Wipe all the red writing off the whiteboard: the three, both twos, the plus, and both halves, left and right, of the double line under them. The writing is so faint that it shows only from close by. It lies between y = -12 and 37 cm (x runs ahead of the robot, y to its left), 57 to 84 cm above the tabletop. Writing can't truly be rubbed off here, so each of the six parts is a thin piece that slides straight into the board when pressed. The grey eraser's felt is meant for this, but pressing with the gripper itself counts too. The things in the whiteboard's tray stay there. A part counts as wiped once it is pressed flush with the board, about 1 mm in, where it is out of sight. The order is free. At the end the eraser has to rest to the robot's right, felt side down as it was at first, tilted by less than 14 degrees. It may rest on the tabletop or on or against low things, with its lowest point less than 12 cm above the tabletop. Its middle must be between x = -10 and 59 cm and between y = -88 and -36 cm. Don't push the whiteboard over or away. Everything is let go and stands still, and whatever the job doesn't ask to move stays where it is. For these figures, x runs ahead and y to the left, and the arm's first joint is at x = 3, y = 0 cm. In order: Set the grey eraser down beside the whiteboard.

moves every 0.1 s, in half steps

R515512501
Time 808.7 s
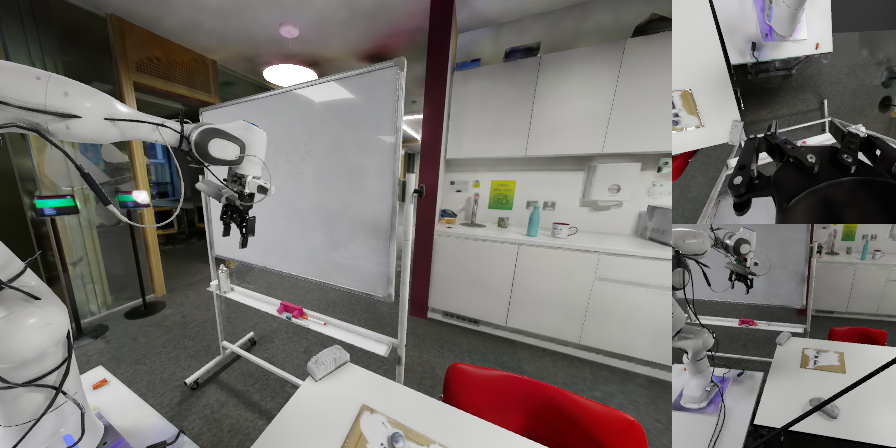C511 R424551418474597505423476559088e352483338

R529524502498502501500
R555544506496504499500
R577560508494504500500
R606578511491504499500
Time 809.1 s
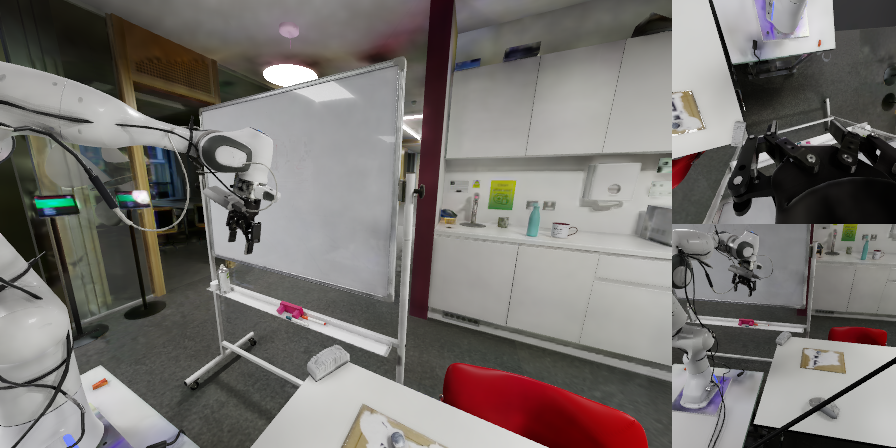C511 R430557419474596504425477562088e355483342

R626590512487506498500
R644602516482508498500
R655612518480508499500
R662618520478510499500
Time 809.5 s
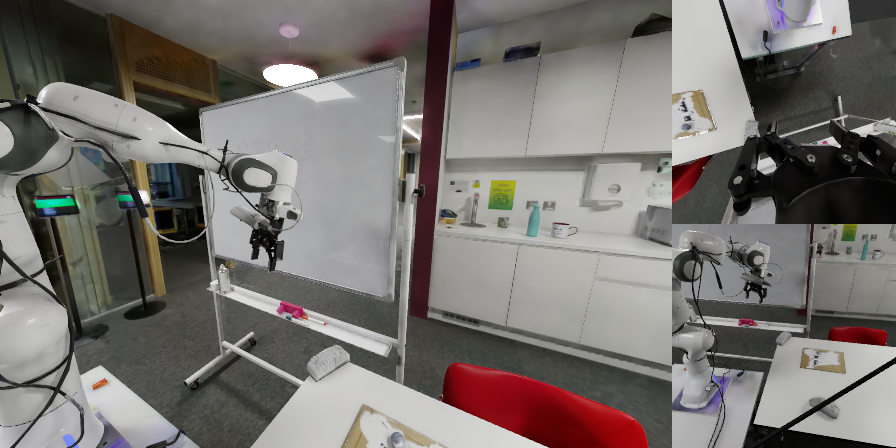C511 R447572419475597497428483567088e366485357

R664622524479510501500
R663624527481512500500
R661626527481512500500
R658628526481510500500
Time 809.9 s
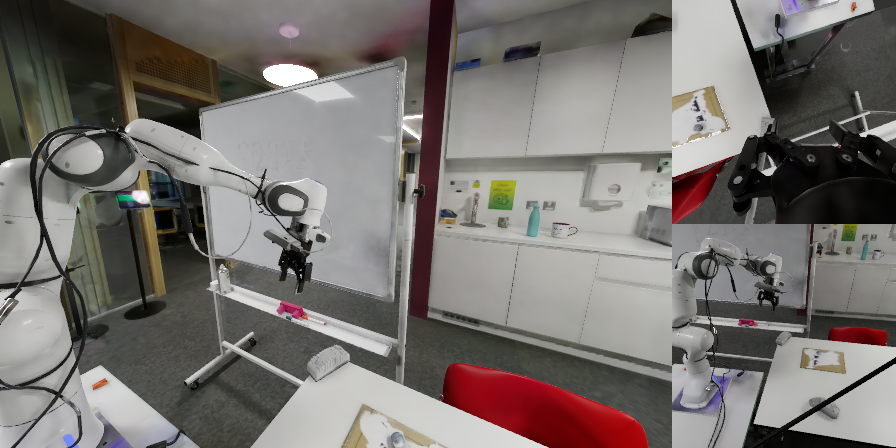C511 R467591420474596488433491574088e382495376

R656630527481510500500
R650634527484510502500
R643636525485508501500
R623630524488508502500
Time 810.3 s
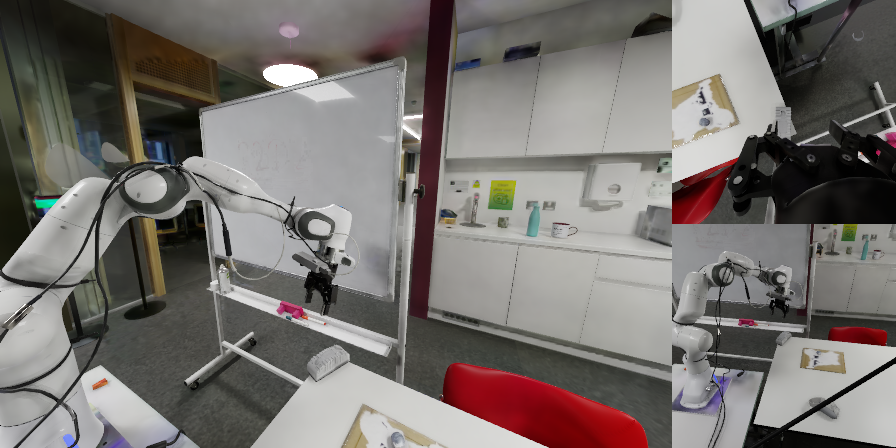C511 R486612422475595481437498578088e398513389

R606622523491506503500
R583602523495504504500
R566586523
R548562521
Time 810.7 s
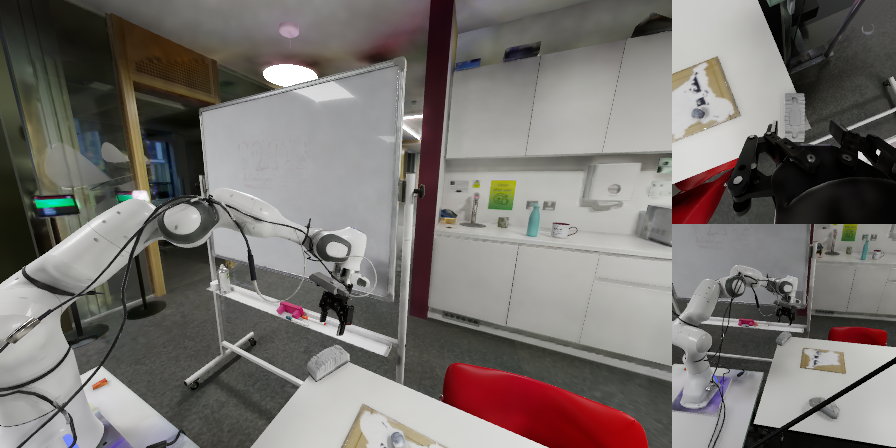C511 R497629423474594477437501578088e409531393

R535542519
R523518517
R514502516503506501500
R509494514503506501500
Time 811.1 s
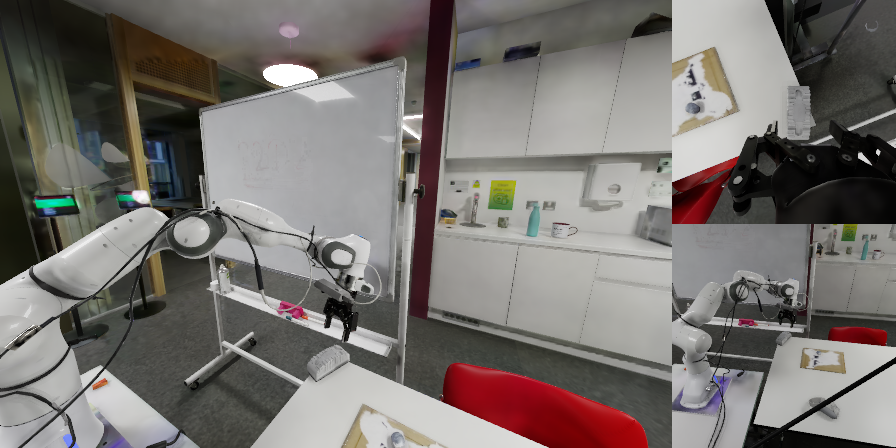C511 R500634423474594477437502578088e413538394

R505490513503506503500
R503492509503506503500
R503494509503506503500
R505498507
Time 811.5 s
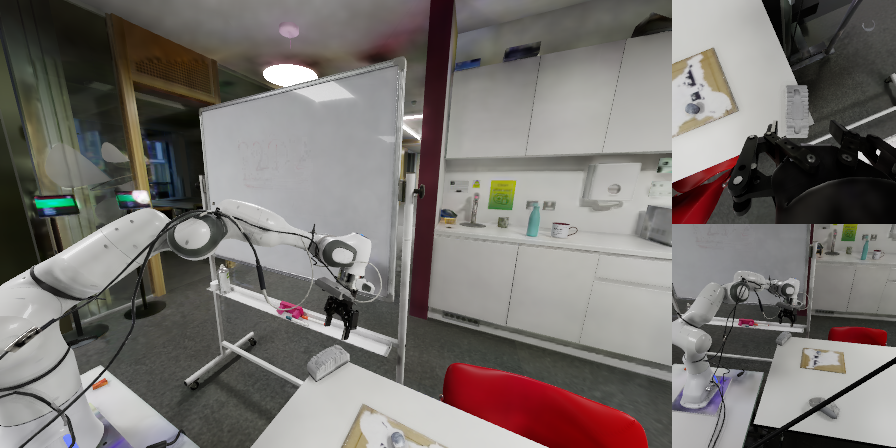C511 R501633424473594478438501579088e413539393

R502500506
hold
hold
hold
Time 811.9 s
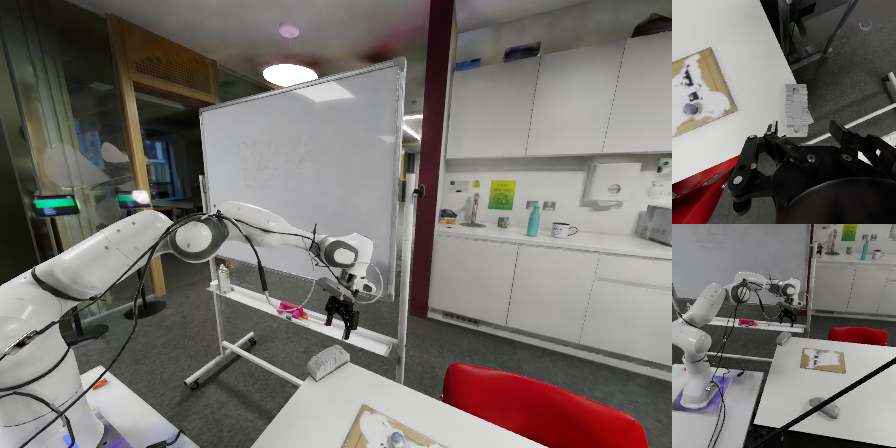C511 R501633425472594479439500580088e414540393

hold
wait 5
R496514495
R493530492500498500500
R487556488
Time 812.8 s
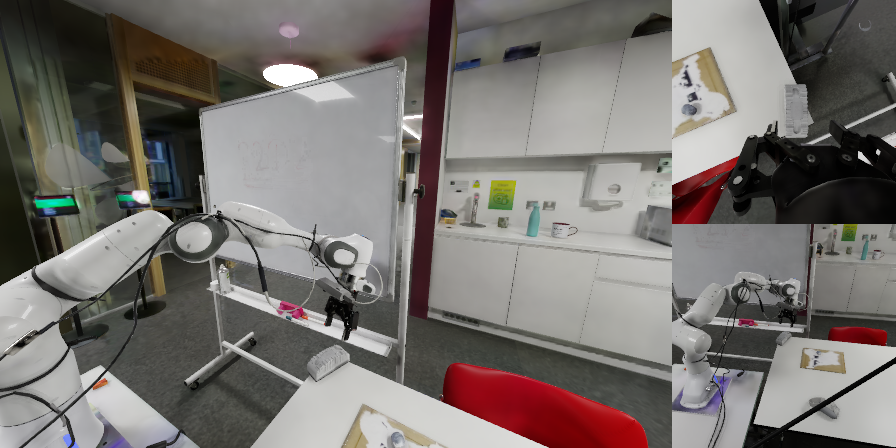C511 R500634425472593479440500580088e414540393

R486580484501496497500
R484596485501494497500
R481600483501494497500
R482588485501494497500
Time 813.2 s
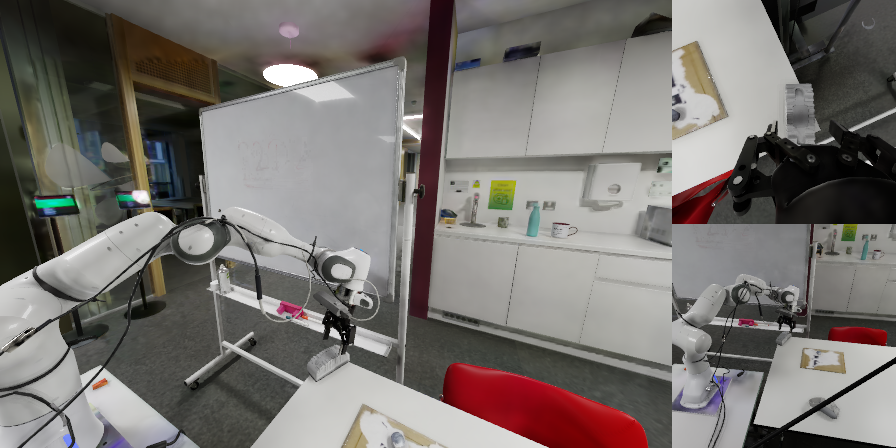C511 R498647422471593478440501580088e414542394

R484576486503494497500
R490554489503494497500
R493540492504494499500
R497522497506494498500
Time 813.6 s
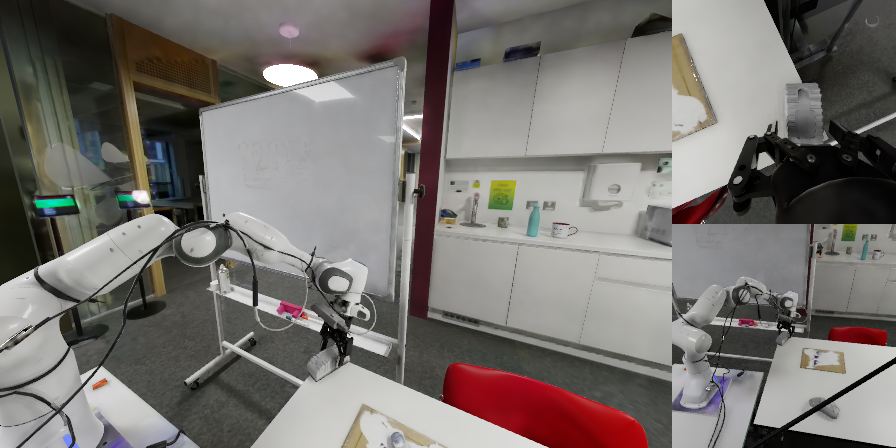C511 R496655421471593477440501580088e414544395

R502514499506494498500
R502508499505494496500
R502506499505494496500
R502506499503494497500
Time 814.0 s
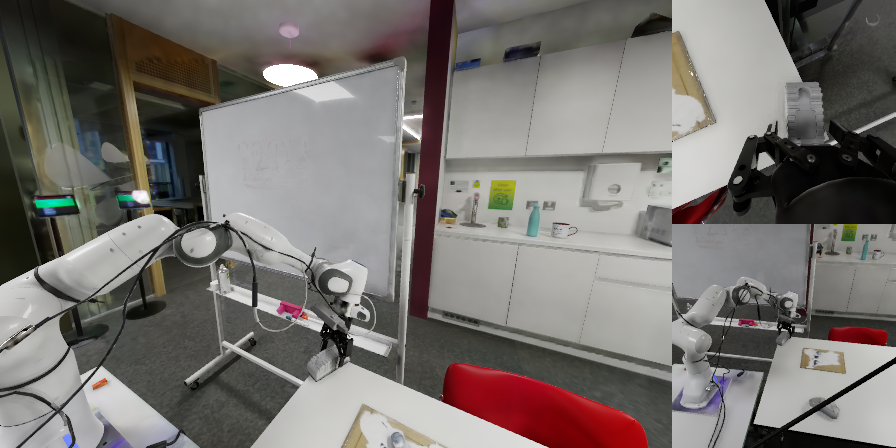C511 R496656421472593478440501580088e414544395

R499506498504494499500
R497504499504494499500
hold
R497496499
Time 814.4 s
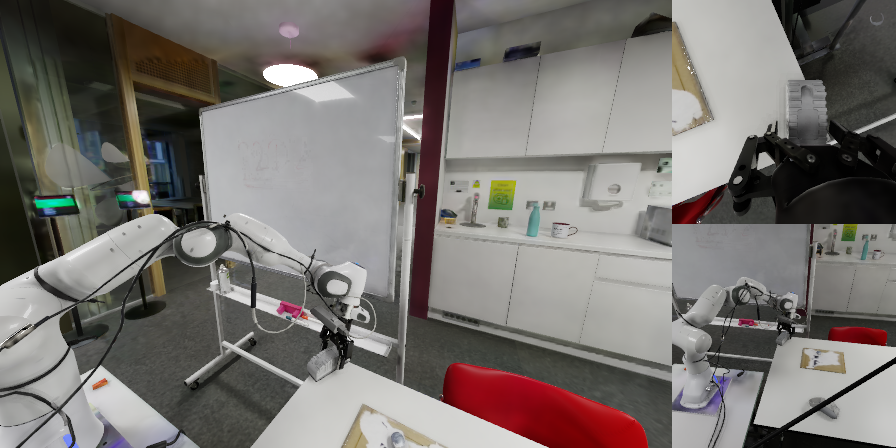C511 R496657421473594478438500578088e414544395

R497492499
R497490499
R499492498
hold
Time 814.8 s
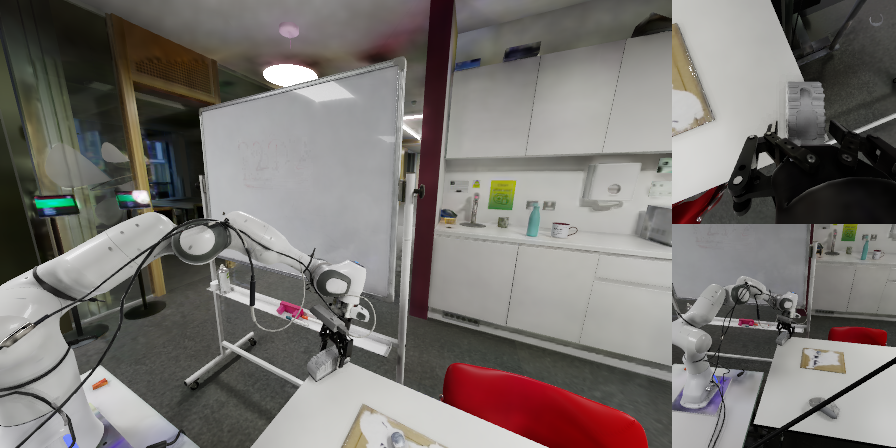C511 R496656421473594479438500578088e413542395

hold
R500504500
R500504500
R503504501
R503504501
R503502501
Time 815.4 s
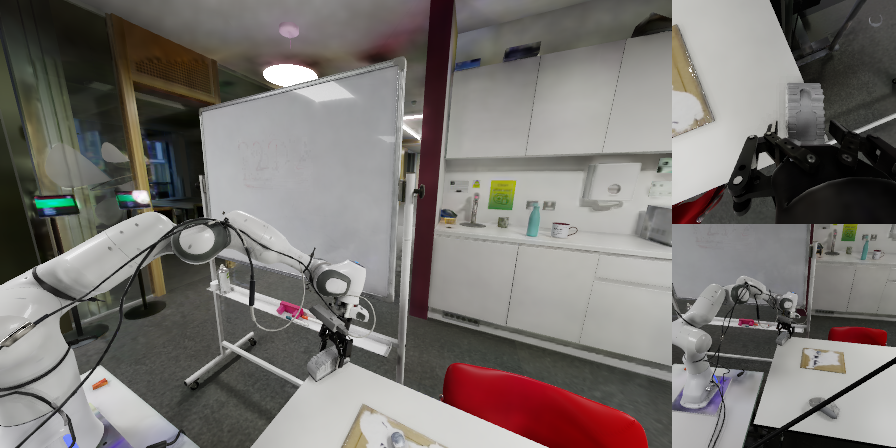C511 R496656421473594479438500578088e413542395

R503502501500500500460
R503502501500500500460
R503502501500500500460
R503502501500500500460
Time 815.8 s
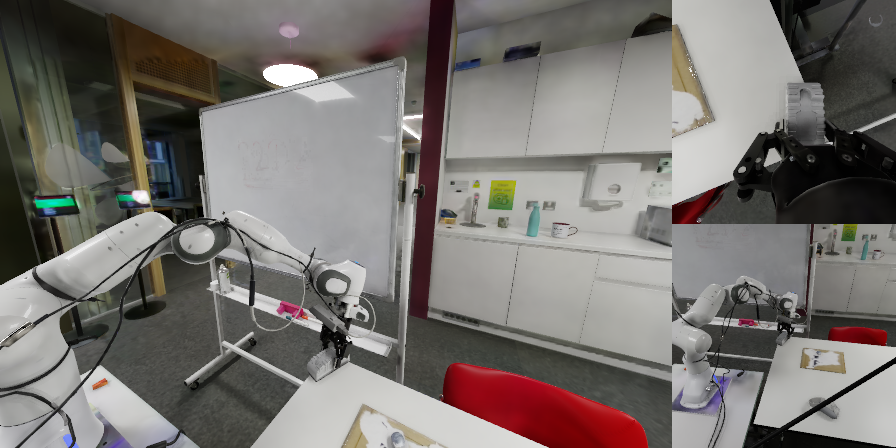C511 R496656421473594479438500578062e413542395

R503502501500500500460
R503502501500500500460
R503502501500500500460
R503502501500500500460
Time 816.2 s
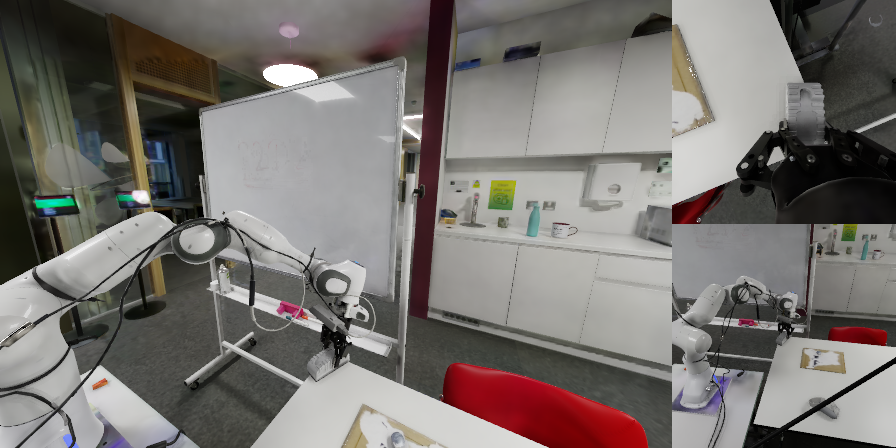C511 R496656421473594479438500578055e413542395

R503502501498500501460
hold
hold
hold
hold
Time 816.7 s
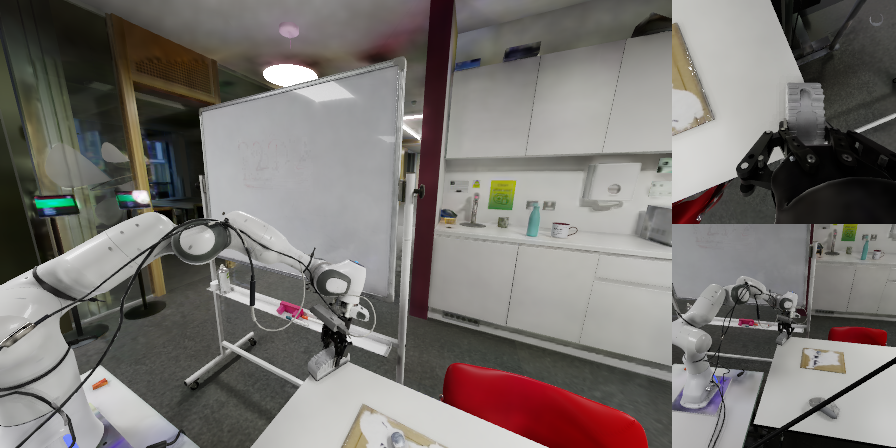C511 R496656421473594479437500578055e413542395

R500484500
R499464503
R495430508
R493398515
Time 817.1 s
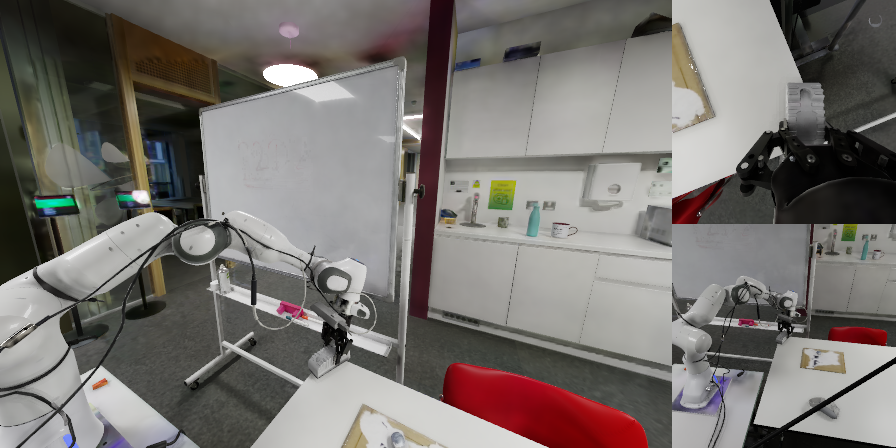C511 R497653423473594479437499578055e413541395

R480360526503502497490
R468332535507500491490
R448314544512500487490
R426306548514500486490
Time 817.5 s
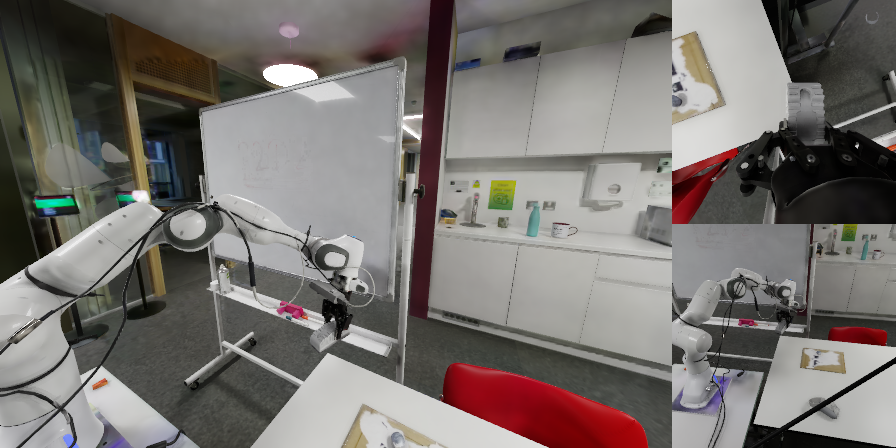C511 R497633431478596484435498576055e408531395

R408310550518498485490
R399318551521498482490
R393330551524496479490
R389340551523496477490
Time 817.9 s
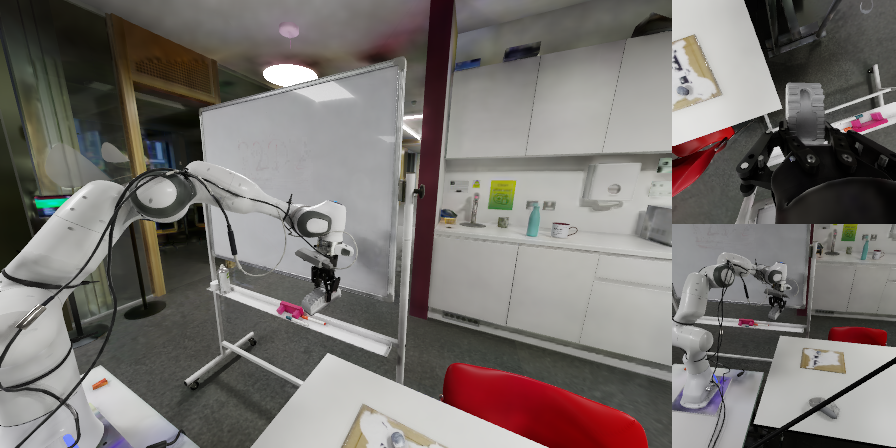C511 R488606444487599495433495574055e395511391

R382346551525496476490
R380350552527496475490
R377356553529496475490
R375358554530494472490
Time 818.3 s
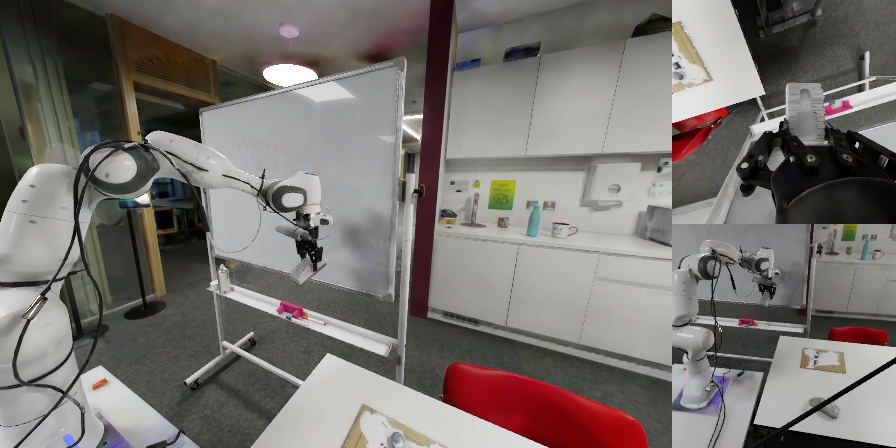C511 R477585455498600507430494572055e381498383

R374364556532494471490
R370366557534492471490
R368370558535492473490
R368372558535492473490
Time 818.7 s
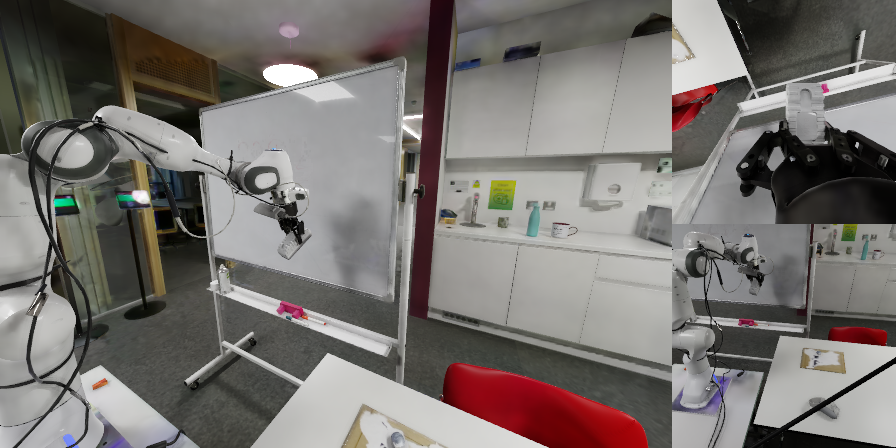C511 R460561471513596526426492567055e368488369

R370376557534492471490
R370378559534492471490
R371382561534492471490
R369382562536492470490
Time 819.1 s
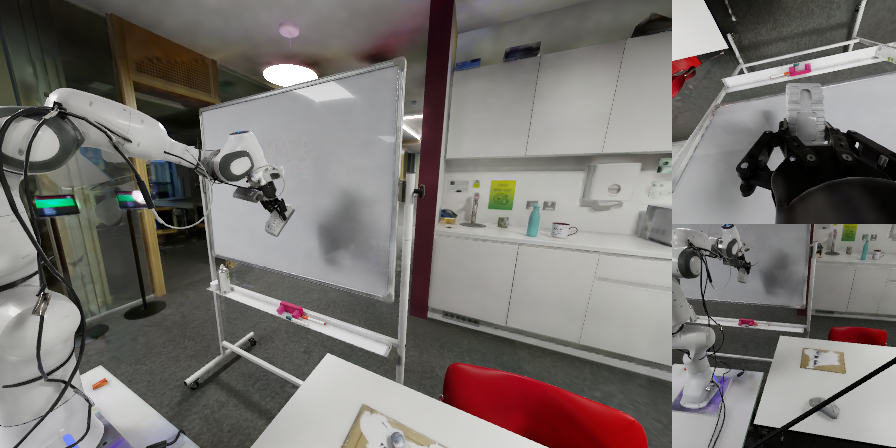C511 R443541484525587543422491562055e359484359

R371384561536492470490
R369386562534492471490
R369390562532492471490
R369390562532492471490
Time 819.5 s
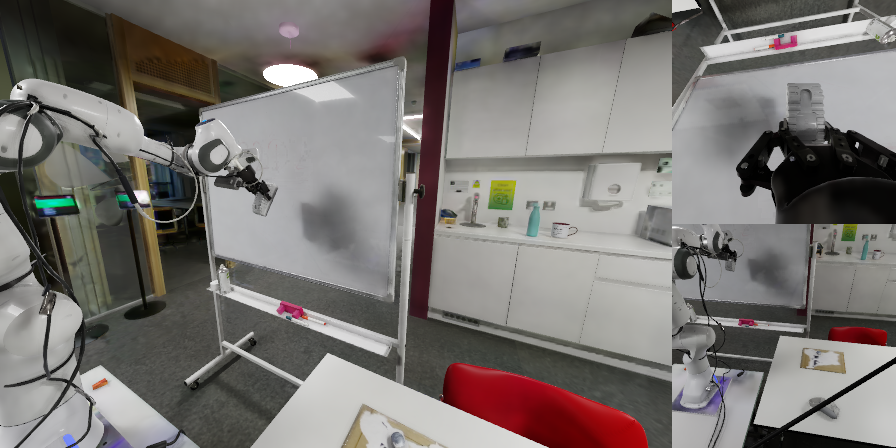C511 R428524496533575557419493558055e355483353

R368392564532492471490
R368392564533492473490
R366390565531494474490
R369388566531494474490
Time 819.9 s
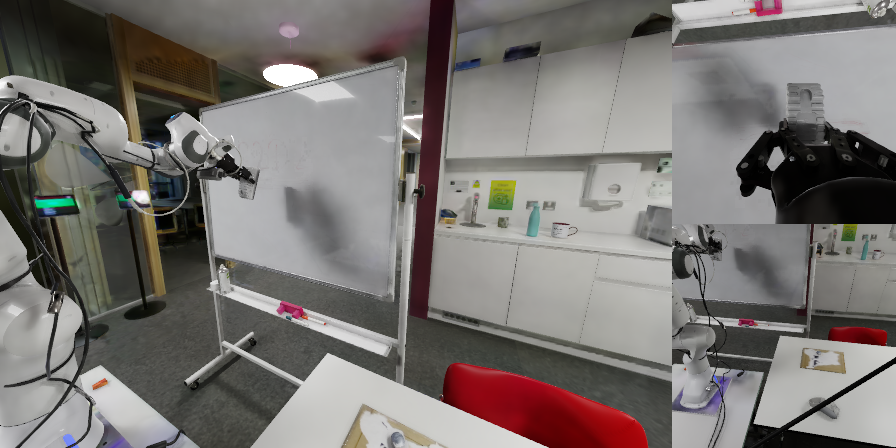C511 R406505509540559570415495553055e351483352

R369388566529494475490
R369390568528494477490
R377400566524494479490
R384410563523494481490
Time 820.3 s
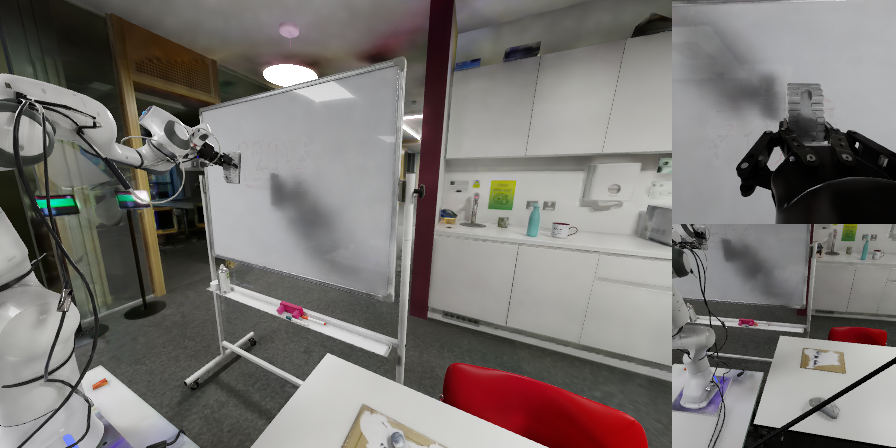C511 R386489518544544578413498550055e348483355

R403428554518496485490
R416442543512498487490
R437458531509500490490
R449468523505500492490
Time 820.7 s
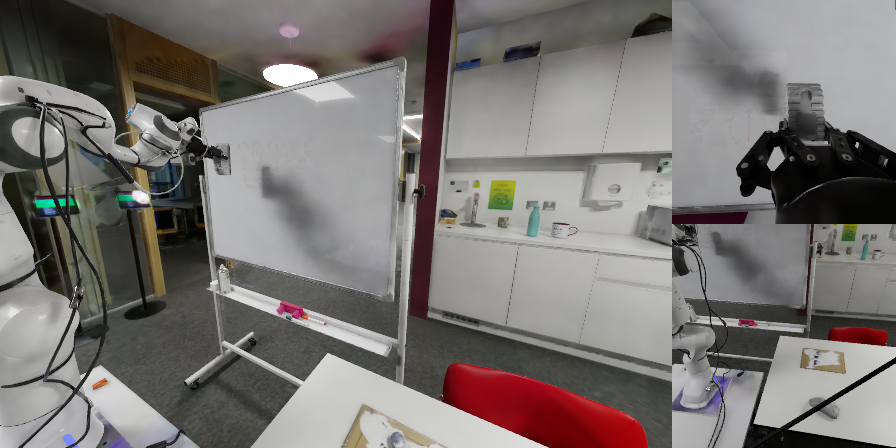C511 R374481525544537582412498548055e348484359

R469480513504500494490
R481490507
R488494502
R489498500
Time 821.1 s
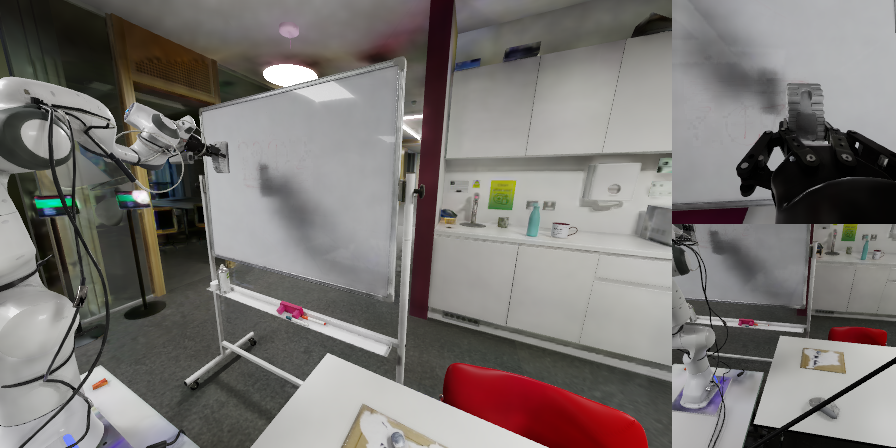C511 R372479526544536582412498548055e348484360

R489498498
R489498498
R489500498
R492500496
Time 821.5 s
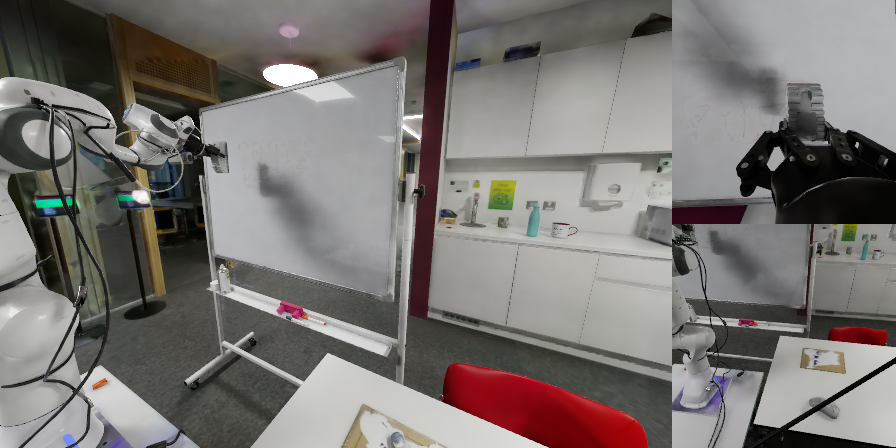C511 R371479527545535582412499548055e348484360

R496500495
R501500496
R501500496
R501500496
R501500496
R499500496
R499500496
R499500496
R501500496
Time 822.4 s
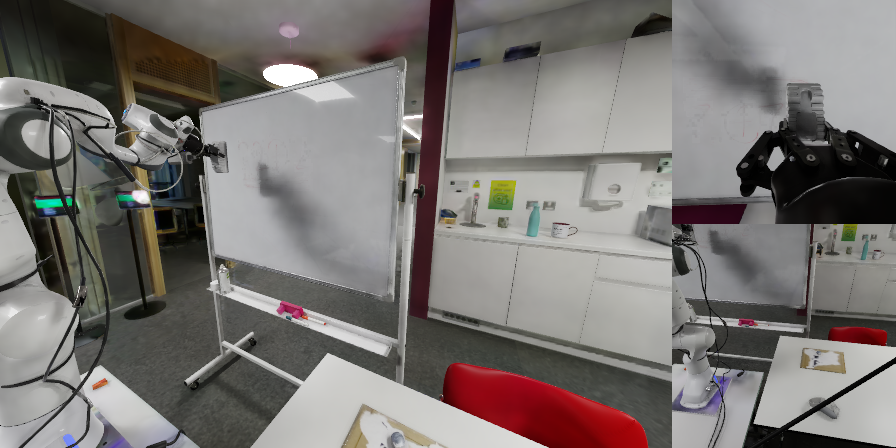C511 R370478526545534582412500548055e348484360

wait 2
R499504498
R499504498
R500514513
R500526530
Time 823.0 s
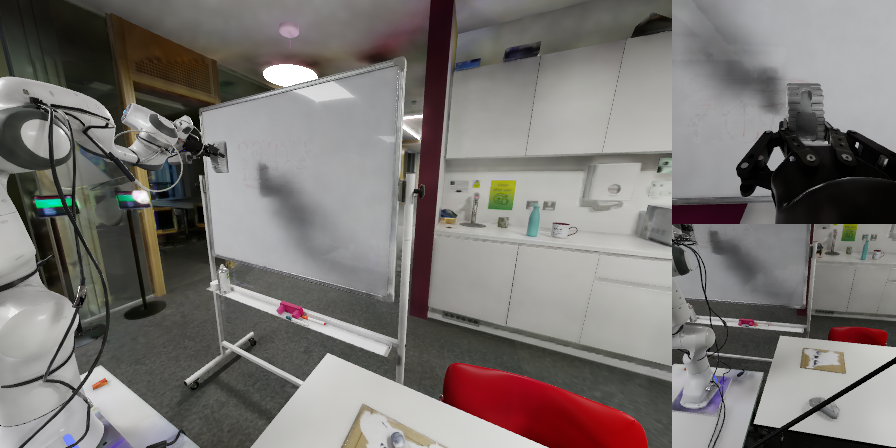C511 R370479526545534582412500548055e348484361

R501538551
R502546571
R507550595499500503490
R512548615
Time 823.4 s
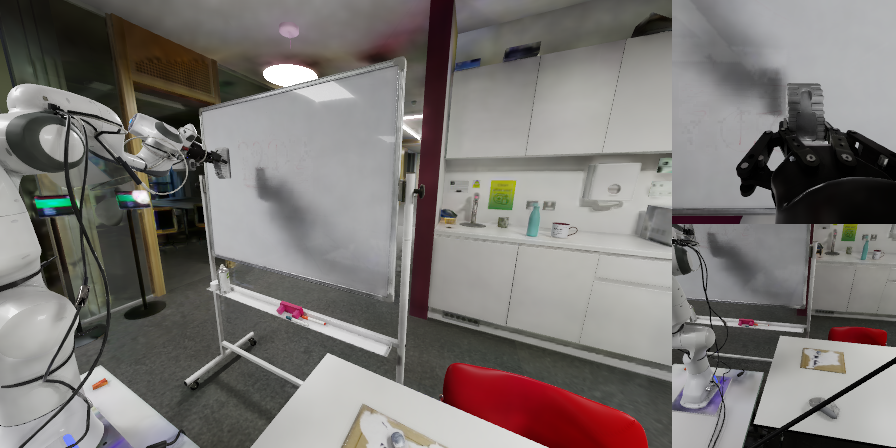C511 R371486532546535581413501549055e350485366

R519542629
R524538638503500503490
R526530637
R525524634
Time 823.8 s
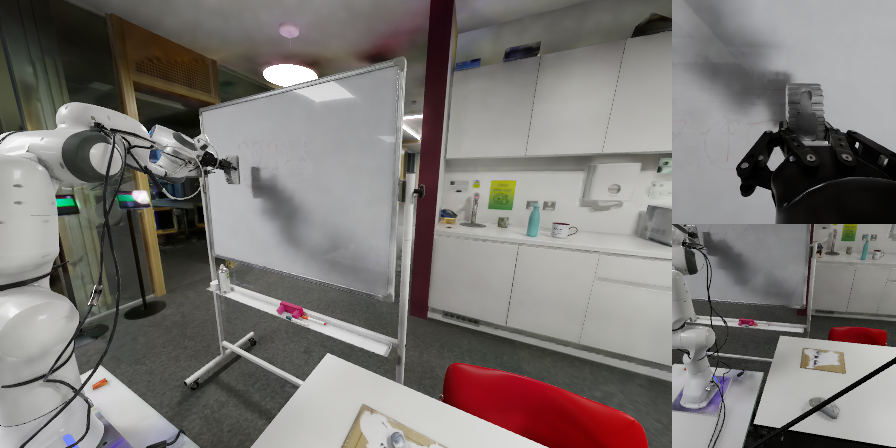C511 R376493547547536581414500550055e355490380

R522514620
R522508609
R519502593
R515500582
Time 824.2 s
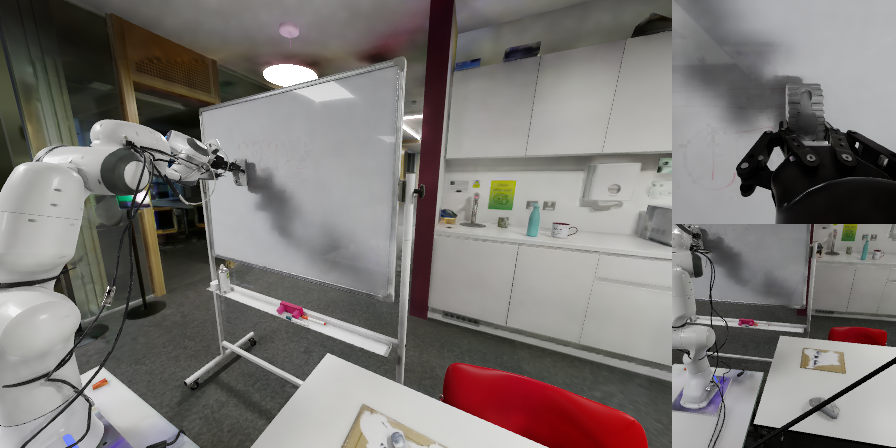C511 R381495558547536581414497551055e359496392

R507498568498496494490
R503500556498496494490
R495500544498496494490
R491502535499496496490
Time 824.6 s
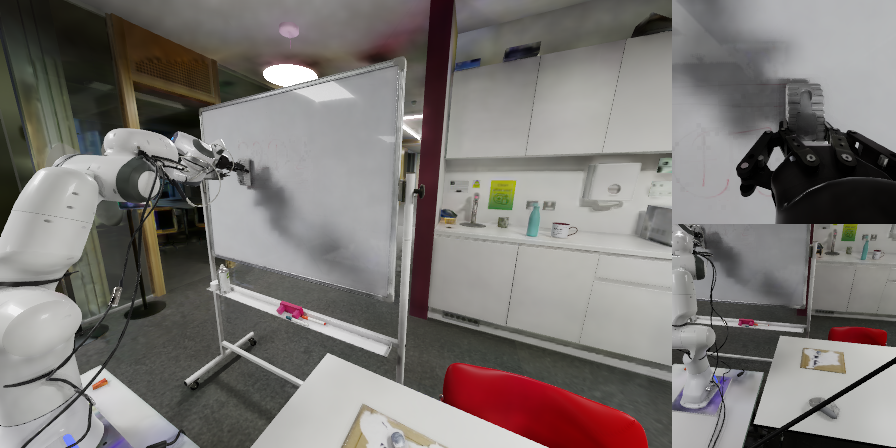C511 R383494563547535581414497551055e360500398

R487502528499494496490
R487504524496494495490
R487504522496494495490
R487506522496496495490
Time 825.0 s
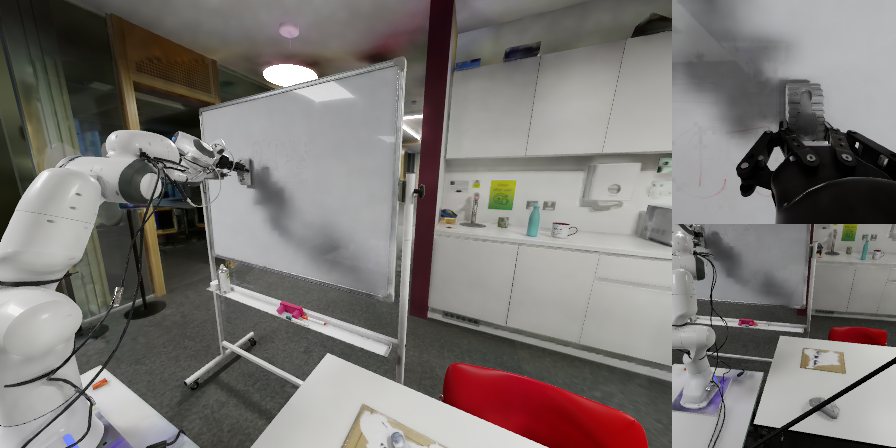C511 R383494564547535581414499551055e360502399

R488506519
R493506515
R498504511
R505504507
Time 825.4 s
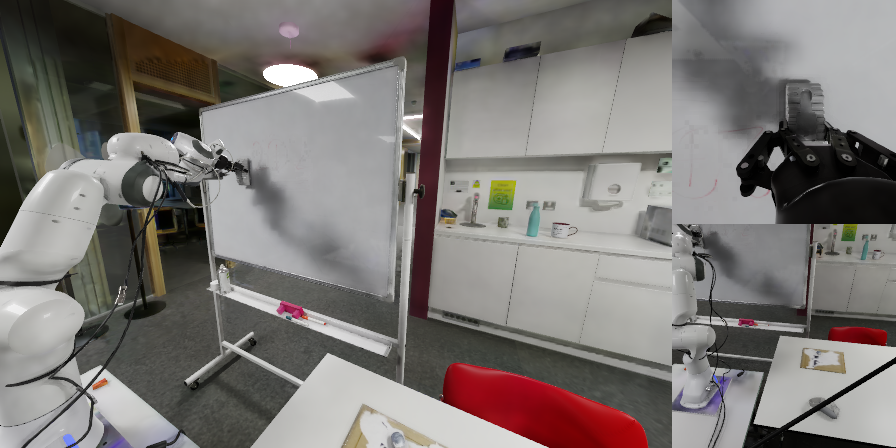C511 R381494566547535581413500550055e359503401

R508502504
R510504503
R510504503
R510504503
R510504503
R510504503
R510504503
R510504503
R507504491
R505504477
R542504451
R581504424
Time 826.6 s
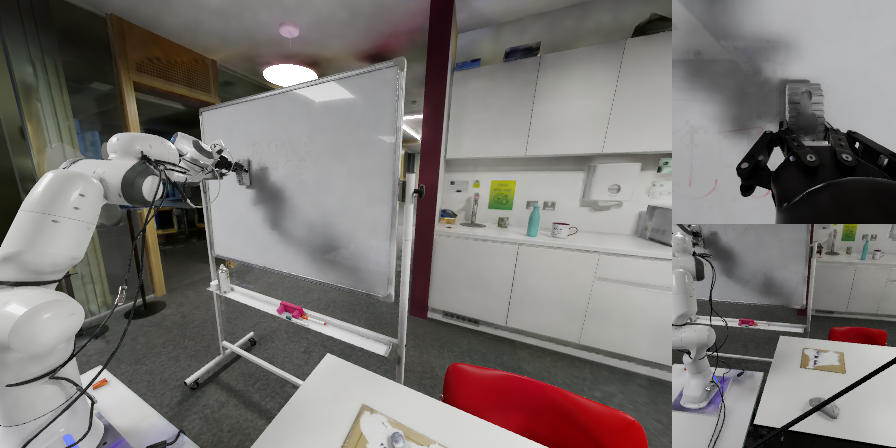C511 R382494565546535581413500550055e360502400

R619504404
R647504388
R620508414
R587514447
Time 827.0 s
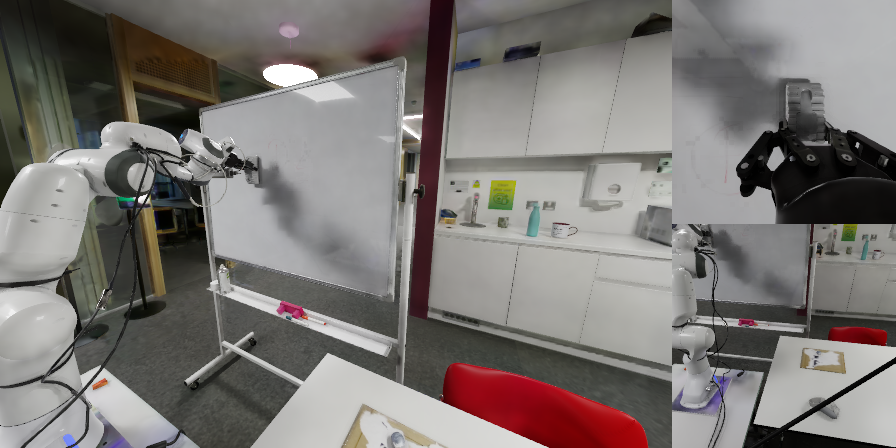C511 R396492557547534582413500550055e363497392

R500500500500500500490
R500500500
hold
hold
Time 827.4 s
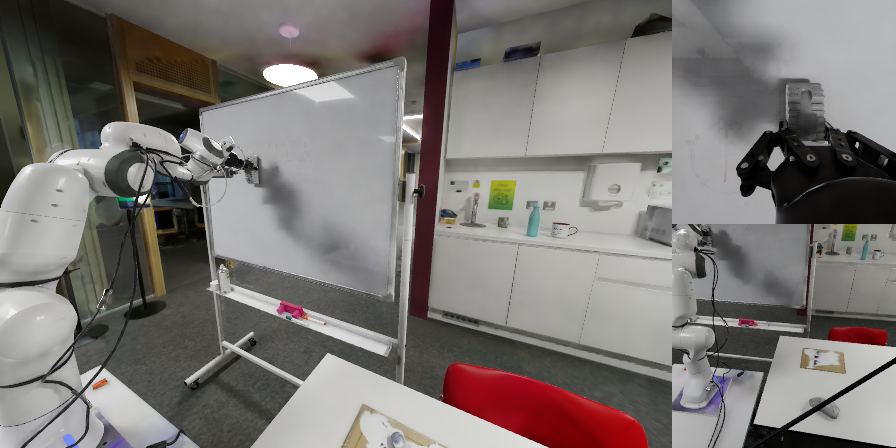C511 R396492557546534582413500550055e363497392

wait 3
R505502502
R509500507
R509500507
R509500507
R499502492
R492502477
R494504460
R498506441
R534510418
R568514399
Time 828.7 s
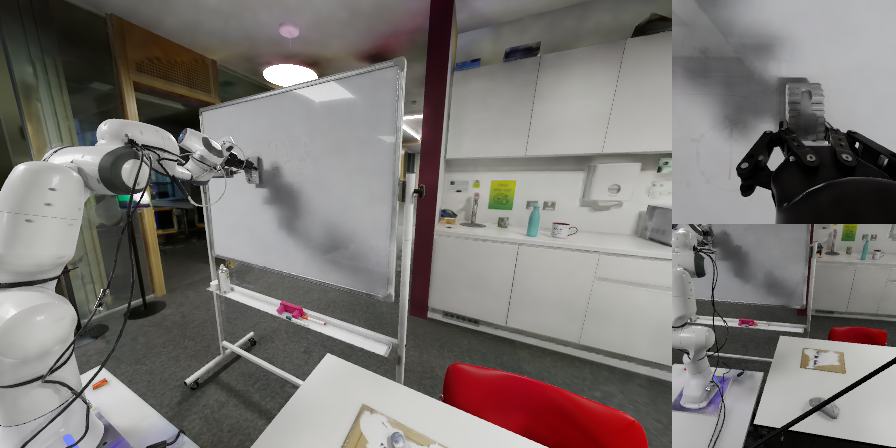C511 R398492554547534582413500549055e363495389

R602520387
R617524383
R612524392
R600522400
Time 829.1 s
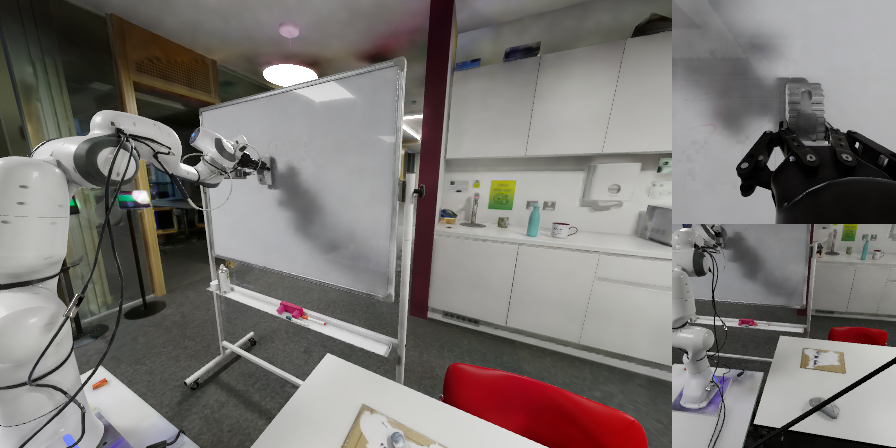C511 R418493543548533581414499551055e365491381

R567518421
R541516436
R511512454
R492510465
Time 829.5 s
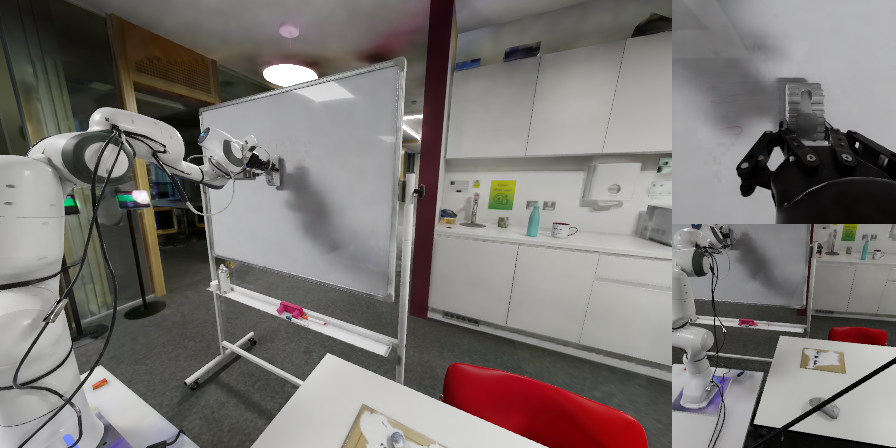C511 R428494537548534581414500551055e366490378

R485508469
R484508472
R484508474
R484508474
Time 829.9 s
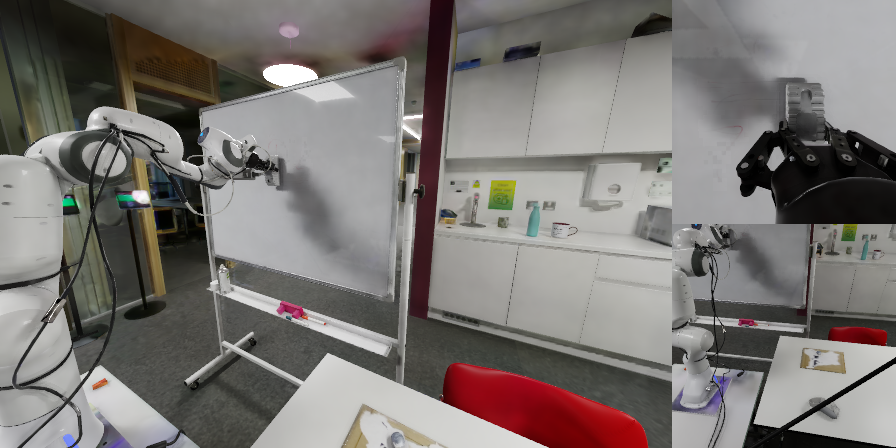C511 R427493536547533582413500550055e365490377

R487510475
R491516480
R493522488
R497522497
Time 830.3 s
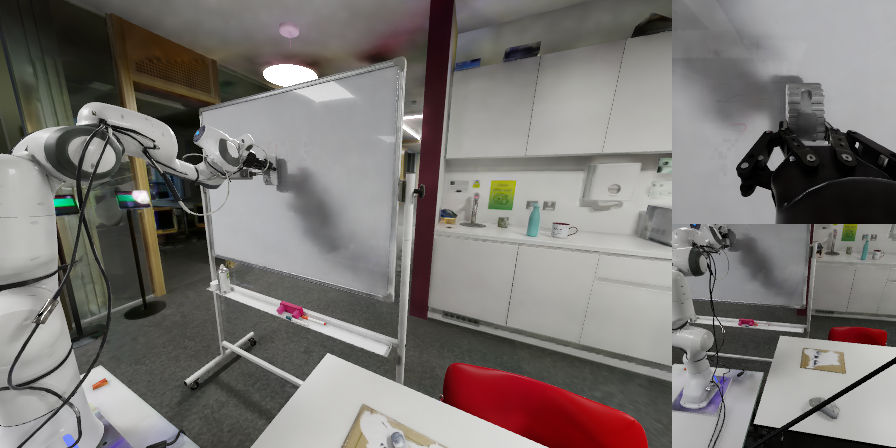C511 R426494533547534582413500550055e364488374

R499516503
R502506506
R503498508
R503494508
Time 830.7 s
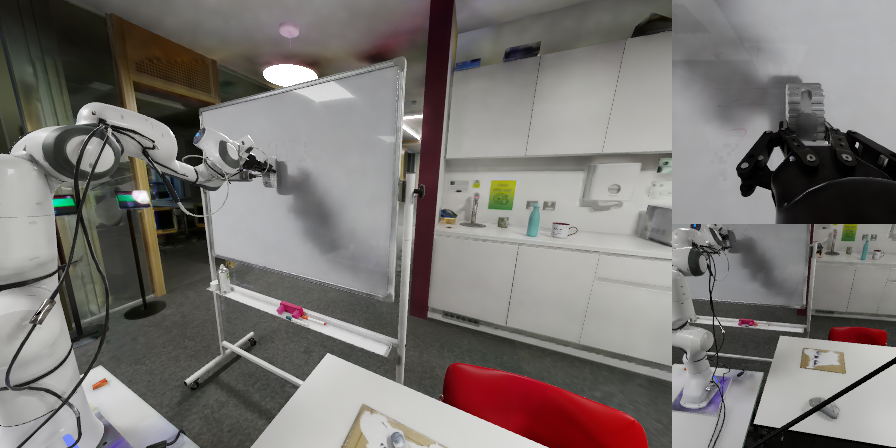C511 R426496533547535581413500550055e363488374

R503494508
R503494508
R503494508
R503494508
R503496508
R502500506
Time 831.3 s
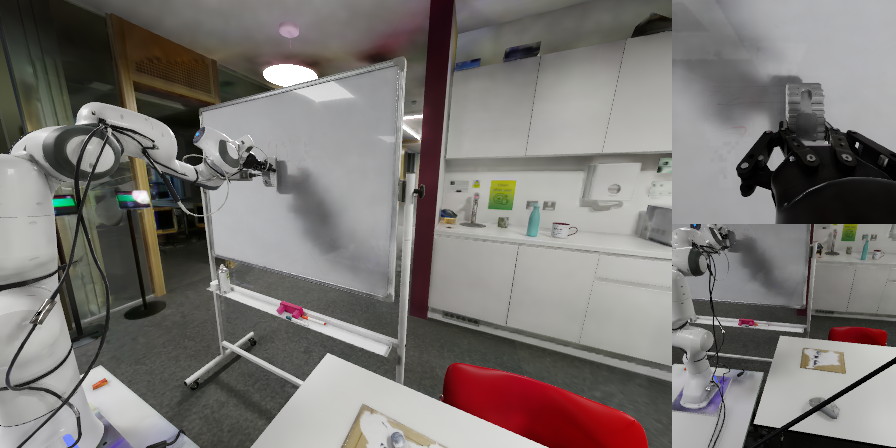C511 R426495533547534582413499550055e363488374

R502502506
R502504506
R501502504
hold
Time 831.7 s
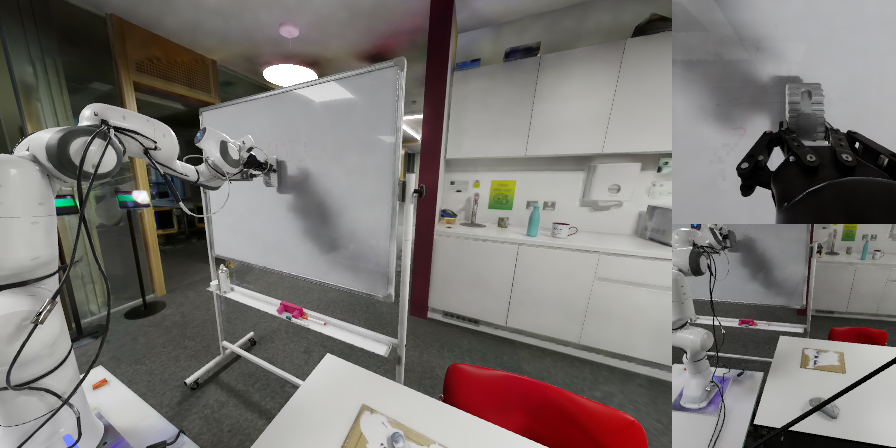C511 R426495533546534582413499550055e364488375

hold
hold
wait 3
R503500509496500501490
R509500518
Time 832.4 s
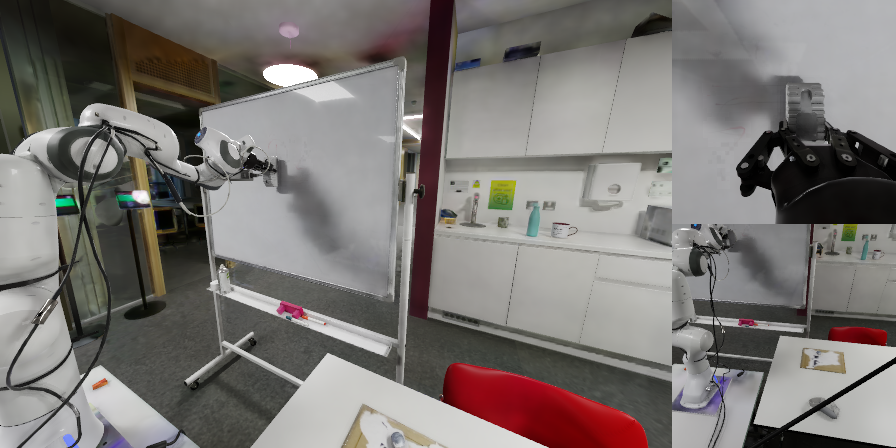C511 R426495534546534582413499549055e364489375

R514500527
R519502534
R521504535
R519504534
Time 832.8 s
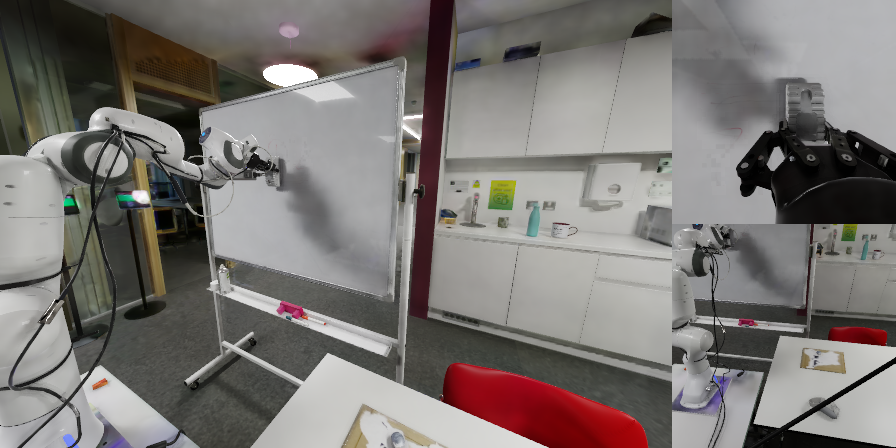C511 R428495537546535582413500549055e366490378

R511502526
R506500517
R495500498
R485500482
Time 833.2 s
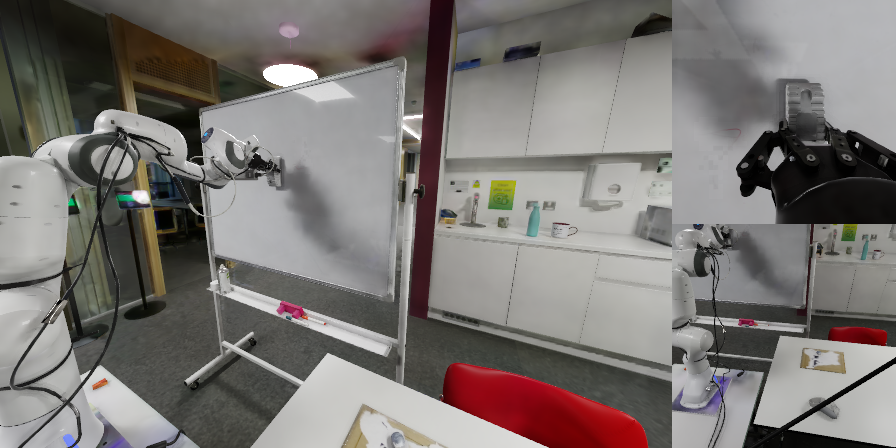C511 R429495538546535581413500549055e367491379

R491500463
R497500446
R537502421
R579504399
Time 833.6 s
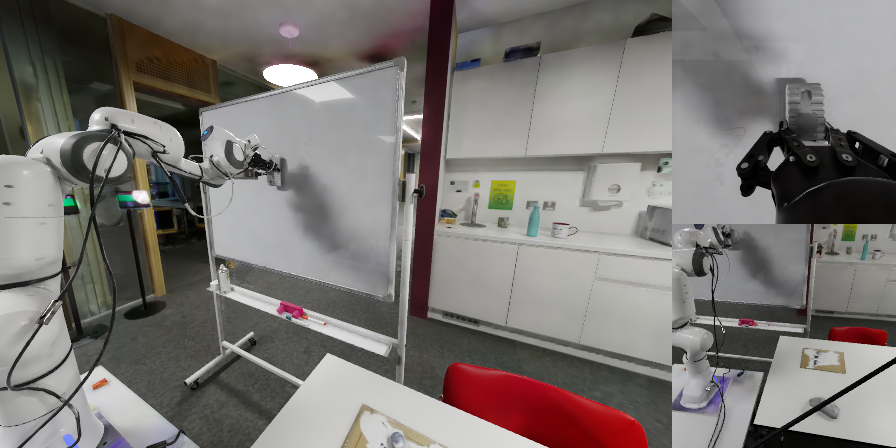C511 R431494534545535582413499549055e366490377

R611506390
R624510390
R605510409
R585510429
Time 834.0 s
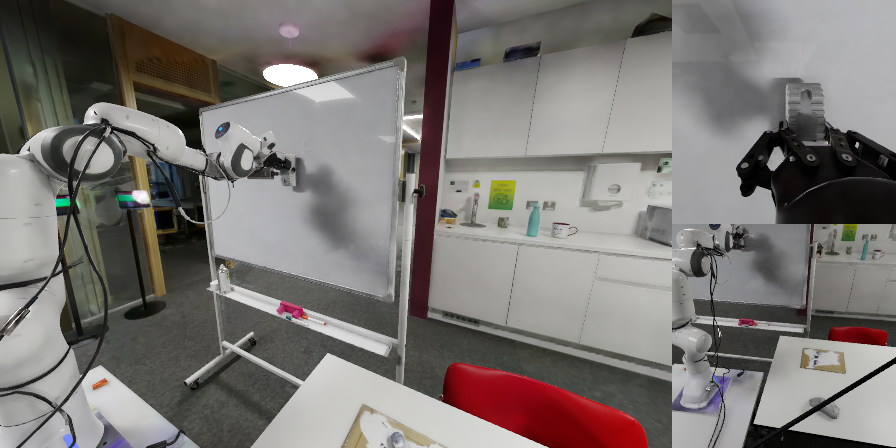C511 R452494521546536581413498550055e367488373

R552508462
R530506489
R515506512
R511504526
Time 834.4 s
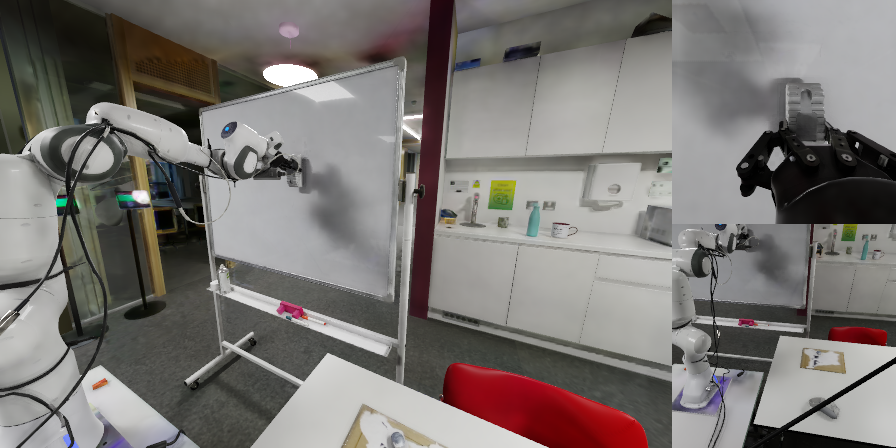C511 R457495518546536581413499550055e369489373

R515502531
R516500533
R513500525
R510498516
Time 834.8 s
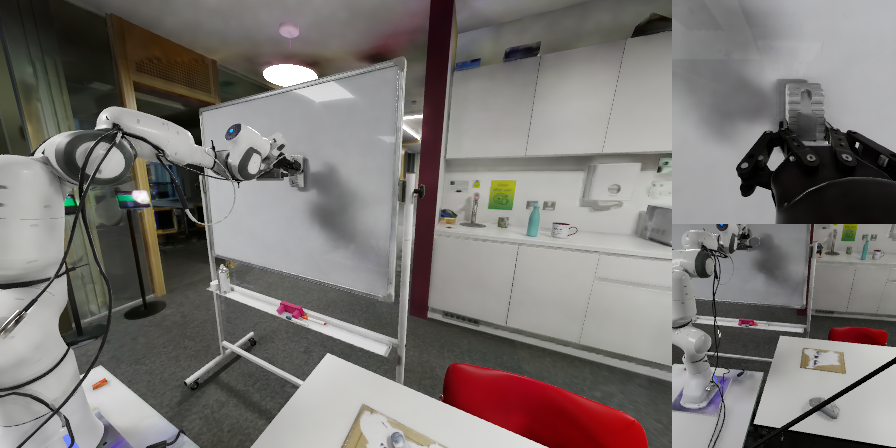C511 R459495521546535582413499549055e371490375

R500498494
R491498476
R486496450
R479494425
R480490390
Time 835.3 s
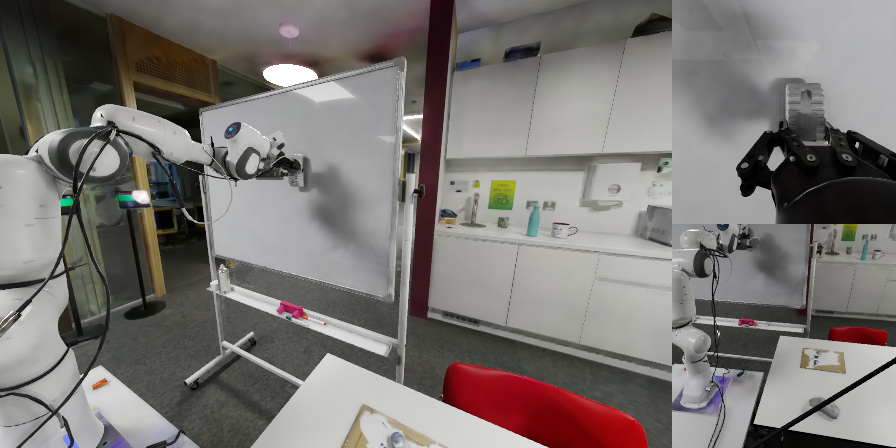C511 R459494518545535582412498548055e369489372

R479486365
R489480340495504498490
R498476324493504498490
R512474319491504499490
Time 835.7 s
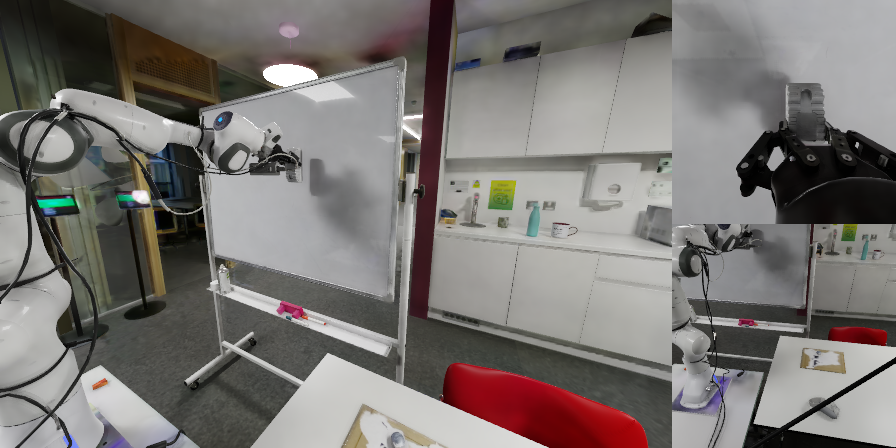C511 R460488500545533583413499549055e359485363

R520470320492504501490
R524472336494502502490
R524476355
R521482380
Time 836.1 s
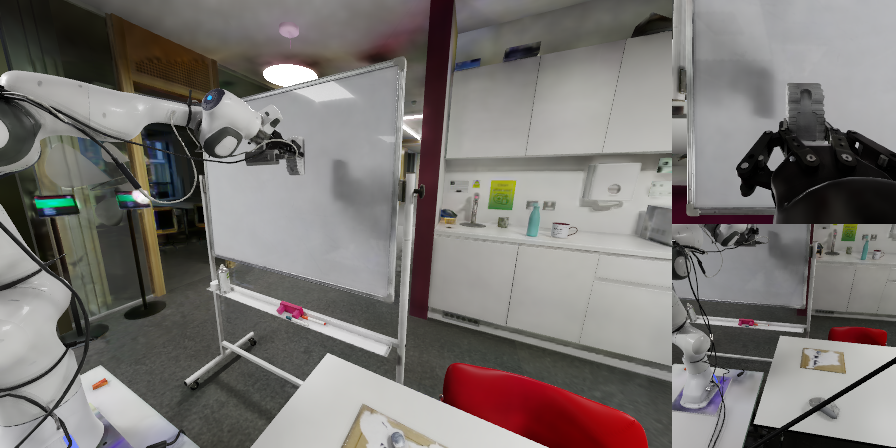C511 R466481478547534582413500550055e351483354

R517488400
R511494424
R507498438
R500504458
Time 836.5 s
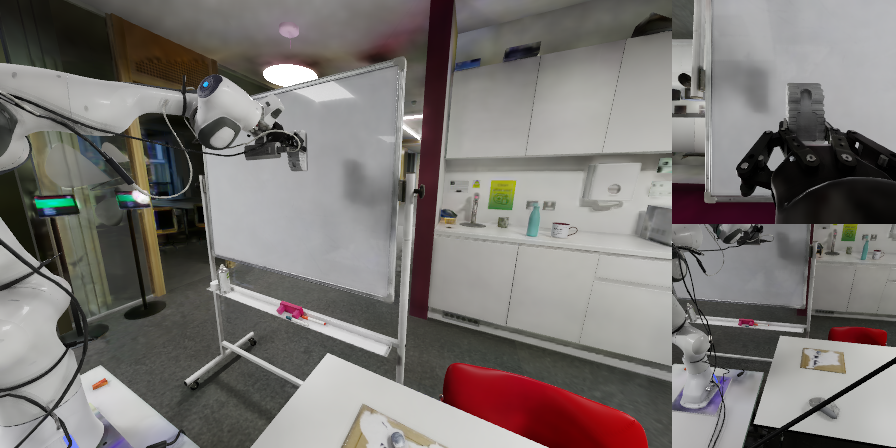C511 R470478469547535581413501550055e349483351

R495508470
R492510477
R491510480
R491510480
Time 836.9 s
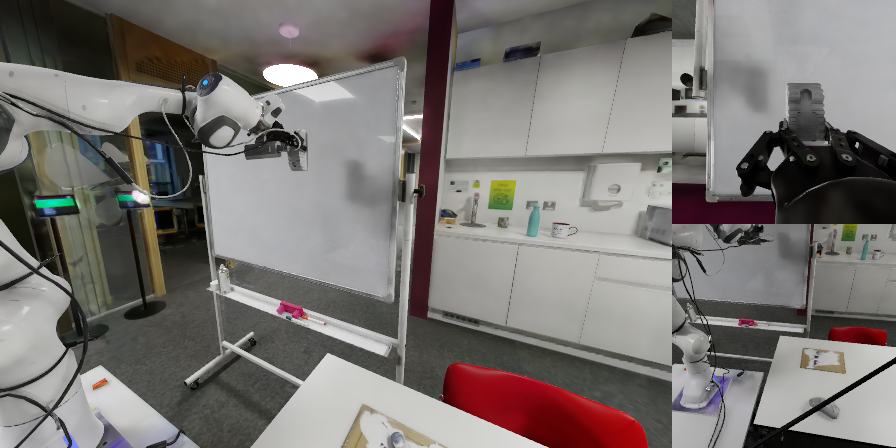C511 R470478468547535581413501549055e349483350

R491510480
R493510479
R492506484
R495504491
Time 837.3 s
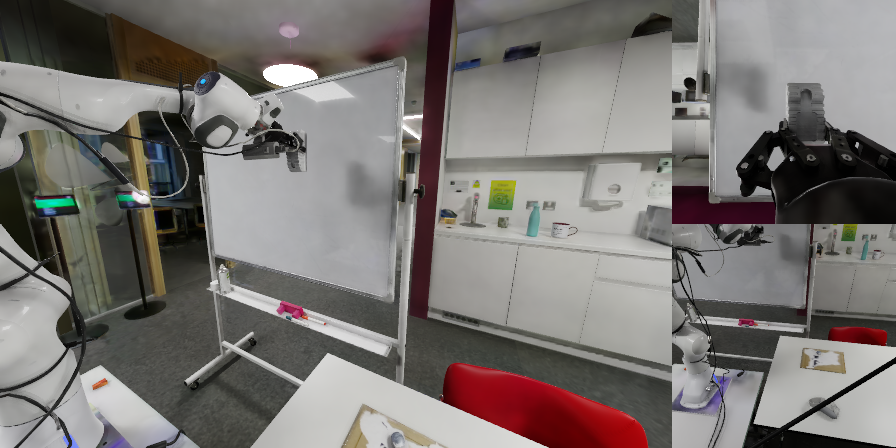C511 R469479466546536581413500550055e347483349

R497502497
hold
R501500504
R502500506
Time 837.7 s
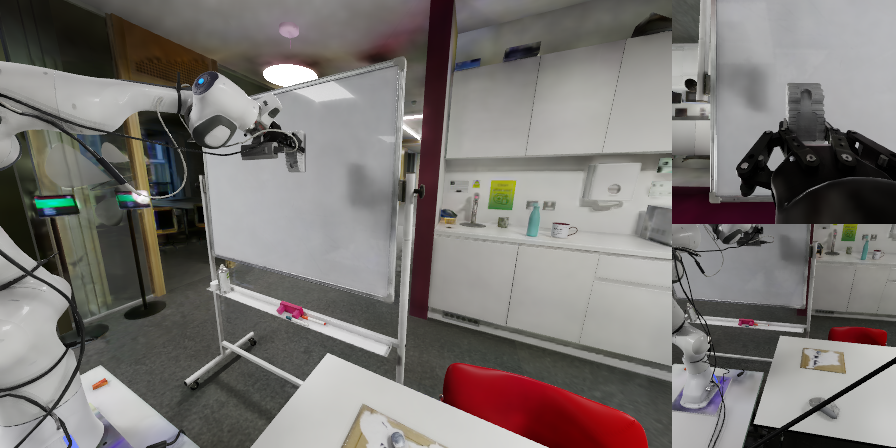C511 R468479465546536581413500550055e347483348

R504498505
R503498503
R505498502
R505498502
R503498503
R503498503
R503498503
R513516502498502501490
R525532498495502504490
R539560490490504508490
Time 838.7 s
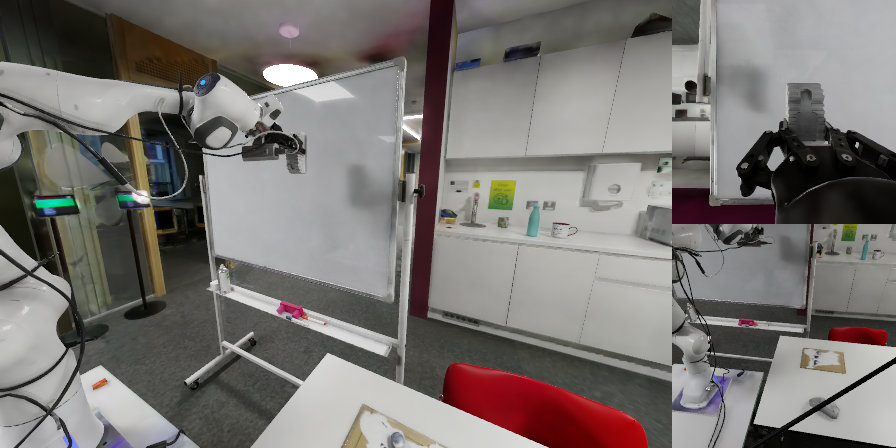C511 R470481465546537581413499550055e348483349

R549584482485504512490
R557614469476506517490
R564634458471506521490
R565652445465510527490
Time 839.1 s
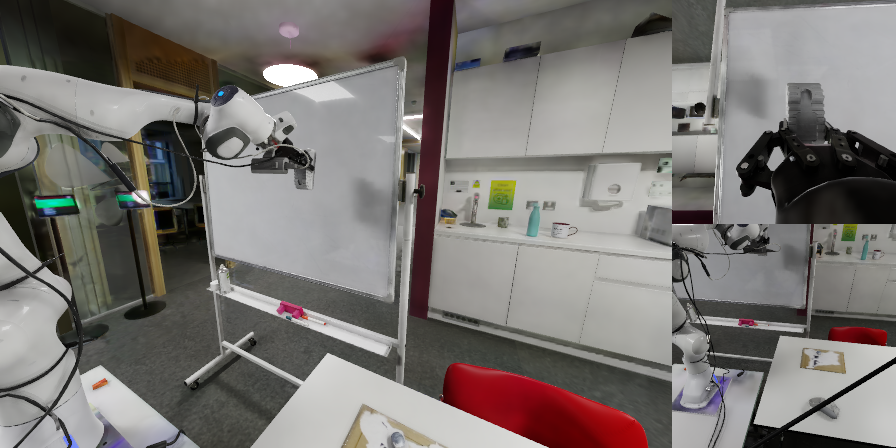C511 R478498462543549576414497551055e352483351

R565662434460512531490
R559666428457514535490
R555668423456514537490
R551666422454516538490
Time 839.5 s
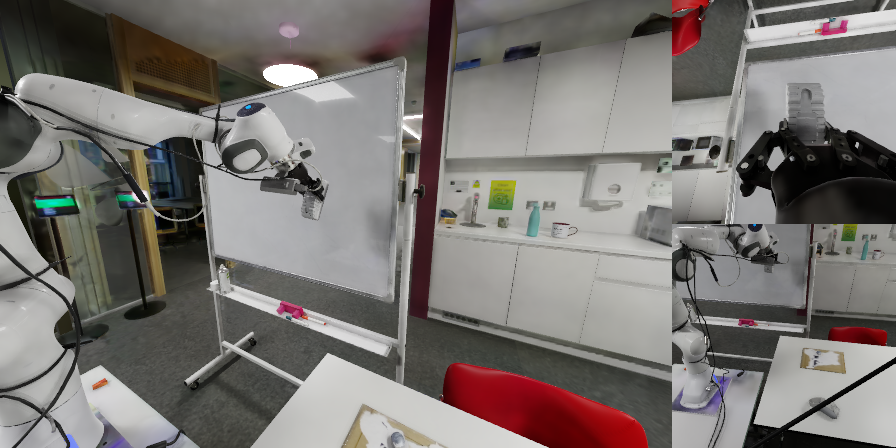C511 R486524451536570561418493556055e359484355

R550664420452516538490
R548658421452516538490
R549656423451516541490
R546658422451516541490
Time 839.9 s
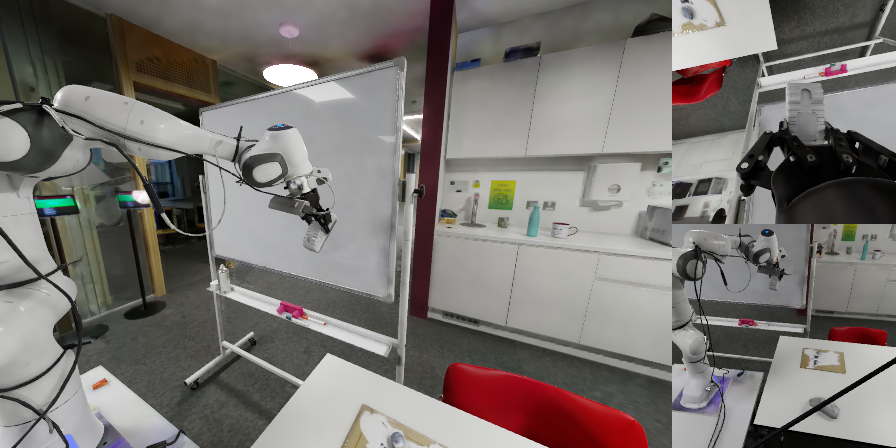C511 R490549440522589540422491562055e370486359

R549658423450516539490
R547660424450518539490
R545662424450518537490
R543662425450516537490
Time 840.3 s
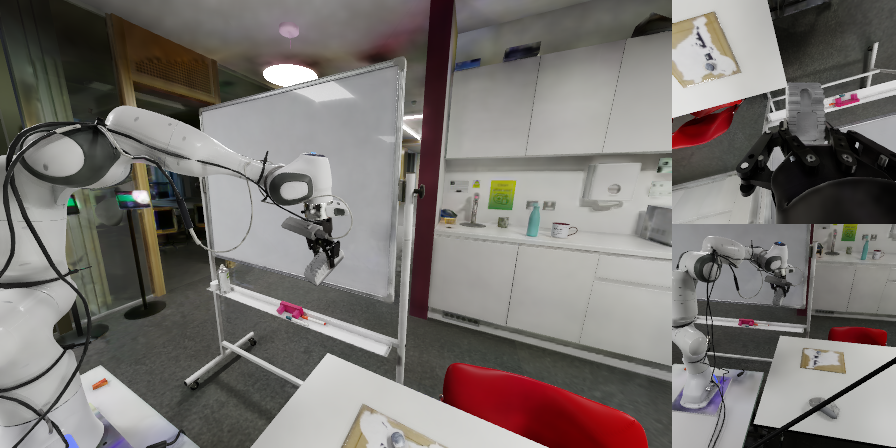C511 R493575428504599517428491569055e384493366

R543664425452516537490
R541664430453516534490
R541666432454516531490
R537668438457514528490
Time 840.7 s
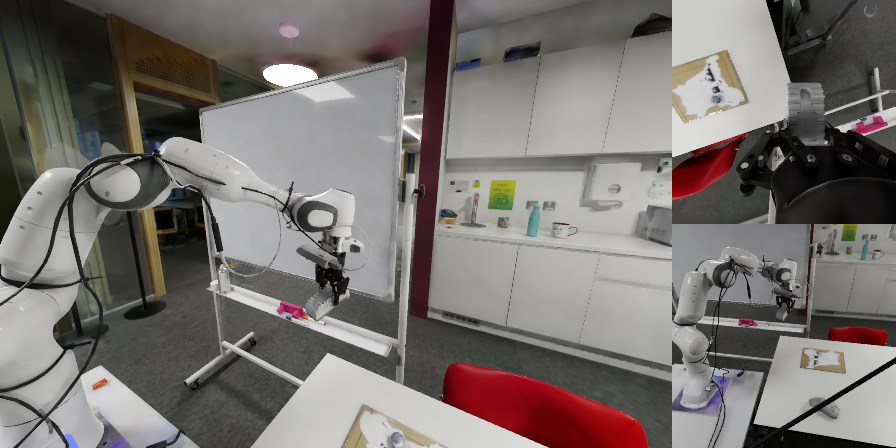C511 R496601417485599496433493574055e400505374

R536668440458512526490
R534670445466510519490
R531670451471508515490
R528656460479506507490
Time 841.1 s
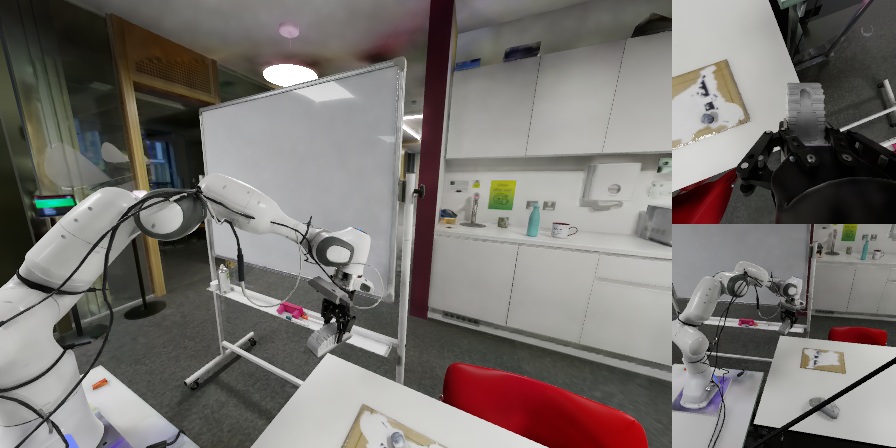C511 R498625411474595484436496577055e411520379

R526644465485506501490
R525618476490504497490
R526600482494504494490
R523572487495504493490
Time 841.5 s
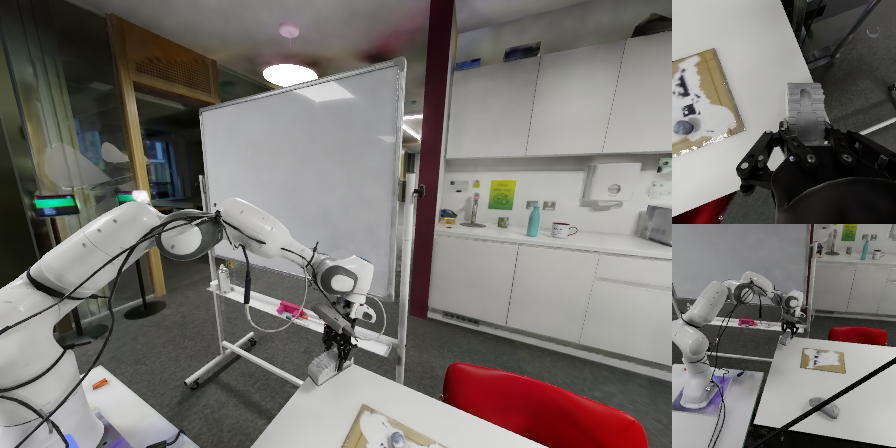C511 R498648407471593479436497577055e417532382

R523552492495504493490
R521536493496506495490
R521526493498506494490
R521520493498506494490
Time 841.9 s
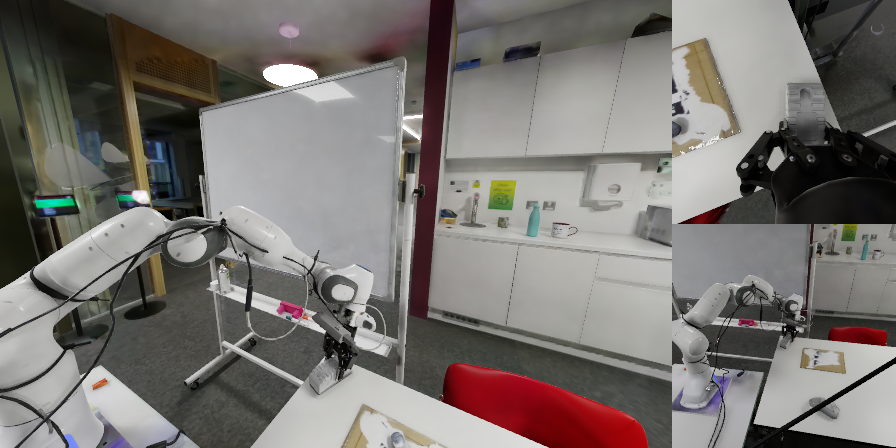C511 R499654407471593479436498577055e419536383

R519518493498506494490
R519514493498506494490
R517512494498504494490
R517508494498504494490
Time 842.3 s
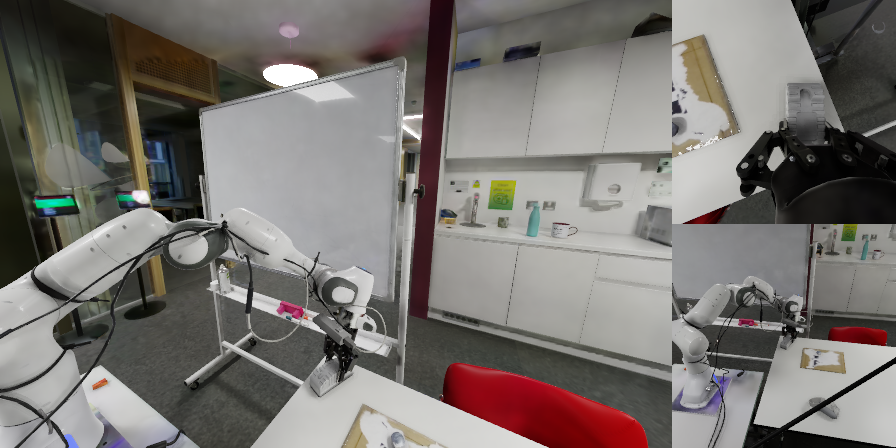C511 R499656407472593479436498577055e419538383

R514508493498504494490
R514508493499504496490
R514508493499504496490
R512506493499504496490
R511506494
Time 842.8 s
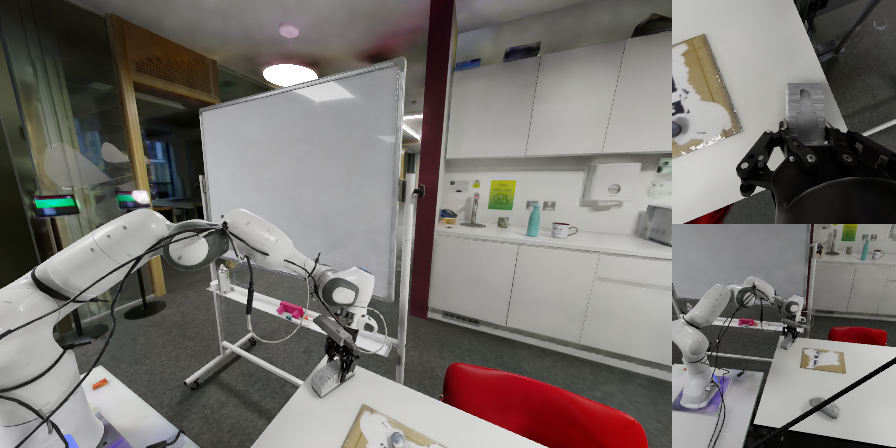C511 R501656406473594479437499578055e419538383

R505504496
R502504499
R500504500
R500504500
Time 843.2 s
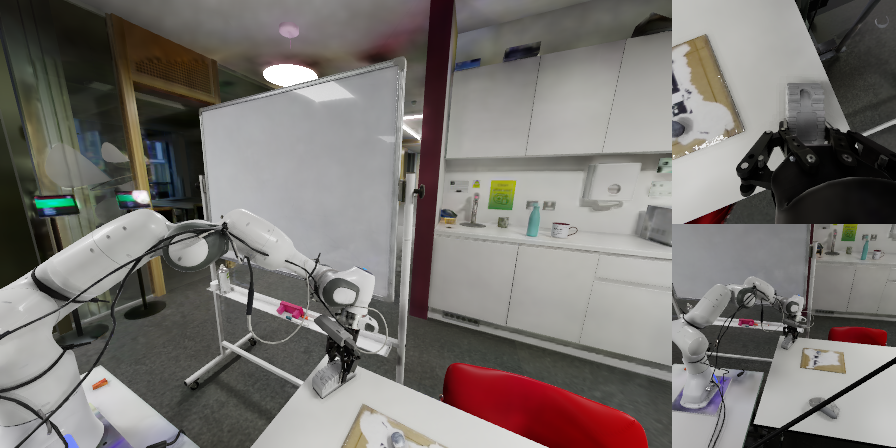C511 R501656406473594479438500578055e420538382

R498504501
R498504501
R498504501
R498504501
R498504501
R498504501
R498504501
R498504501500500500534
R498504501500500500534
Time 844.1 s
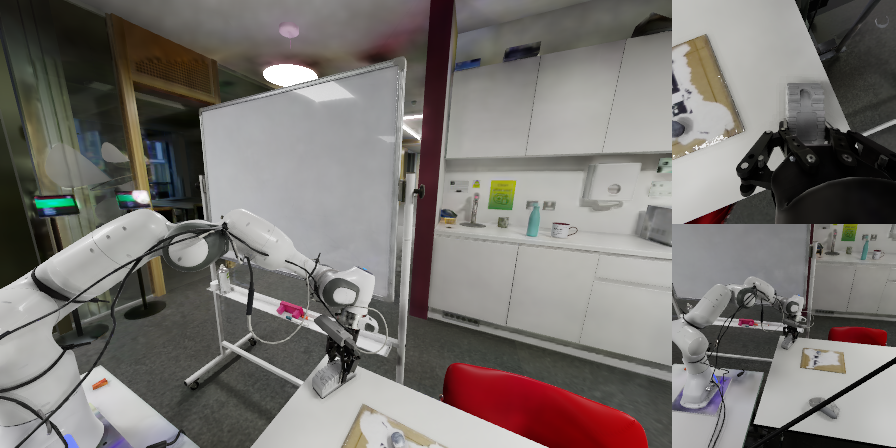C511 R501656406473594479438500578059e420538382

R498504501500500500534
R498498501498500501526
R498488501498500501517
R501480502500500500508
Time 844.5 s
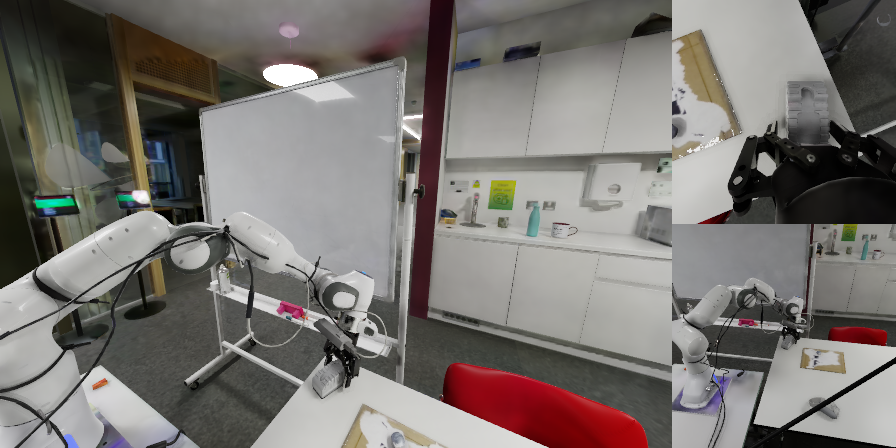C511 R501659406473594479438500578088e420540383

R501480502
R498482501
R495486498
R492488496
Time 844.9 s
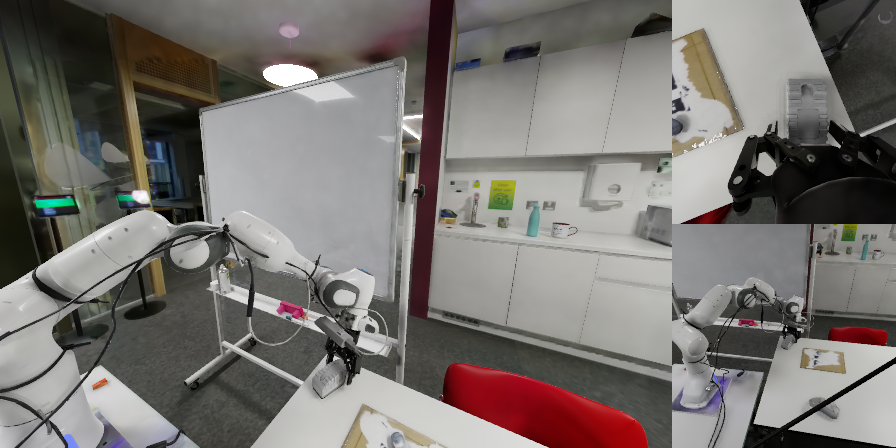C511 R502657406474594479438501578088e420539382

R490492497
R490496497
R492498496
R495484498
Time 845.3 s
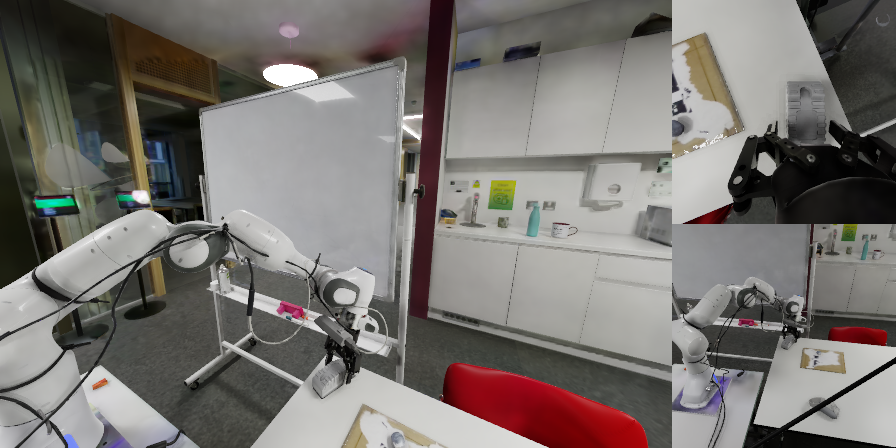C511 R502656406473594479438500578088e420538382

R498468501
R501440502
R504416505
R510394509
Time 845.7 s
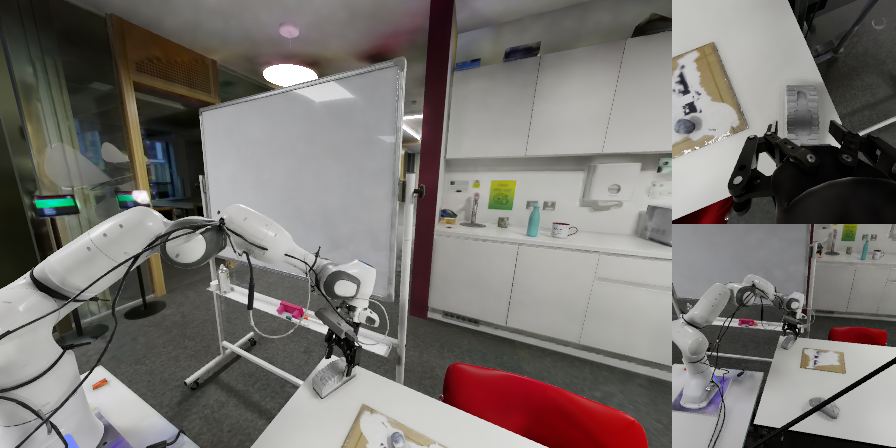C511 R502648407473594479438500579088e419535382

R515382512
R520388514
R523398515
R524424513
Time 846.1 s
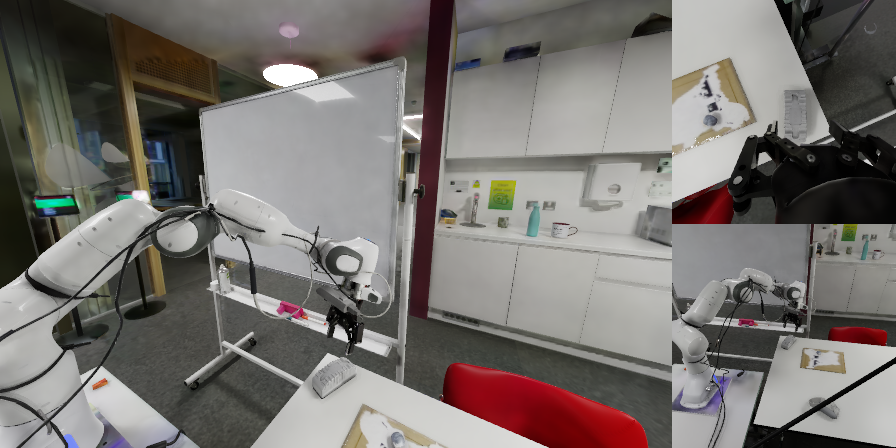C511 R503632408472594480439499579088e417530381

R523444511
R520472508
R517492505
R514504503
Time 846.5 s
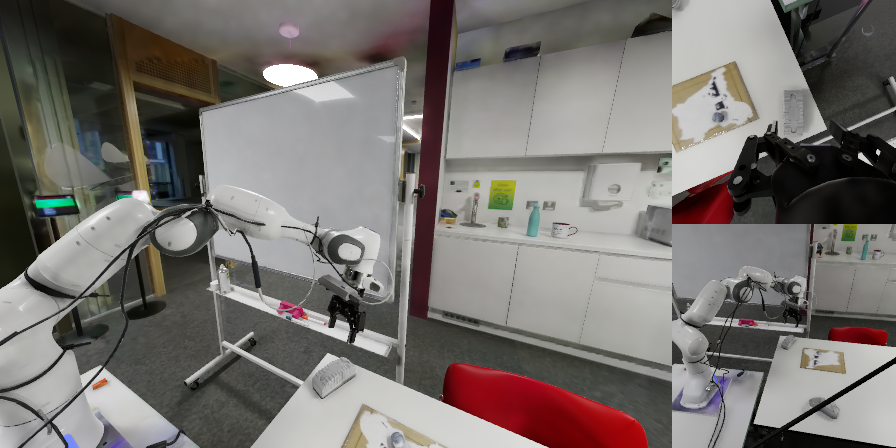C511 R504624410472594480439499579088e416529381

R513510502
R513510502
R511510502
R510510503
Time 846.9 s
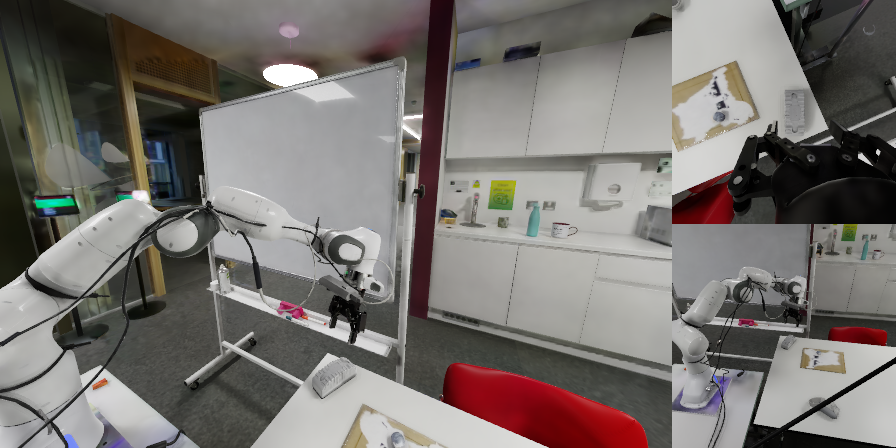C511 R505625410473594479439500579088e417530381

R507506502
R504502501
hold
hold
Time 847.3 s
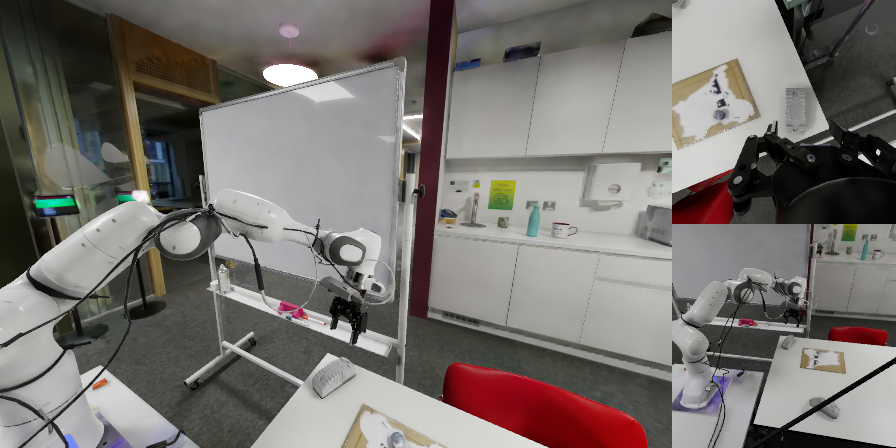C511 R506626410473594478438501578088e417531382

hold
hold
hold
hold
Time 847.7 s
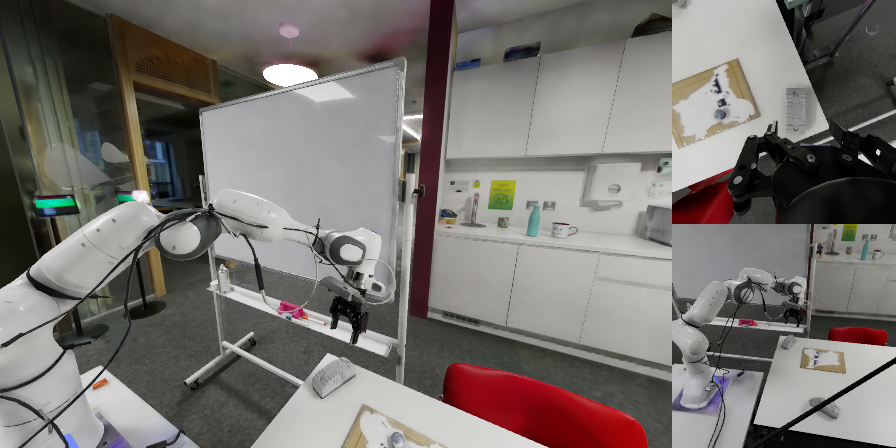C511 R506625410473594478438501578088e417531382

hold
hold
hold
hold
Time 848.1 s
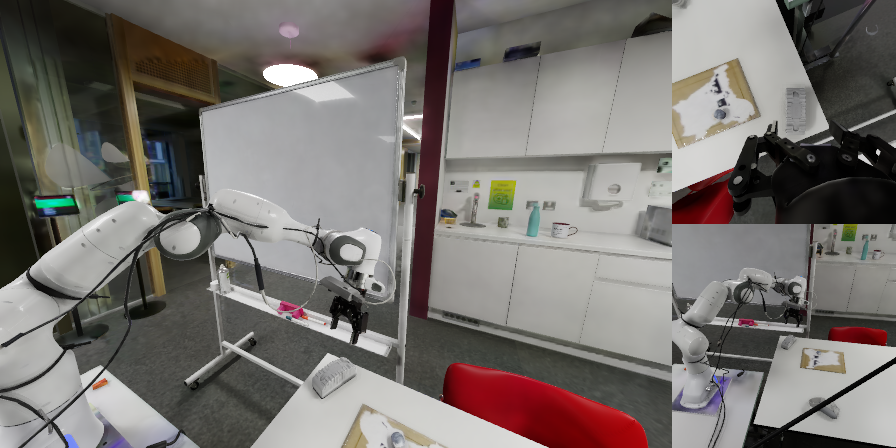C511 R506625410473594478438501578088e417531382

hold
hold
hold
hold
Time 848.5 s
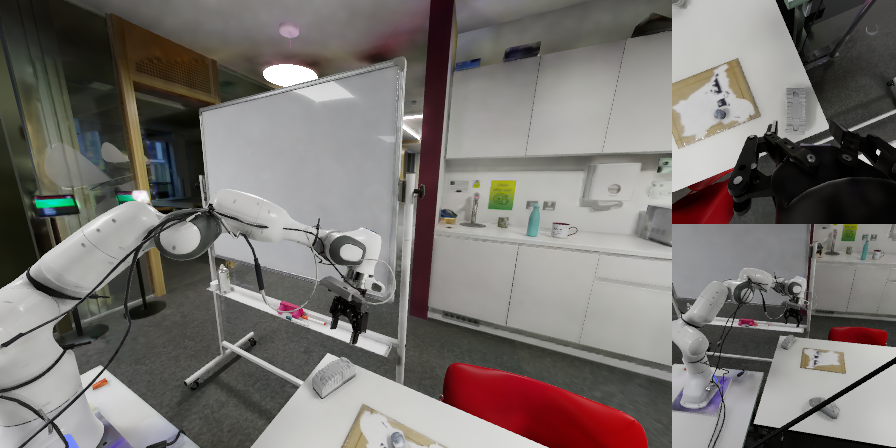C511 R506625410473594478438501578088e417531382

done
